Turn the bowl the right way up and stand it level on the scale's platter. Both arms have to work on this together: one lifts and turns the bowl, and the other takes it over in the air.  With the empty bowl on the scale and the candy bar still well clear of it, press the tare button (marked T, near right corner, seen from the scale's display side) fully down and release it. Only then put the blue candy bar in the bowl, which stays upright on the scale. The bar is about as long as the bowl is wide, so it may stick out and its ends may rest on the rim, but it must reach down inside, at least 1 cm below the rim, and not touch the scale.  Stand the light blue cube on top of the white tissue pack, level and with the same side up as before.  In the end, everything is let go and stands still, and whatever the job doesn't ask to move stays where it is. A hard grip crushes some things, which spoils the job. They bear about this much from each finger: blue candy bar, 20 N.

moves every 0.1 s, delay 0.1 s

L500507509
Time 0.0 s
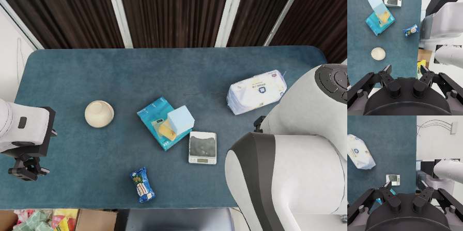C566 R549639281500600498498498400085e546553164 L421637283502600501501501400085e421553166

L500514518
L499522527
L499522529
L500519528
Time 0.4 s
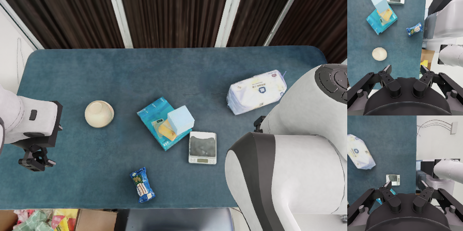C566 R549639281500600498498498400085e546553164 L420643291502600501502501400085e421549175

L500519528
L500521529500499500500
L500522529
L500522529
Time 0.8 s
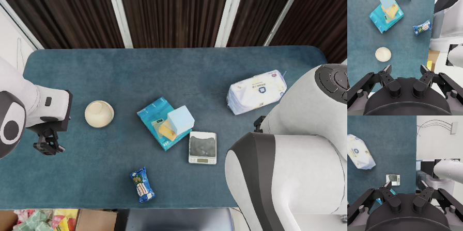C566 R549639281500600498498498400085e546553164 L420652302502600501502501400085e421546191

L500521529
L500521530
L500522530
L500522529500500501500
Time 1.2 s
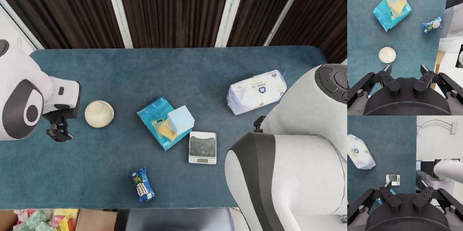C566 R549639281500600498498498400085e546553164 L420661314501600501503501400085e421545207

L500522529
L500522529
L500522529
L500522529
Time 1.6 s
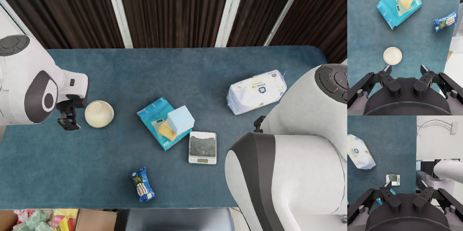C566 R549639281500600498498498400085e546553164 L419671326501600501503501400085e421548223

L500523528
L500524527
L500523524500499500500
L500514516
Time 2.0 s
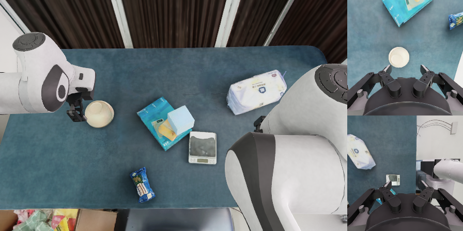C566 R549639281500600498498498400085e546553164 L419681336500600500503500400085e421553237

L500511512
L500511510
L500514511
L500512510
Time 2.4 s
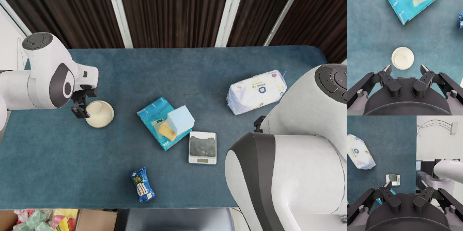C566 R549639281500600498498498400085e546553164 L419686341500600500503500400085e421557243

L500507508
L500506506
L500507506
L500507506
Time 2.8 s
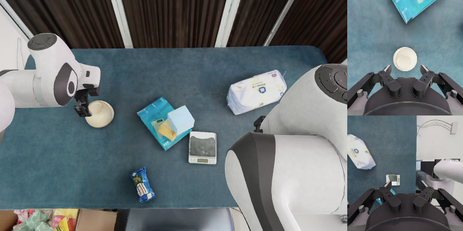C566 R549639281500600498498498400085e546553164 L419689344500600500503500400085e421560247

L500506506
L500506505
L500504503
L500501502
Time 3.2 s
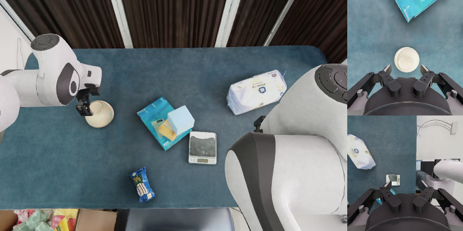C566 R549639281500600498498498400085e546553164 L419692346500600500503500400085e421561249

hold
hold
hold
hold
L500502499500500501475
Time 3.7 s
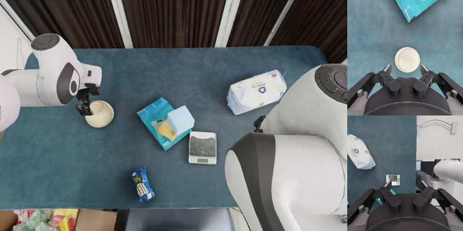C566 R549639281500600498498498400085e546553164 L419692346500600501503501400085e421561250

L500504498500500501475
L501506498500500500478
L501507498500500500487
L501506499
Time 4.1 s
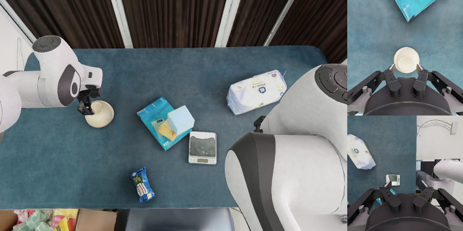C566 R549639281500600498498498400085e546553164 L419693345500600500503500400062e421562250

L501506499
L501507500
L501507499
L500507500
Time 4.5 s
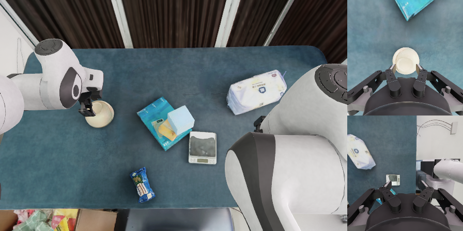C566 R549639281500600498498498400085e546553164 L419696345500600500503500400060e421562251

L500506500
L500506501
L501506501
L501505501
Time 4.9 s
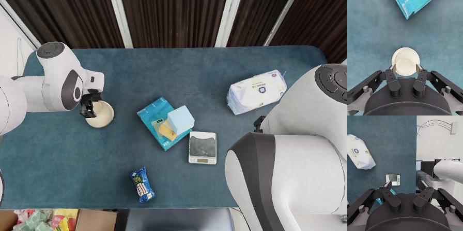C566 R549639281500600498498498400085e546553164 L419698344500600500503500400060e421563252

L500505501
L500505501
L500506501
L500506501
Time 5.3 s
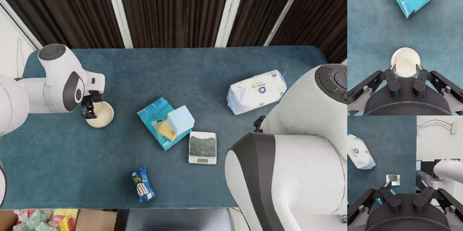C566 R549639281500600498498498400085e546553164 L419700344500600500503500400060e421564253

L501506501
L500500500
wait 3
L500499500
L500497500
L500497500500500500460
L500498500500500500460
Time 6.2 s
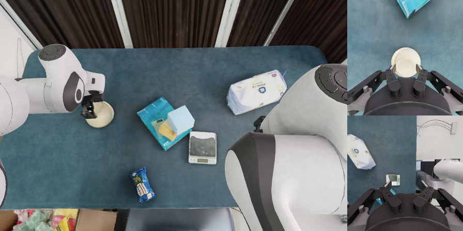C566 R549639281500600498498498400085e546553164 L419700345500600500503500400059e421564253

L500500499500500500460
L500503499500500500460
L500502499500500500460
L500502499500500500460
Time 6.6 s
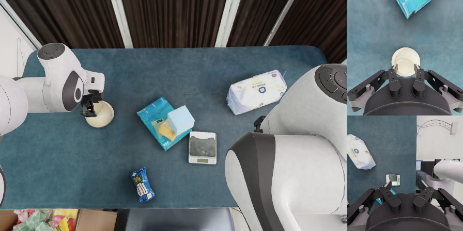C566 R549639281500600498498498400085e546553164 L419699345500600500503500400049e421564253

L500502499
L500502499
L500502499
L500502499
L500502499
L500502499
L500502499
L500502499
L500502499
L500502499
L500502499
L500502499
R494501502500500504460 L500496500500500496490
R488502505501500508460 L501490500500500492490
R480504509501501514460 L501479499500500486490
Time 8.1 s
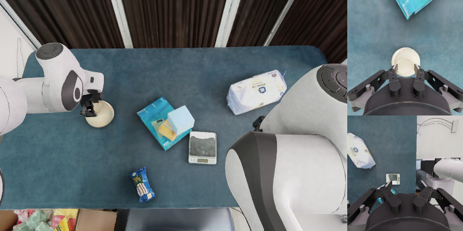C566 R547639282497600498498498400077e547553165 L419698345503600500504500400049e420563252

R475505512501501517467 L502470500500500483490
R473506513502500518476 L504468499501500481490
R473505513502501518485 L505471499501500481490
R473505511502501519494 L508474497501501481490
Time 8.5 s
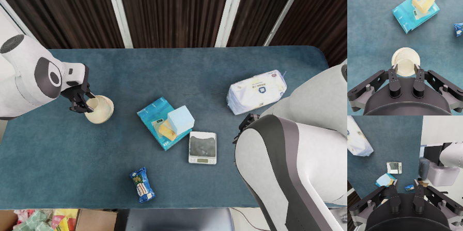C566 R537641286473596500497499400043e551551169 L420687344527596501504500400049e414560247

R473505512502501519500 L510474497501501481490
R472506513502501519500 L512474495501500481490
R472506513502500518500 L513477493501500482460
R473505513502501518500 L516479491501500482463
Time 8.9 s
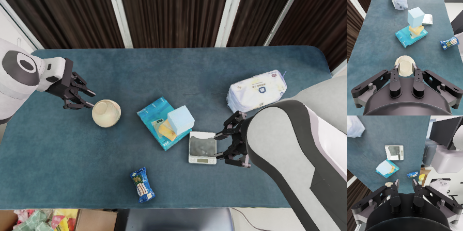C566 R525643290448585502496500400040e556549175 L424677342553585503504500400032e409558243

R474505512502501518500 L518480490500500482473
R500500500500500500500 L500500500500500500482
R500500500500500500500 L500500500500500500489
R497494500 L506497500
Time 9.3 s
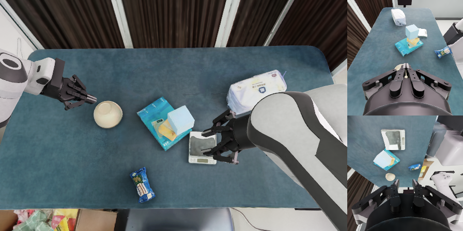C566 R519645293436577503495500400040e559548182 L427672340564577503505500400002e408557241

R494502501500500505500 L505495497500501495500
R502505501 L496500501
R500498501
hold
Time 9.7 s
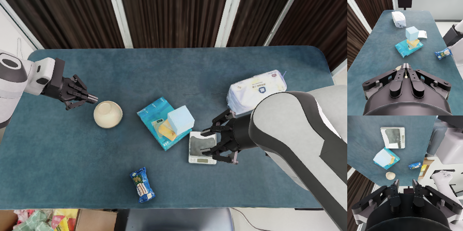C566 R518644293434575504495500400040e559548181 L429672340567575503504500400001e407557241

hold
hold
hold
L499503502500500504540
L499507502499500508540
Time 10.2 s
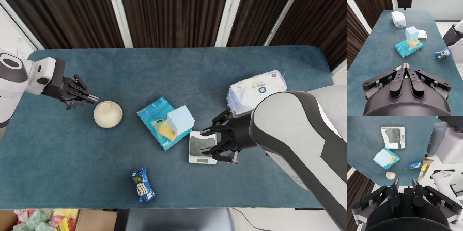C566 R518644293434575504495500400040e559548181 L428672340566575503504500400003e408557242

L501512504499499513540
L501516504500500517540
L499518504500500519540
L499517504499500518540
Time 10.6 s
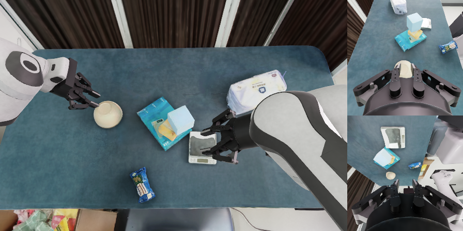C566 R518644293434575504495500400040e559548181 L428677342549587502504500400035e411557242

L497517505500500518540
L497518506500499518537
L499512502500499511528
L499510502499500509519
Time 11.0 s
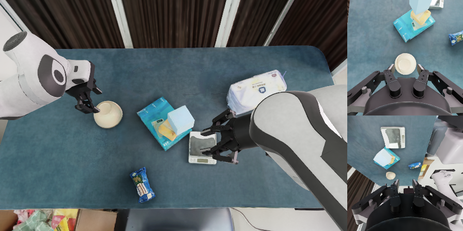C566 R518644293434575504495500400040e559548181 L428684344527596502504501400071e416558245

L495509503500500510510
L498511504500500512500
L503507502500500506500
L498505502500500505500
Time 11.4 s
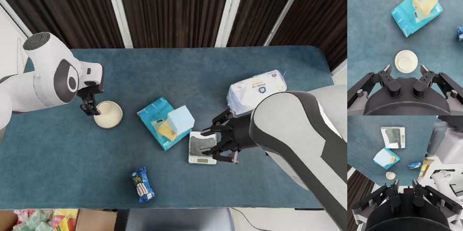C566 R518644293434575504495500400040e559548181 L428688344514599501504501400085e419559247

L495505503500500506500
L499508503500500508500
L502508503500500508500
L498507503500499508500
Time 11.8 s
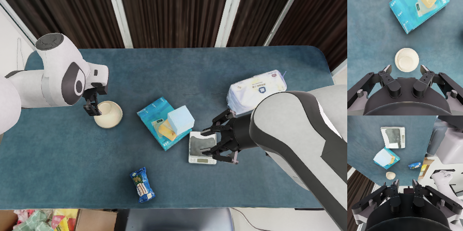C566 R518644293434575504495500400040e559548181 L428690345504600501504501400085e421560248

L497504502500499504500
hold
hold
hold
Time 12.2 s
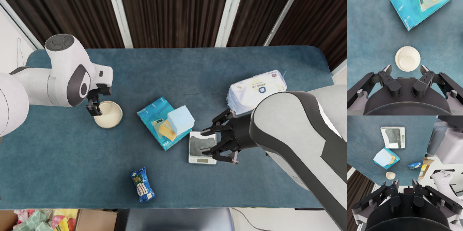C566 R518644293434575504495500400040e559548181 L427691346499600501504501400085e422561249

hold
hold
L501502499500501500475
L501503498500501500475
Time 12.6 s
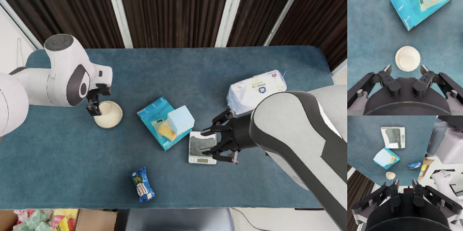C566 R518644293434575504495500400040e559548181 L427692346499600501504501400084e422561250

L502506497499500500478
L502507497499500500487
L503506498
L503505499
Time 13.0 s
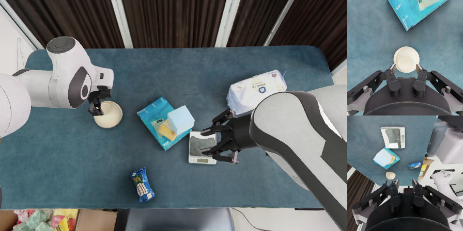C566 R518644293434575504495500400040e559548181 L428694345500600500503500400060e422562250

L502506498
L501507498
L501507499
L501507500
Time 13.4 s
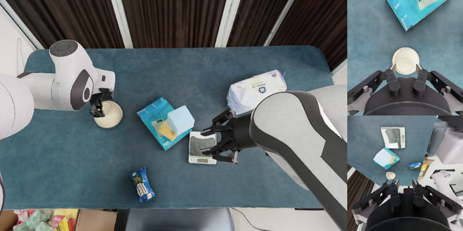C566 R518644293434575504495500400040e559548181 L428696344500600500503500400060e422562251

L501507500
L500507500
L500506500
L500505500
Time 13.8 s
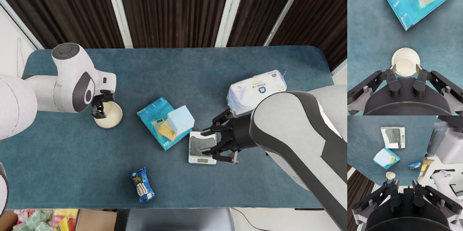C566 R518644293434575504495500400040e559548181 L429698344500600500503500400060e423563252

L500506500
L500506500
L500506500
L500506500
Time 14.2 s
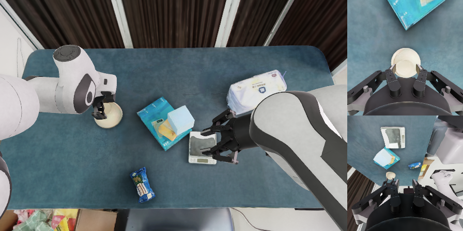C566 R518644293434575504495500400040e559548181 L429700344500600500503500400060e423564253

L500500500
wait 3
L500499500
L500497500
L500497500500500500460
L499498500500500500460
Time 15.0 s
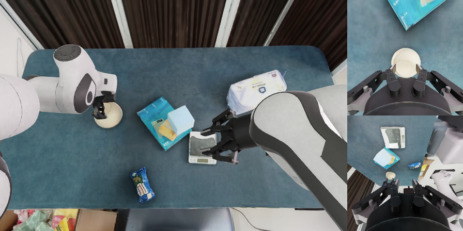C566 R518644293434575504495500400040e559548181 L429700344500600500503500400058e423564253

L499500499500500500460
L500503498500500500460
L500502499500500500460
L500502499500500500460
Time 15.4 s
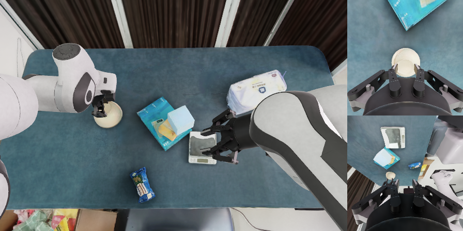C566 R518644293434575504495500400040e559548181 L429699344500600500503500400048e423563252

L500502499
L500502499
L500502499
L500502499
L500502499
L500502499
L500502499
L500502499
L500502499
L500502499
L500502499
L500502499
L500492499
L500482499
L500474499
L500473498
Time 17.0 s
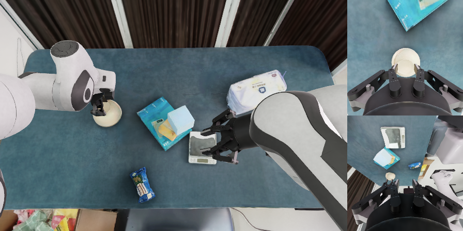C566 R518644293434575504495500400040e559548181 L428694344499600501504501400048e423562251

L500487498
L501498499
L501503499
hold
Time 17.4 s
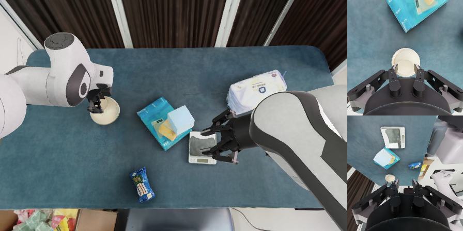C566 R518644293434575504495500400040e559548181 L428689344499600500504500400048e423560247

hold
hold
hold
hold
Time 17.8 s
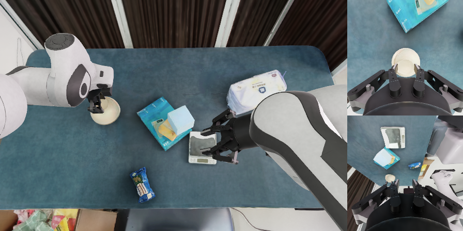C566 R518644293434575504495500400040e559548181 L429689344499600500504500400048e422559247

hold
R498501502500500502500 L500493500500500496490
R495501503501500504500 L501486500500500492490
R493502504501500505500 L501476498500500487490
R493503504501500505500 L503473497500500485490
R491504506501501507500 L507474495500501483490
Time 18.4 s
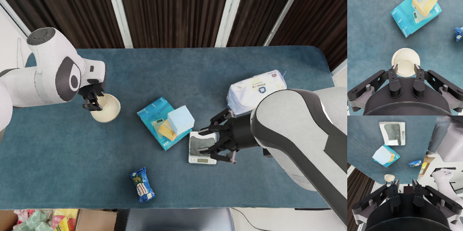C566 R516644294430571504495500400040e560548183 L429682344513599501504501400048e420557244

R489504508501501509500 L508478494500501483490
R488505508501501509500 L511482493500500482490
R488504508501500509500 L512484492501500483490
R488503507502500510500 L514487490501500483490
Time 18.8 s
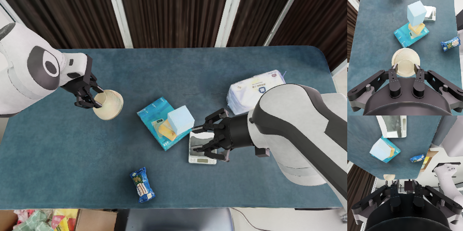C566 R511646296422563505494500400040e560547189 L433673342537593502504500400048e417555239

R488503508502501510500 L515489490501500483490
R488504508501501510500 L515489490500500483490
R487503508501501510500 L514489490500500483490
R488504508502501510500 L515488489501501483490
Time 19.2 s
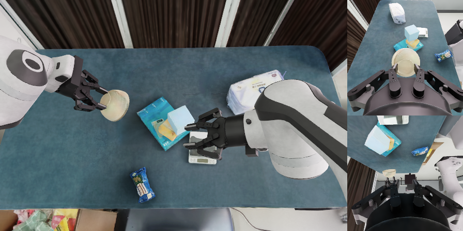C566 R506647298414550506493500400040e559546196 L439668338559581503504500400048e415553236

R489504508502501509500 L515488489501500483490
R488504507501500509500 L515488490500500482490
R489503509501501509500 L514488490501500483490
R488504508501501510500 L514489490501500483490
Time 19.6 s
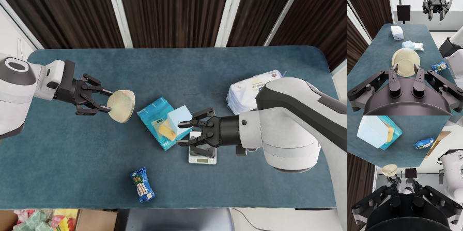C566 R501648301408538508492501400040e556546205 L445663333578563504504501400048e413553236

R488504507502501510500 L515489490500500483490
R488504508502501510500 L515489490500501482490
R489504509501501509500 L513489492501500483490
R489504508501501509500 L513489490501500483490
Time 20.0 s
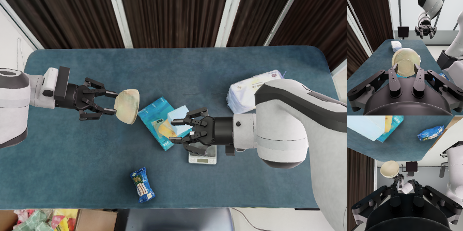C566 R496649303403524509491501400040e551546215 L451658329591541504504501400048e410554237

R489505508502501509500 L514488490500500483490
R493504505501501505500 L508493495500500490490
R494503505501501505500 L506496496500500492490
R494500506501501506500 L508492495500500490490
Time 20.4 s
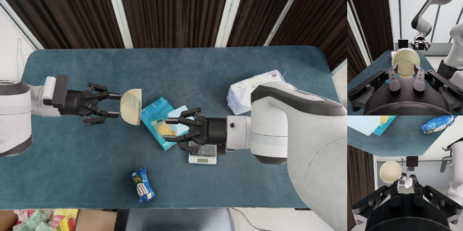C566 R492650305401514509491501400040e546548224 L456654326597523505505501400048e408556239

R493504505501501506500 L510492493500500488490
R496506504 L504499497500500494490
R497500503501501503500 L503497498500501496490
R497500503501501503500 L505494498500501495490
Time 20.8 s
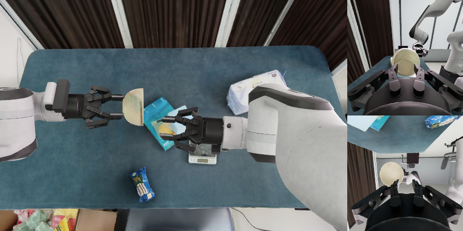C566 R490651307401507510490501401040e543550229 L459652324599511505505500400048e406557241

R496503503501501504500 L505495496500500493490
R495504504500500503500 L505497496500500493490
R496502504500500503500 L505496496500500493490
R498502504501501502500 L504496498500500495490
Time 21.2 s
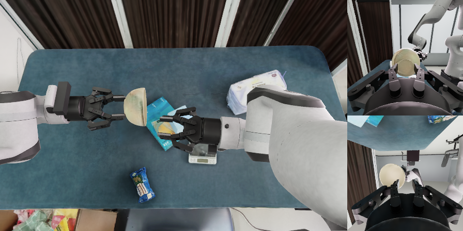C566 R488651307401503510490500400040e541551232 L461650322600503505505500400048e405558242

R499502502 L501499499
R499502501
hold
hold
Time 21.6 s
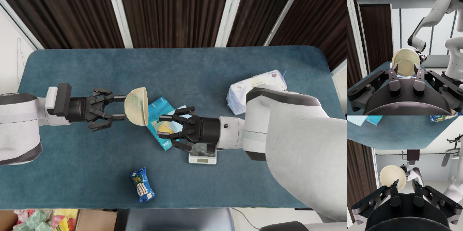C566 R488651308401501510490501401040e540552233 L461650322600500505505500400048e405558242

hold
hold
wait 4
R490498502
R482497504
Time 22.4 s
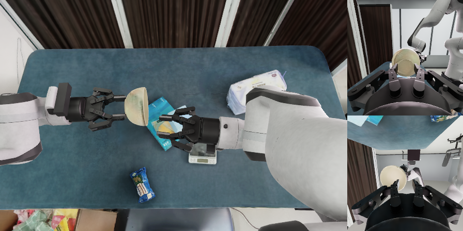C566 R487651308401501511489501401040e540552233 L461649322600499505505500400048e405558242

R483497503
R488498503
R492497503499500501500
R488497502
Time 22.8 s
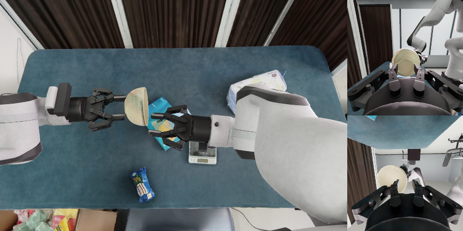C566 R481651309401501511489501401040e539552233 L461649322600499505505500400048e405558242

R490499502
R493500502
R494500502
R492500501
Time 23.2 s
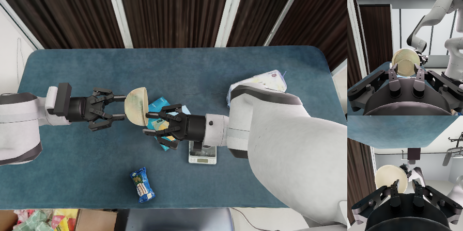C566 R478650310401500511489501401040e538552233 L461649322600499505505500400048e405558242

R492500501
R494499501
R497499502
hold
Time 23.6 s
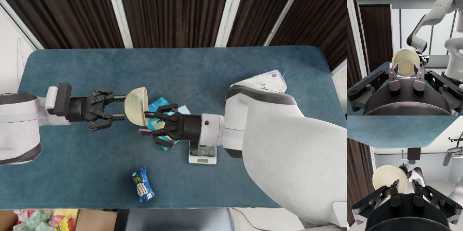C566 R475650310401500510490501401040e537552233 L461649322600499505505500400048e405558242

R500500500500500500460
R500500500500500500460
R500500500500500500463
R500500500500500500472
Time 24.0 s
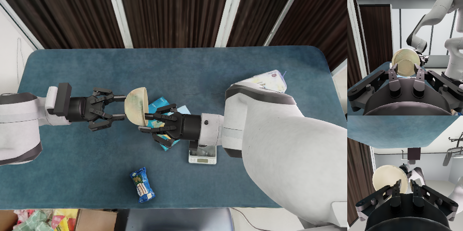C566 R475650310401500510490501401023e537552233 L461649322600499505505500400048e405558242

R500500500500500500481
R500500500500500500490
R501500501500500500495
R501500501500500500495
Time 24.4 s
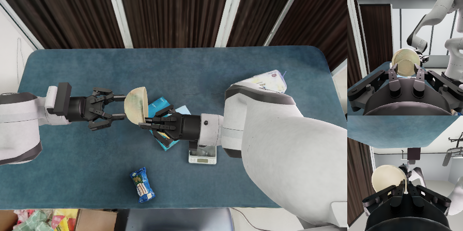C566 R474650310401500510490501401005e537552233 L461649322600500505505500400048e405558243

R501500501500500500495
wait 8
L501500499500500500514
L501500499500500500514
L501500499500500500514
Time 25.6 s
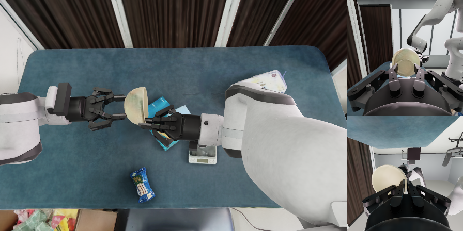C566 R475650310401500510490501401005e537552233 L461649322600499505505500400051e405558243

L500500500500500500508
R498499499
R498499498
hold
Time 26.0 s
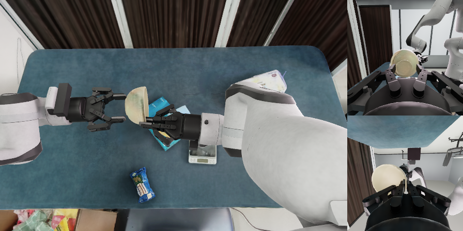C566 R475650310401500510490501401004e537552233 L462649321600499505505501400062e405558243

hold
hold
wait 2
L494501500502502503524
L488501499504504506524
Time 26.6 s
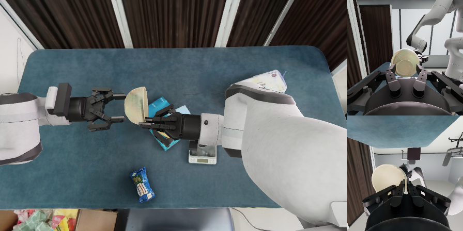C566 R475650310401500510490501401004e537552233 L461650322600500504504501400063e405558242

R505502500498502497496 L478500499506507510521
R509505499497504493496 L473500498508509513512
R516507497495506488496 L474501496509510514500
R519507496493506485496 L479502494509510513500
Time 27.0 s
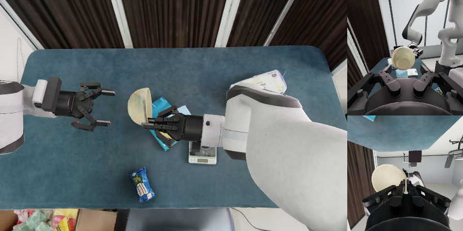C566 R477652310401508514486499401004e539550229 L452650321599516495493511401085e405557240

R521509496493507484496 L488505489509509513500
R520509496493507484496 L492505487509509514500
R520511495492507484496 L501505481509509514500
R519510496493507484496 L506506478509509514500
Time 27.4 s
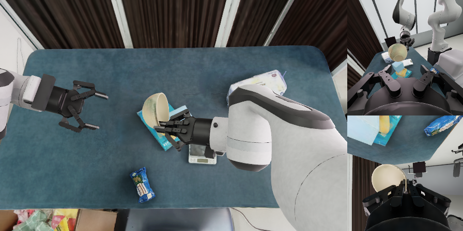C566 R486656308408532523474494404004e547546216 L446651317592537485476521405085e408554235

R519509497493507484496 L511509474509509514500
R520510495493507484496 L513509474509509514500
R520509496493507484496 L513508474509509514500
R521509496493508485496 L512508474509509514500
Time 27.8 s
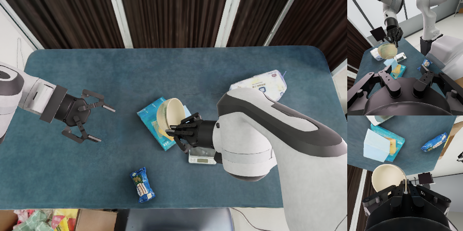C566 R495660307421555528462492408004e552545206 L451654307579557479458526413085e416549224

R521510496492508484496 L512508474509509513500
R521509496492507484496 L513508474509509513500
R520508496493507484496 L512508474509509514500
R521509496493508484496 L512508474509509514500
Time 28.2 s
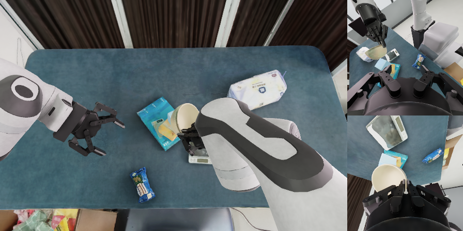C566 R504664306440574529450493414004e553545201 L456657297563575478441527424085e424546210

R520513496493508484496 L512508474509509514500
R517514497492507484496 L512508474509509514500
R514517499492507484496 L512508474509509514500
R512520500492508483496 L511507474509509514500
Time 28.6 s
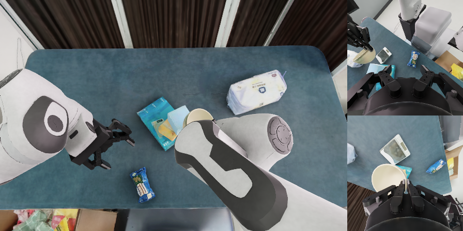C566 R512669304461589526440497420004e550545200 L461660286543589482426522437085e431546194

R508523502493508483496 L510510477509508514500
R506526502493508483496 L509512480509508514500
R503527505494507485496 L506515485508508513500
R501524506495506487496 L503515490507507511500
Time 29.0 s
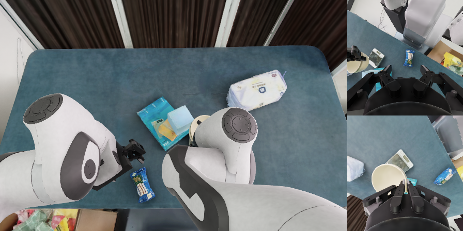C566 R515679303486597519432504427004e542545208 L465664277521597490415513450085e435549179

R500519505496505490496 L502513494505505508500
R499515504497504492496 L501511497504504507500
R499512504498503494496 L500509498503504506500
R498511504498503495496 L500508499503503504500
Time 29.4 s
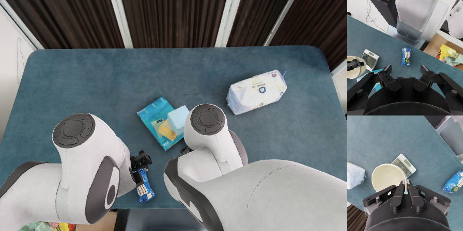C566 R515687305501599514428510431004e540547218 L466669275509599496410506457085e437550176

R499509503498502496496 L500508499502502503500
R499507503499502496496 L500507499502502503500
R499507502499502496496 L501507499502502503500
R499508502498501496496 L500506499502502503500
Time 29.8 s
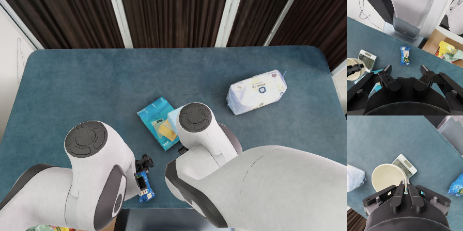C566 R515691305507599512427513433004e540548223 L466672275504600499408503461085e438551176

R498507503498502497496 L500507498502502503500
R499504503 L500504499
R500502501 L500502500
hold
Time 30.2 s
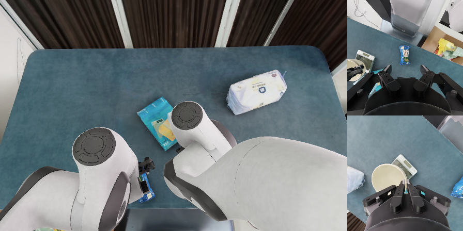C566 R514693306510599509426514434004e539549226 L466673275501600501407501462085e438551176

hold
hold
hold
hold
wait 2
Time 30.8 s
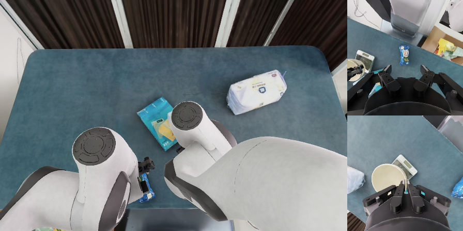C566 R514693305511599510426514434004e539549227 L466673275501600501407501462085e438551176

R498502501
R498504501
R497506500
R497506500
R497504500
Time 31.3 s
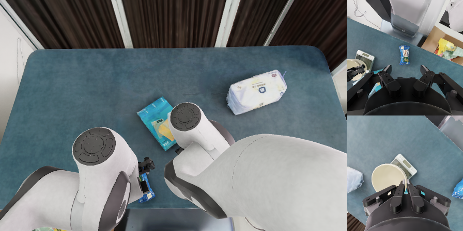C566 R513695305511599509426514434004e539550228 L466674275501600501407501462085e438551176

R499504500
R500504500
R500505500
R500504501
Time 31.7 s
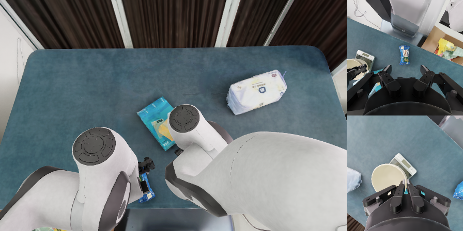C566 R513696305511599510426514434004e539551230 L466674275501600501407501462085e438551176

R500500500
hold
hold
hold
R500500499500500500522
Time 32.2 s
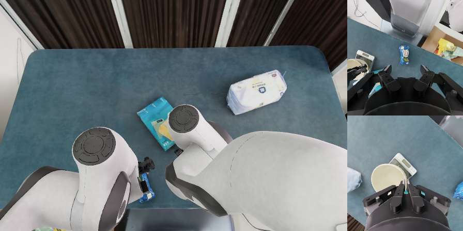C566 R513696306511599510426515434004e539551230 L466674275501600501407501462085e438551176

R500500499500500500522
R500500500500500500520
R500500500500500500511
hold
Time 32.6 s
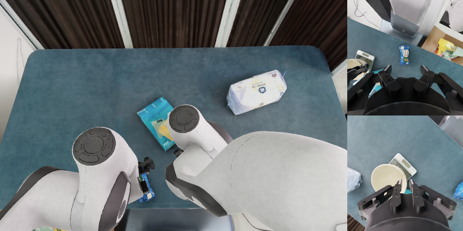C566 R513696305511599510426514434025e539551230 L466674275501600501407501462085e438551176

hold
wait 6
R499491499
R498482498
R502474495499500500474
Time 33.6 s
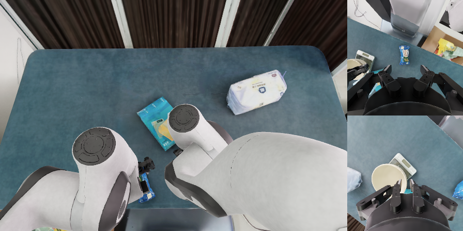C566 R513694306511599510426514434026e539550228 L466674275501600501407501462085e438551176

R507474491498500501474
R519485487496500502478
R529495485495500503487
R522501489497500502495
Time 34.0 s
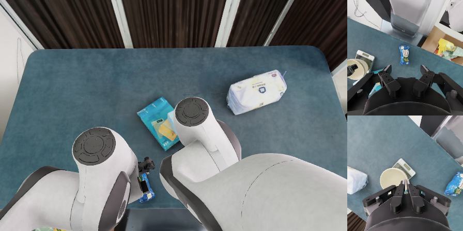C566 R518686302509599506426511434003e540547217 L466673275501600501407501462085e438551176

R521500491497499503500
R523500487496499503500
R525500488496500503500
R523504491497500502499
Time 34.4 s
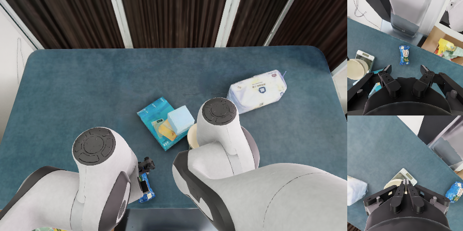C566 R528686297506600500426504433001e542546214 L466673275501600501407501462085e438551176

R519509489496500502499
R517520492497500502499
R509525499
R499524502
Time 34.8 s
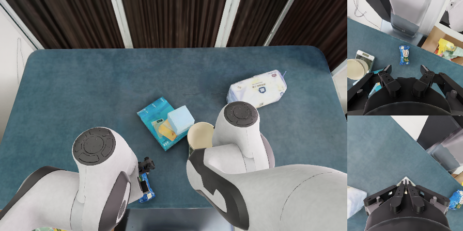C566 R536691293503600496425499433001e543546215 L466673275501600501407501462085e438551176

R499518502
R501513503
R501513502
R500511502
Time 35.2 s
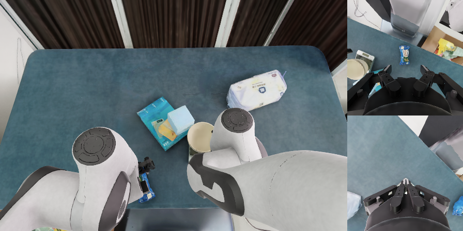C566 R536699293503600496426499433001e544548224 L466673275501600501407501462085e438551176

R500508502
R500507502
R500508502
R500508502
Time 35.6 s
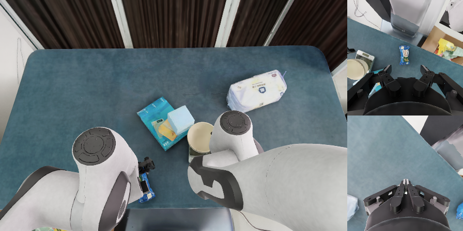C566 R535702293503600496426499433001e544550228 L466673275501600501407501462085e438551176

R500507502
R500504502
R500502502
hold
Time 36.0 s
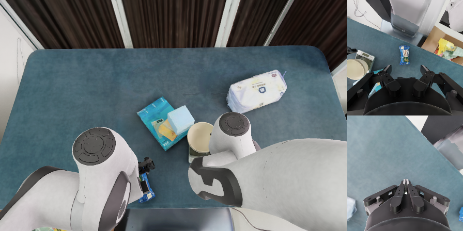C566 R535705294503600496426499433001e544551231 L466673275501600501407501462085e438551176

hold
hold
R500502501
R500504501
R500505501
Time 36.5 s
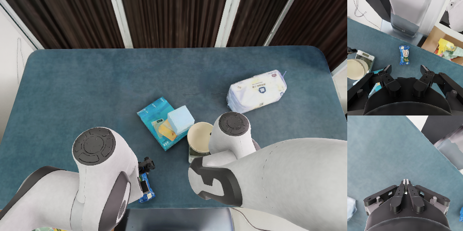C566 R535705294503600496426500433001e544551231 L466674275501600501407501462085e438551176

R500505500
R500504500
R500503500
R500503501
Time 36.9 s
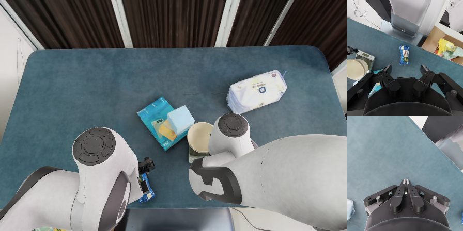C566 R535707294503600496426500433001e544552233 L466674275501600501407501462085e438551176

R500504501
R500504501
R500500500
hold
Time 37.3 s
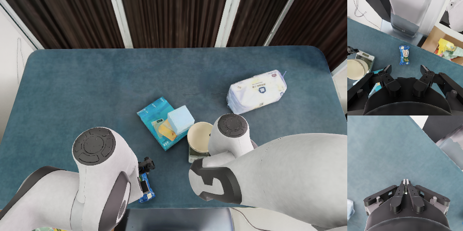C566 R535707294503600496426500433001e544552233 L466674275501600501407501462085e438551176

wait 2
R500489499
R501478499500501500499
R502465498500502500499
R502463497500502501499
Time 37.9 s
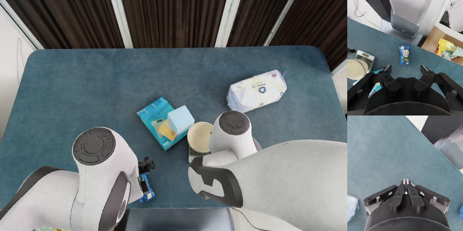C566 R536701294503600497425500434001e544550228 L466674275501600501407501462085e438551176

R502467497500502501499
R505469501500502501499
R508468504500502501499
R509473505500502501499
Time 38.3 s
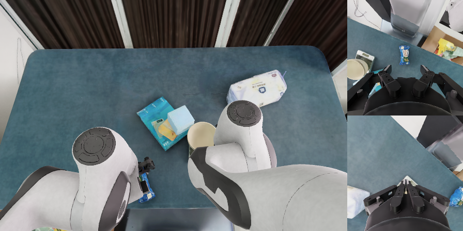C566 R537687295502600497423500437001e544546213 L466674275501600501407501462085e438551176

R513477509500502500540
R517480513500502500540
R517482513500502501540
R518484515499502501540
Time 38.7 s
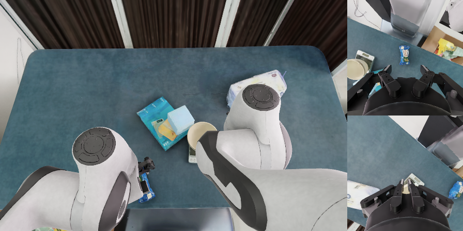C566 R543678300502600498420500440017e545545207 L466674275501600501407501462085e438551176

R519488518500502501540
R523488522500502500540
R525490521500501500540
R523491521499501500539
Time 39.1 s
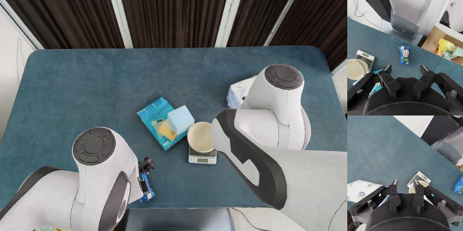C566 R552672308501600499418500442050e546545210 L466674275501600501407501462085e438551176

R524490523500502501531 Le505502498
R515495514499501501522 Le506502498
R513495513500501501514
R516494517500502501506
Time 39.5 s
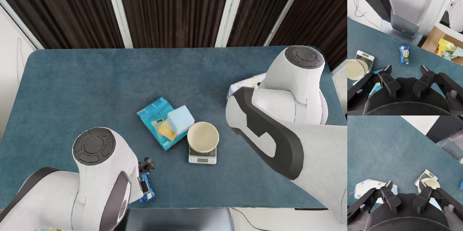C566 R560669316501600499417500444082e548546216 L466674275501600501407501462085e439551176

R525491525
R526497523499501501500 L502515500
R521502522500502501500 L504529500
R519504520 L504536501
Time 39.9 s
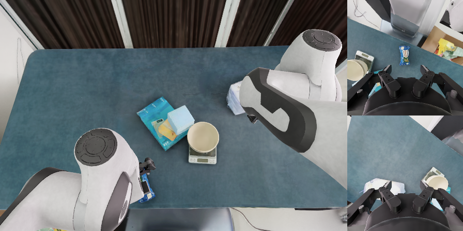C566 R570667325500600499415500447084e550548223 L466677274501600501407501463085e440550178

R512502513 L502522502
R508503510500501501500 L501514502
R507505508 L502514501
R510508509 L502518500
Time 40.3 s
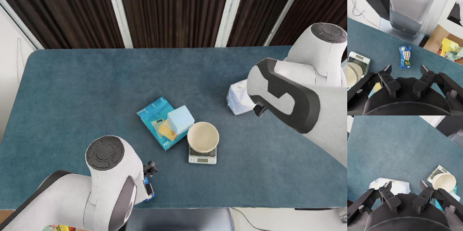C566 R575669330500600499414500448084e552550229 L467686274501600501407501463085e440548189

R508507509500501501500 L501515502
R505504507 L501510501
R504502505 L502508500
R504503504 L501508500
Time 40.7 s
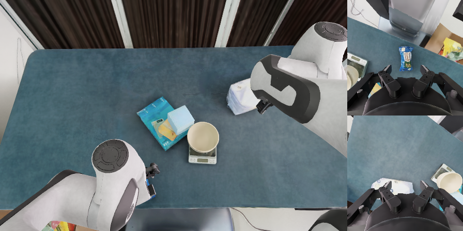C566 R579671333500600499414499450084e553552233 L468691275501600501407501463085e439547198

R504503505 L500508501
R504503506501501501500 L500508501
R503503504 L501507501
R501501502 L501504500
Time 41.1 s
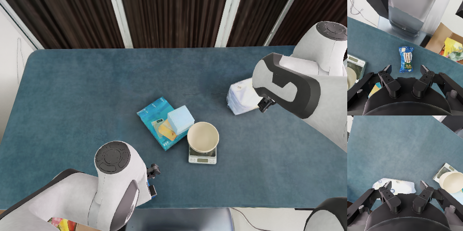C566 R581673335500600499413499450084e554553235 L468694275501600501407501463085e439547202

hold
hold
hold
hold
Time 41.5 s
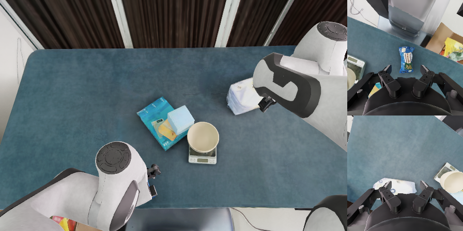C566 R581673336499600500413499451084e554553236 L468695275501600500407501463085e438547204

L499507499
L499514498
L499525498
L500530500499501500500
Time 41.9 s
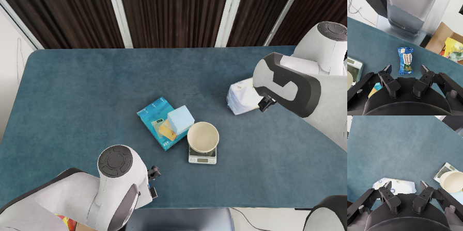C566 R581673336499600500413499450084e554553236 L468698274500600501407501463085e436547210

L501530501e458515574
L501531501e469519566
L501529499e483519553
L499526498e492517541
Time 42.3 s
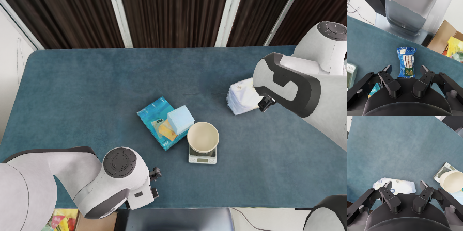C566 R581673336499600500413499450084e554553236 L468707274500600500407501463085e426550229

L498514501
L499501504
L499498501501500500471
L500500498500500500471
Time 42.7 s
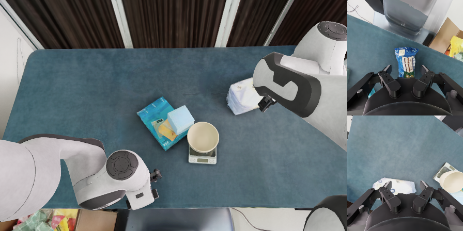C566 R581673336499600500413499450084e554553235 L468712274501600500407501463084e424554238

L500500499500500500474
L500500500500500500483
L500500500500500500492
hold
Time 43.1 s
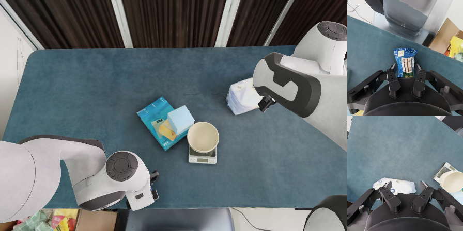C566 R581673336499600500413499450084e554553235 L468712274501600500407501463056e424554237

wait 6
L500495500
L500489500
L499477500
L498470499
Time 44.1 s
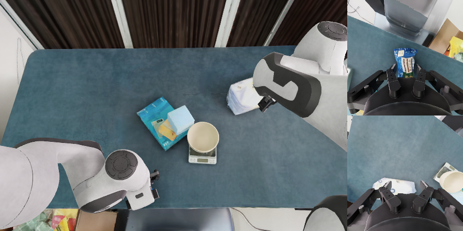C566 R581673336499600500413499450084e554553235 L468709274501600500407501463055e425552233

L497464498
L499459497e555493398
L501467496e542497418
L505475496e528500439
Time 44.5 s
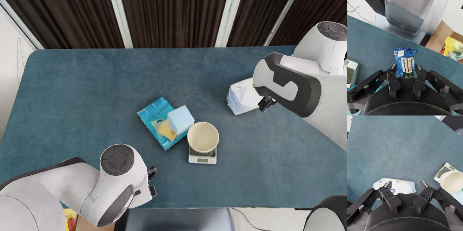C566 R581673336499600500413499450084e554553235 L466699275498600500407499463055e434547214

L507485496500501497500e514501466
L501497498
L497503501
L498502502
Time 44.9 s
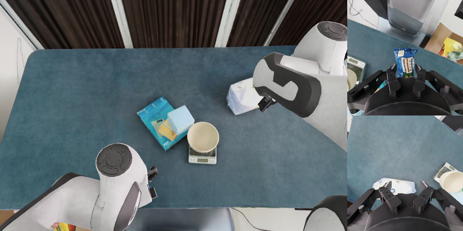C566 R581673336499600500413499450084e554553235 L468694274501600500407501464055e441547200

hold
hold
hold
hold
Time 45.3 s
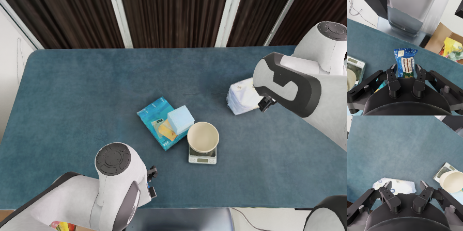C566 R581673336499600500413499450084e554553235 L468694274501600500407501464055e440547201

hold
hold
hold
L505491503502502500500
L509481507503505500500
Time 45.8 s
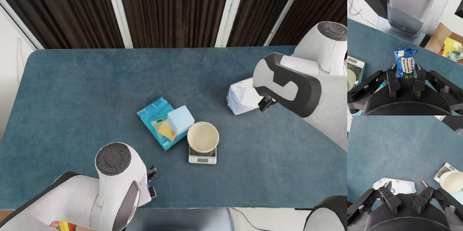C566 R581673336499600500413499450084e554553235 L468694274501600501407501464055e441547199

L518471512505509500500
L523468515506511500500
L526476518506511499500
L524483518505510500500
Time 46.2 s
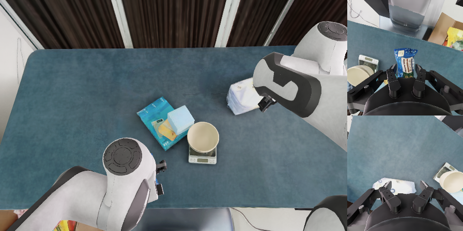C566 R581673336499600500413499450084e554553235 L476683280501600510403503477055e443548191

L519490515504508500500
L522495517504508500500
L524499519504508500500
L527499521504508499500
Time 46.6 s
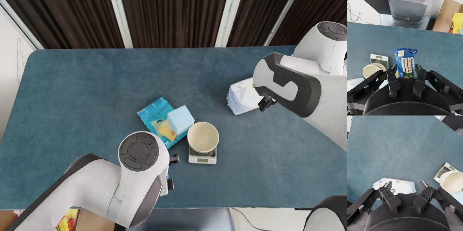C566 R581673336499600500413499450084e554553235 L486679288503599516400504491055e443548194

L526499522505508499500
L527500521505508500500
L522503515504506501500
L515500513502504500500
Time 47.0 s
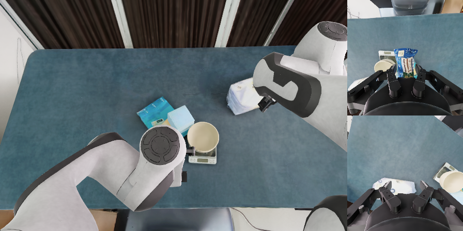C566 R581673336499600500413499450084e554553235 L497678296506597522400505503055e442548207

L515500513503505500500
L515501508503504500500
L518503513503505501500
L523502516504508501500
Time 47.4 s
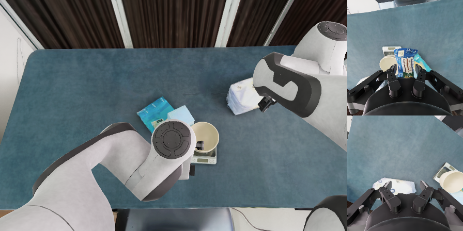C566 R581673336499600500413499450084e554553235 L504678302508596526401505510055e446550211

L528501523505508500500
L528502521505508500500
L528502520504509500500
L526506522504509500500
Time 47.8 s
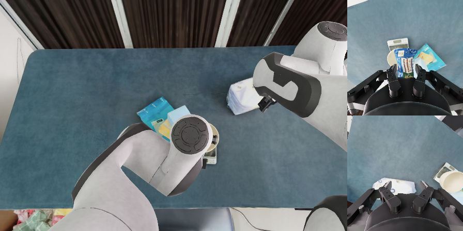C566 R581673336499600500413499450084e554553235 L515678310511594532403504523055e457554212

L527509521505510500500
L520510515505508500500
L509516507503505500500
L502519501502504500500
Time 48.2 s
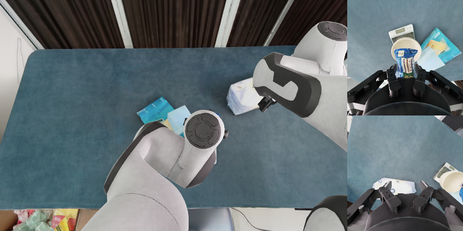C566 R581673336499600500413499450084e554553235 L524681317516592537406502535055e466560217

L498522501502504501500
L500518500502503500500
L501511499501502500500
L499509501
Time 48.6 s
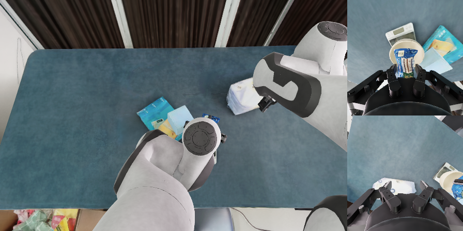C566 R581673336499600500413499450084e554553235 L525688318517591539408501539055e469563220

L498509500
L500510500
L500509500
L499509500
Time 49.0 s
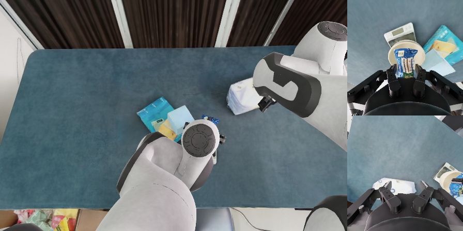C566 R581673336499600500413499450084e554553235 L525691318517591539408500540055e470564221

L499509500
L499506500
L500503500
hold
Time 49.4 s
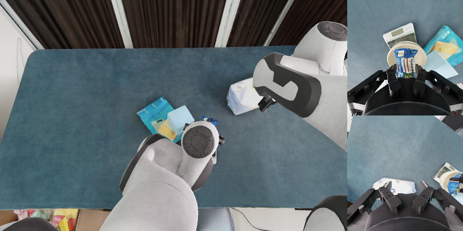C566 R581673336499600500413499450084e554553235 L525693318517590539408500540055e471565223

L499502500
L498502499
L498502499
L499502500
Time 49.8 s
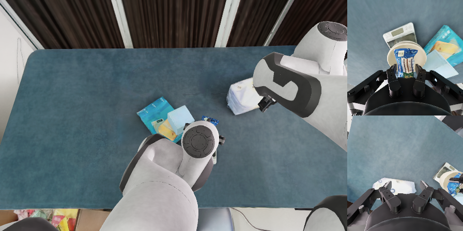C566 R581673336499600500413499450084e554553235 L525693318517590539408500540055e471566223

hold
hold
hold
hold
L500500500500500500512
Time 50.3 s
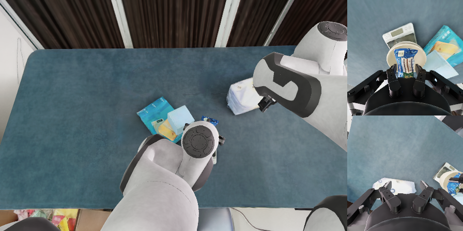C566 R581673336499600500413499450084e554553235 L525693318517591539408500540055e471566223

L500500500500500500512
L500500500500500500509
hold
hold
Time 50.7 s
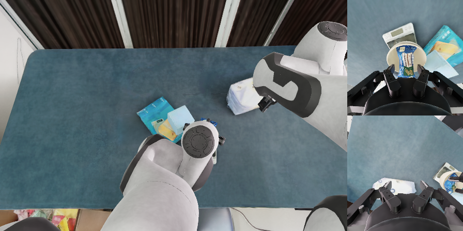C566 R581673336499600500413499450084e554553235 L525693318517591539408500540067e471565222

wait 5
L498490495
L495480491
R492500499 L489471486
R483500499 L482470486
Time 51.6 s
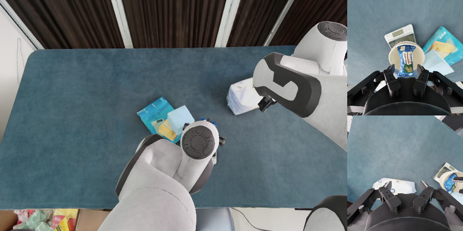C566 R580673336499600500413499450084e554553235 L524688316517590539408500540067e468563219

R481499499 L483477490
R477498499 L480482491500500500518
R472498499 L475484493500500500518
R468499499 L471485493500500500516
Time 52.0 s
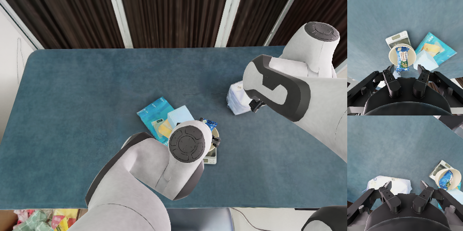C566 R572672335498600500413499450084e552552234 L517679312517590539409500540074e459555213

R468499499 L470488495500500500507
R472499498 L469492496
R469498498 L465494497
R466498499 L468494496
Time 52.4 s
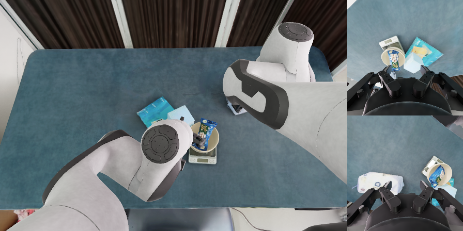C566 R558672335498600500413499450084e549551232 L503674311517590539408500540085e448550212

R481499500 L480496497
R483500499 L484497498
R492500499 L486497498
R479499499 L474497497
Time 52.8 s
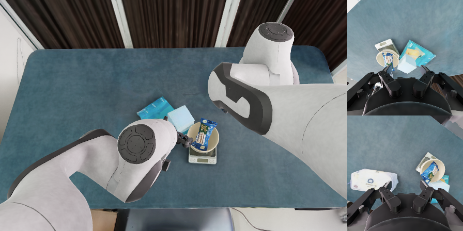C566 R548672334499600500413499450084e547551231 L494672311517590539408500540085e441548211

R486499500 L482498498
R479499499 L477497497
R474499499 L471495498
R466498499 L462495497
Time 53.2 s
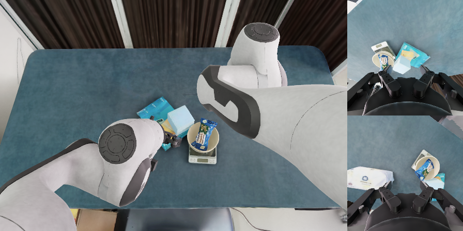C566 R540671334499600500413499450084e545551231 L485671310517590539408500540085e438547207

R479498499 L478497497
R484500500 L480497497
R479502500 L474496497
R465503499 L461495497
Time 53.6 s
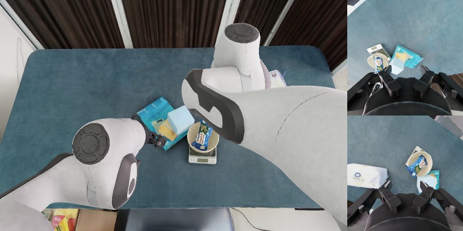C566 R530671333499600500413499450084e543551231 L474669310517590539408500540085e435546202

R477502500 L477498497e484498494
R484504501 L481497497e482498496
R481507502 L474497498
R467510501 L461495498
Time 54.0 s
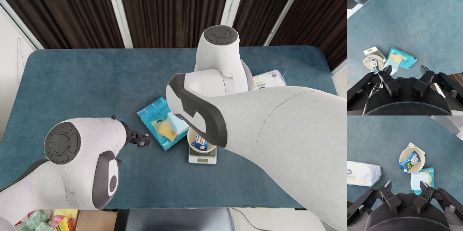C566 R520672333499600500413499450084e541551232 L463667309517590539408500540085e430545198

R478506501 L478497497
R484508501 L481497497e484500494
R481511501 L474498497e477500494
R468517500 L460496497
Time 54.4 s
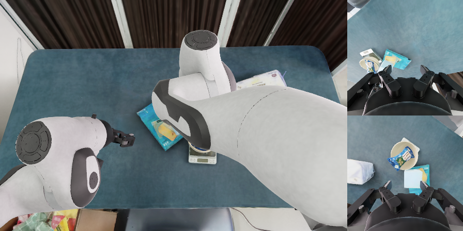C566 R510676332499600500413499450084e539553234 L452665309518590539408500540085e425545194

R479510501 L478497496
R498502503 L483497497
R506498503 L475497498
L464496498
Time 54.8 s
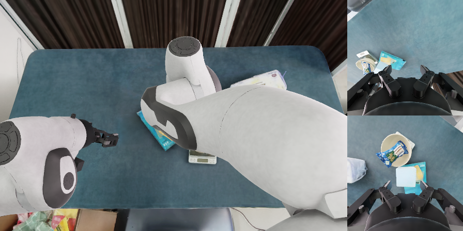C566 R503679332499600500413499450084e537554238 L441663309517590539408500540085e418546190

L478497496
L487499497
L486500498
L482499498
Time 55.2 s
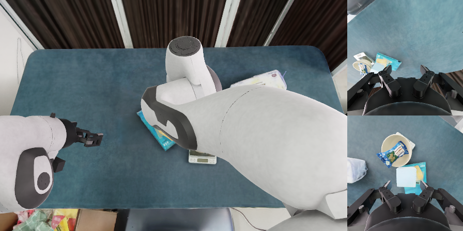C566 R503679332499600500413499450084e537554237 L431661308517590539408500540085e412546187

L487499497
L492500498e485503497
L493501498e485503497
L494500498
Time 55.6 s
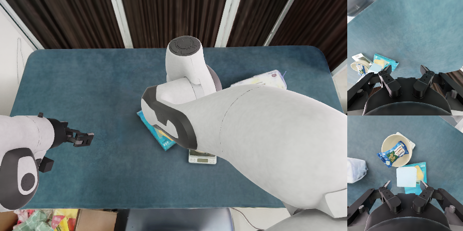C566 R503679332499600500413499450084e537554238 L425660308517590539408500540085e408547185

L493500498
L493500498
L492500498e487504497
L495500498e487503498
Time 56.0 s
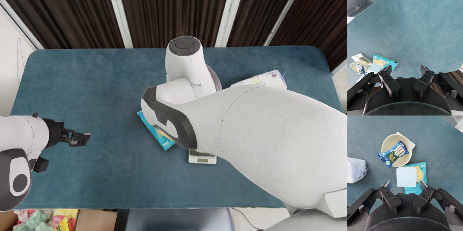C566 R503679332499600500413499450084e537554238 L422660308517590539408500540085e405548184

L499501499
L502502499
L502502500
L501502500
L501502500
hold
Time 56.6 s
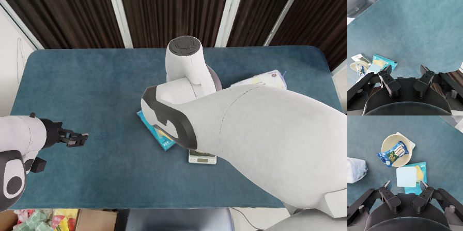C566 R503679332499600500413499450084e537554238 L422660307517590539408500540085e403549183

hold
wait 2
R500505499
R500511497
R500520497
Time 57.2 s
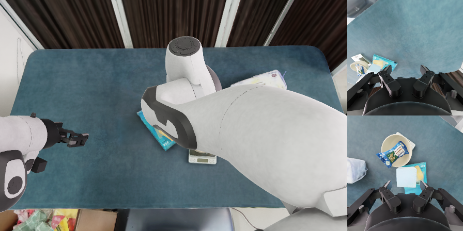C566 R503680332499600499413499450084e536555238 L422660307517590539408500540085e403549183

R500524497
R500524499
R500522500
R500512501
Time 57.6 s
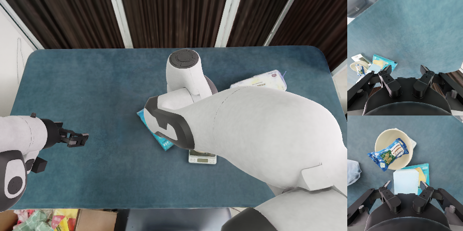C566 R503690331499600499413499450084e536557243 L422660307517590539408500540085e403549183

R500508500
R500507500
R500507500
R500504500
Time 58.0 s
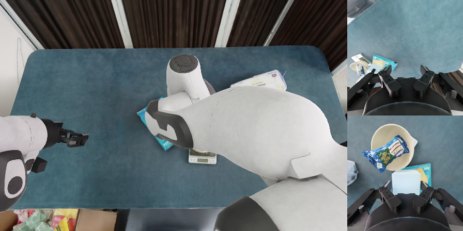C566 R503694331499600499413499450084e535559245 L422660307517590539408500540085e403549183

R500499500500499500460
R500498500500499500460
R500499499500500500460
R500499500500500500460
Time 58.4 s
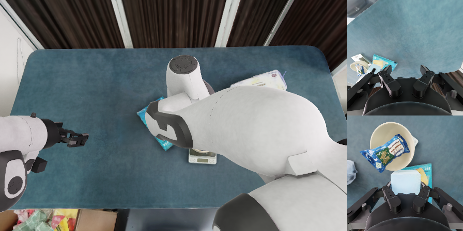C566 R503694331499600499414499450068e535559246 L422660307517591539408500540085e403549183

R500500500500500500460
R500500499500500500460
R500500499500500500460
R500500500500500500460
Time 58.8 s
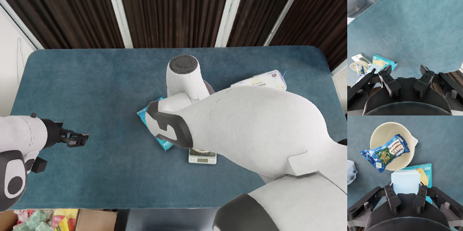C566 R503694331499600499413499450062e535559245 L422660307517591539408500540085e403549183

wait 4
R500487500
R500475500
R500479499
R499494498
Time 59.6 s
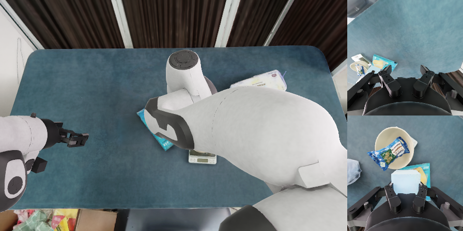C566 R504688331500600500413500450062e535557243 L422660307517591539408500540085e403549183

R500506499
R500503501
R500497501
R499498499
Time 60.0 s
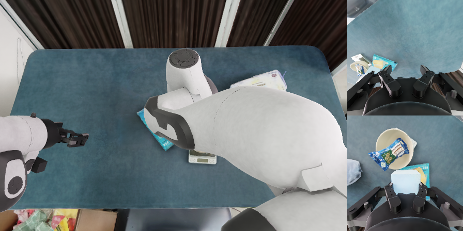C566 R504688331499600500413499450062e536557242 L422660307517591539408500540085e403549183

hold
hold
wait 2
R503490504
R505480508
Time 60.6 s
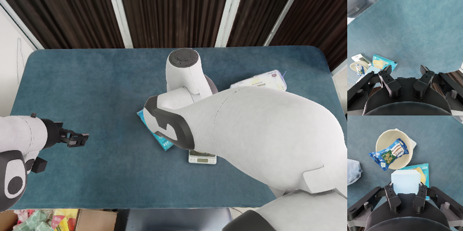C566 R503688331499600499413499450062e536557241 L422660307517591539408500540085e403549183

R513467514
R518463517
R525473517
R527483516
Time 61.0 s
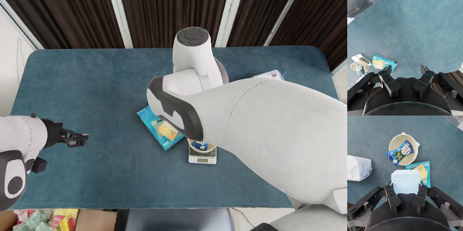C566 R509675337499600500413499450062e538555238 L422660307517591539408500540085e403549183

R521493511
R522497511
R527500512
R533501514
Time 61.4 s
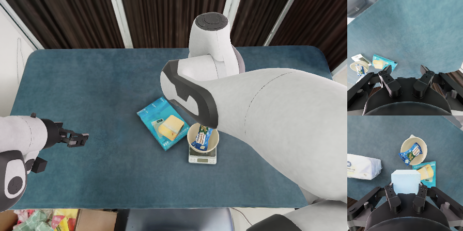C566 R520672342499600500413499450062e540555239 L422660307517591539408500540085e403549183

R533501515
R529501513
R531502513
R520501508
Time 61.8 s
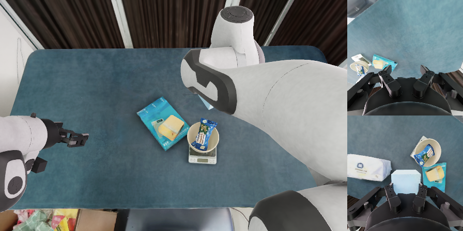C566 R534672348499600500413499450062e543557242 L422660307517591539408500540085e403549183

R519501509
R522501511
R534502515
R523502509
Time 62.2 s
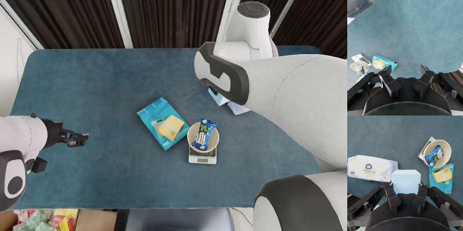C566 R544673352499600500413499450062e546558245 L422660307517591539408500540085e403549183

R517501508
R521500510
R536502515
R523502509
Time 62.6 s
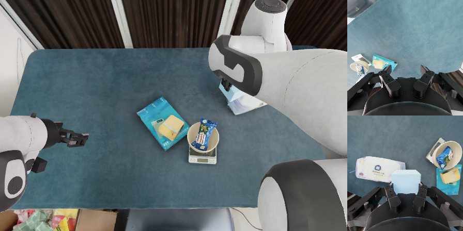C566 R554674357499600500413499450062e548561249 L422660307517591539408500540085e403549183

R516501509
R520500510
R536502515
R525503509
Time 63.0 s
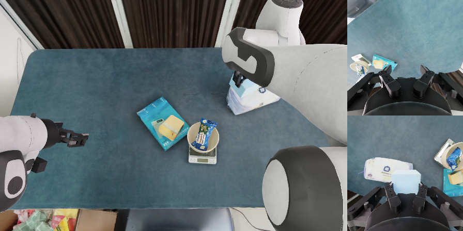C566 R565675361499600500413499450062e551564252 L422660307517591539408500540085e403549183

R517503509
R519503510
R530505513
R522504509
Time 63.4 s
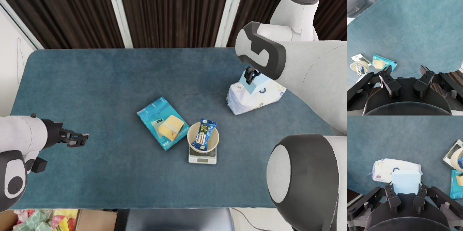C566 R575676365499600500413499450062e555568256 L422660307517591539408500540085e403549183

R509506506
R505508505
R511511505
R511509506
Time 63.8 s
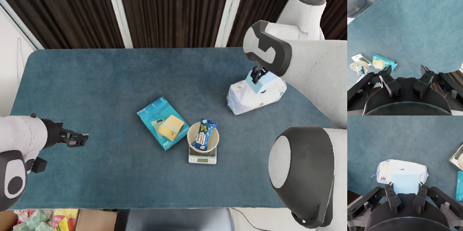C566 R580680367499600499413499450062e557571259 L422660307517591539408500540085e403549183

R507505504
R504504504
R505505503
R506505503
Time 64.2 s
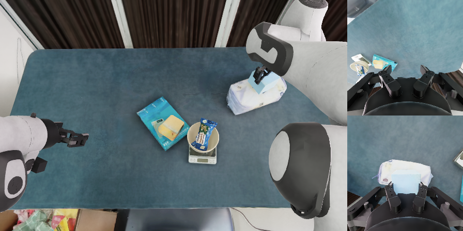C566 R583682368499600499413499450062e558574262 L422660307517591539408500540085e403549183

R505504503
R504503503
R502501503
hold
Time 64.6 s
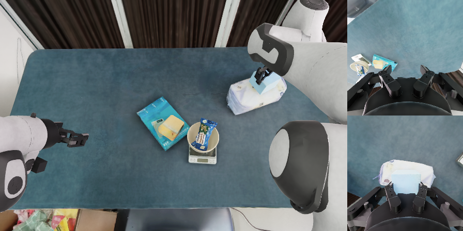C566 R585684369499600499413499450062e559575263 L422660307517591539408500540085e403549183

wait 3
R500502500
R500504500
R501506500
R501506501
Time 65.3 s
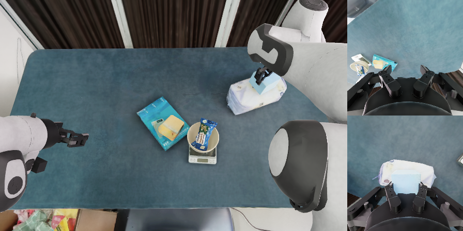C566 R585685369499600499413499450062e559576263 L422660307517591539408500540085e403549183

R500506501
R500505501
R500505500
R500506500
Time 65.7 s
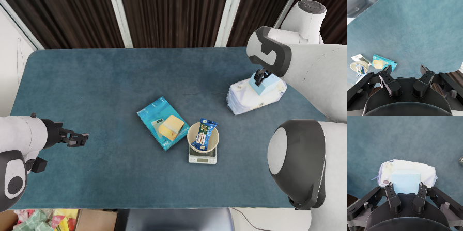C566 R585687369499600499413499450062e559577264 L422660307517591539408500540085e403549183

R500507500
R500500500
R500500500
hold
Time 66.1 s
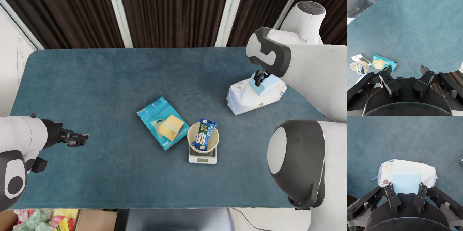C566 R585688370499600499413499450062e559577264 L422660307517591539408500540085e403549183

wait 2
R500500500500500500523
R500500500500500500523
R500500500500500500523
R500500500500500500516
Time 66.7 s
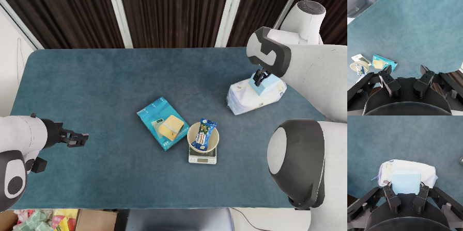C566 R585688370499600499413499450072e559577264 L422660307517591539408500540085e403549183

R500500500500500500508
hold
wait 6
R500490500
R500480500
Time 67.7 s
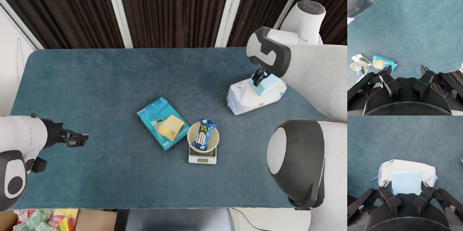C566 R585687370499600499413499450085e559576263 L422660307517591539408500540085e403549183

R500463499
R500454498
R500451499
R500453499
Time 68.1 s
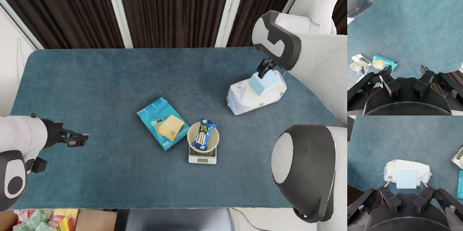C566 R585672370499600500413499450085e558572260 L422660307517591539408500540085e403549183

R500475499
R500494499
R500506500
R501502501
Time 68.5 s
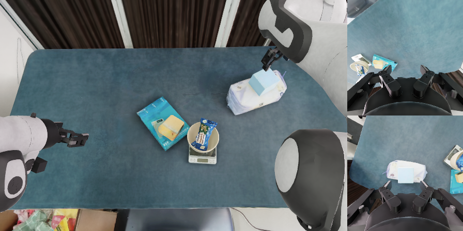C566 R585663369499600499413499450085e558569257 L422660307517591539408500540085e403549183

R501497500
R501498499
hold
hold
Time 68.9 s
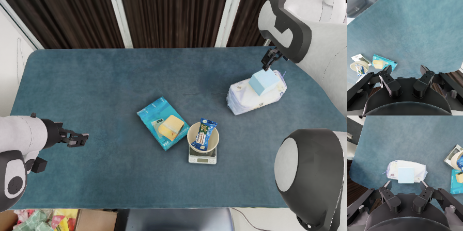C566 R585663370499600499413499450085e558569257 L422660307517591539408500540085e403549183

hold
hold
hold
hold
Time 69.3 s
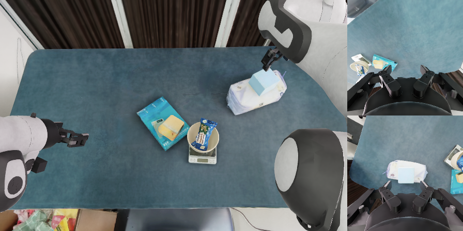C566 R585663370499600499413499450085e558569257 L422660307517591539408500540085e403549183

hold
hold
hold
hold
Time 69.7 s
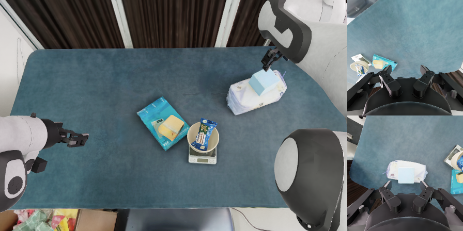C566 R585663370499600499413499450085e558569257 L422660307517591539408500540085e403549183

hold
hold
hold
hold
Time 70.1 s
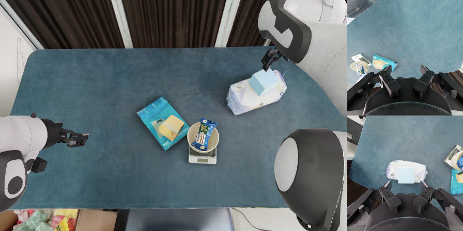C566 R585663370499600499413499450085e558569257 L422660307517591539408500540085e403549183

done
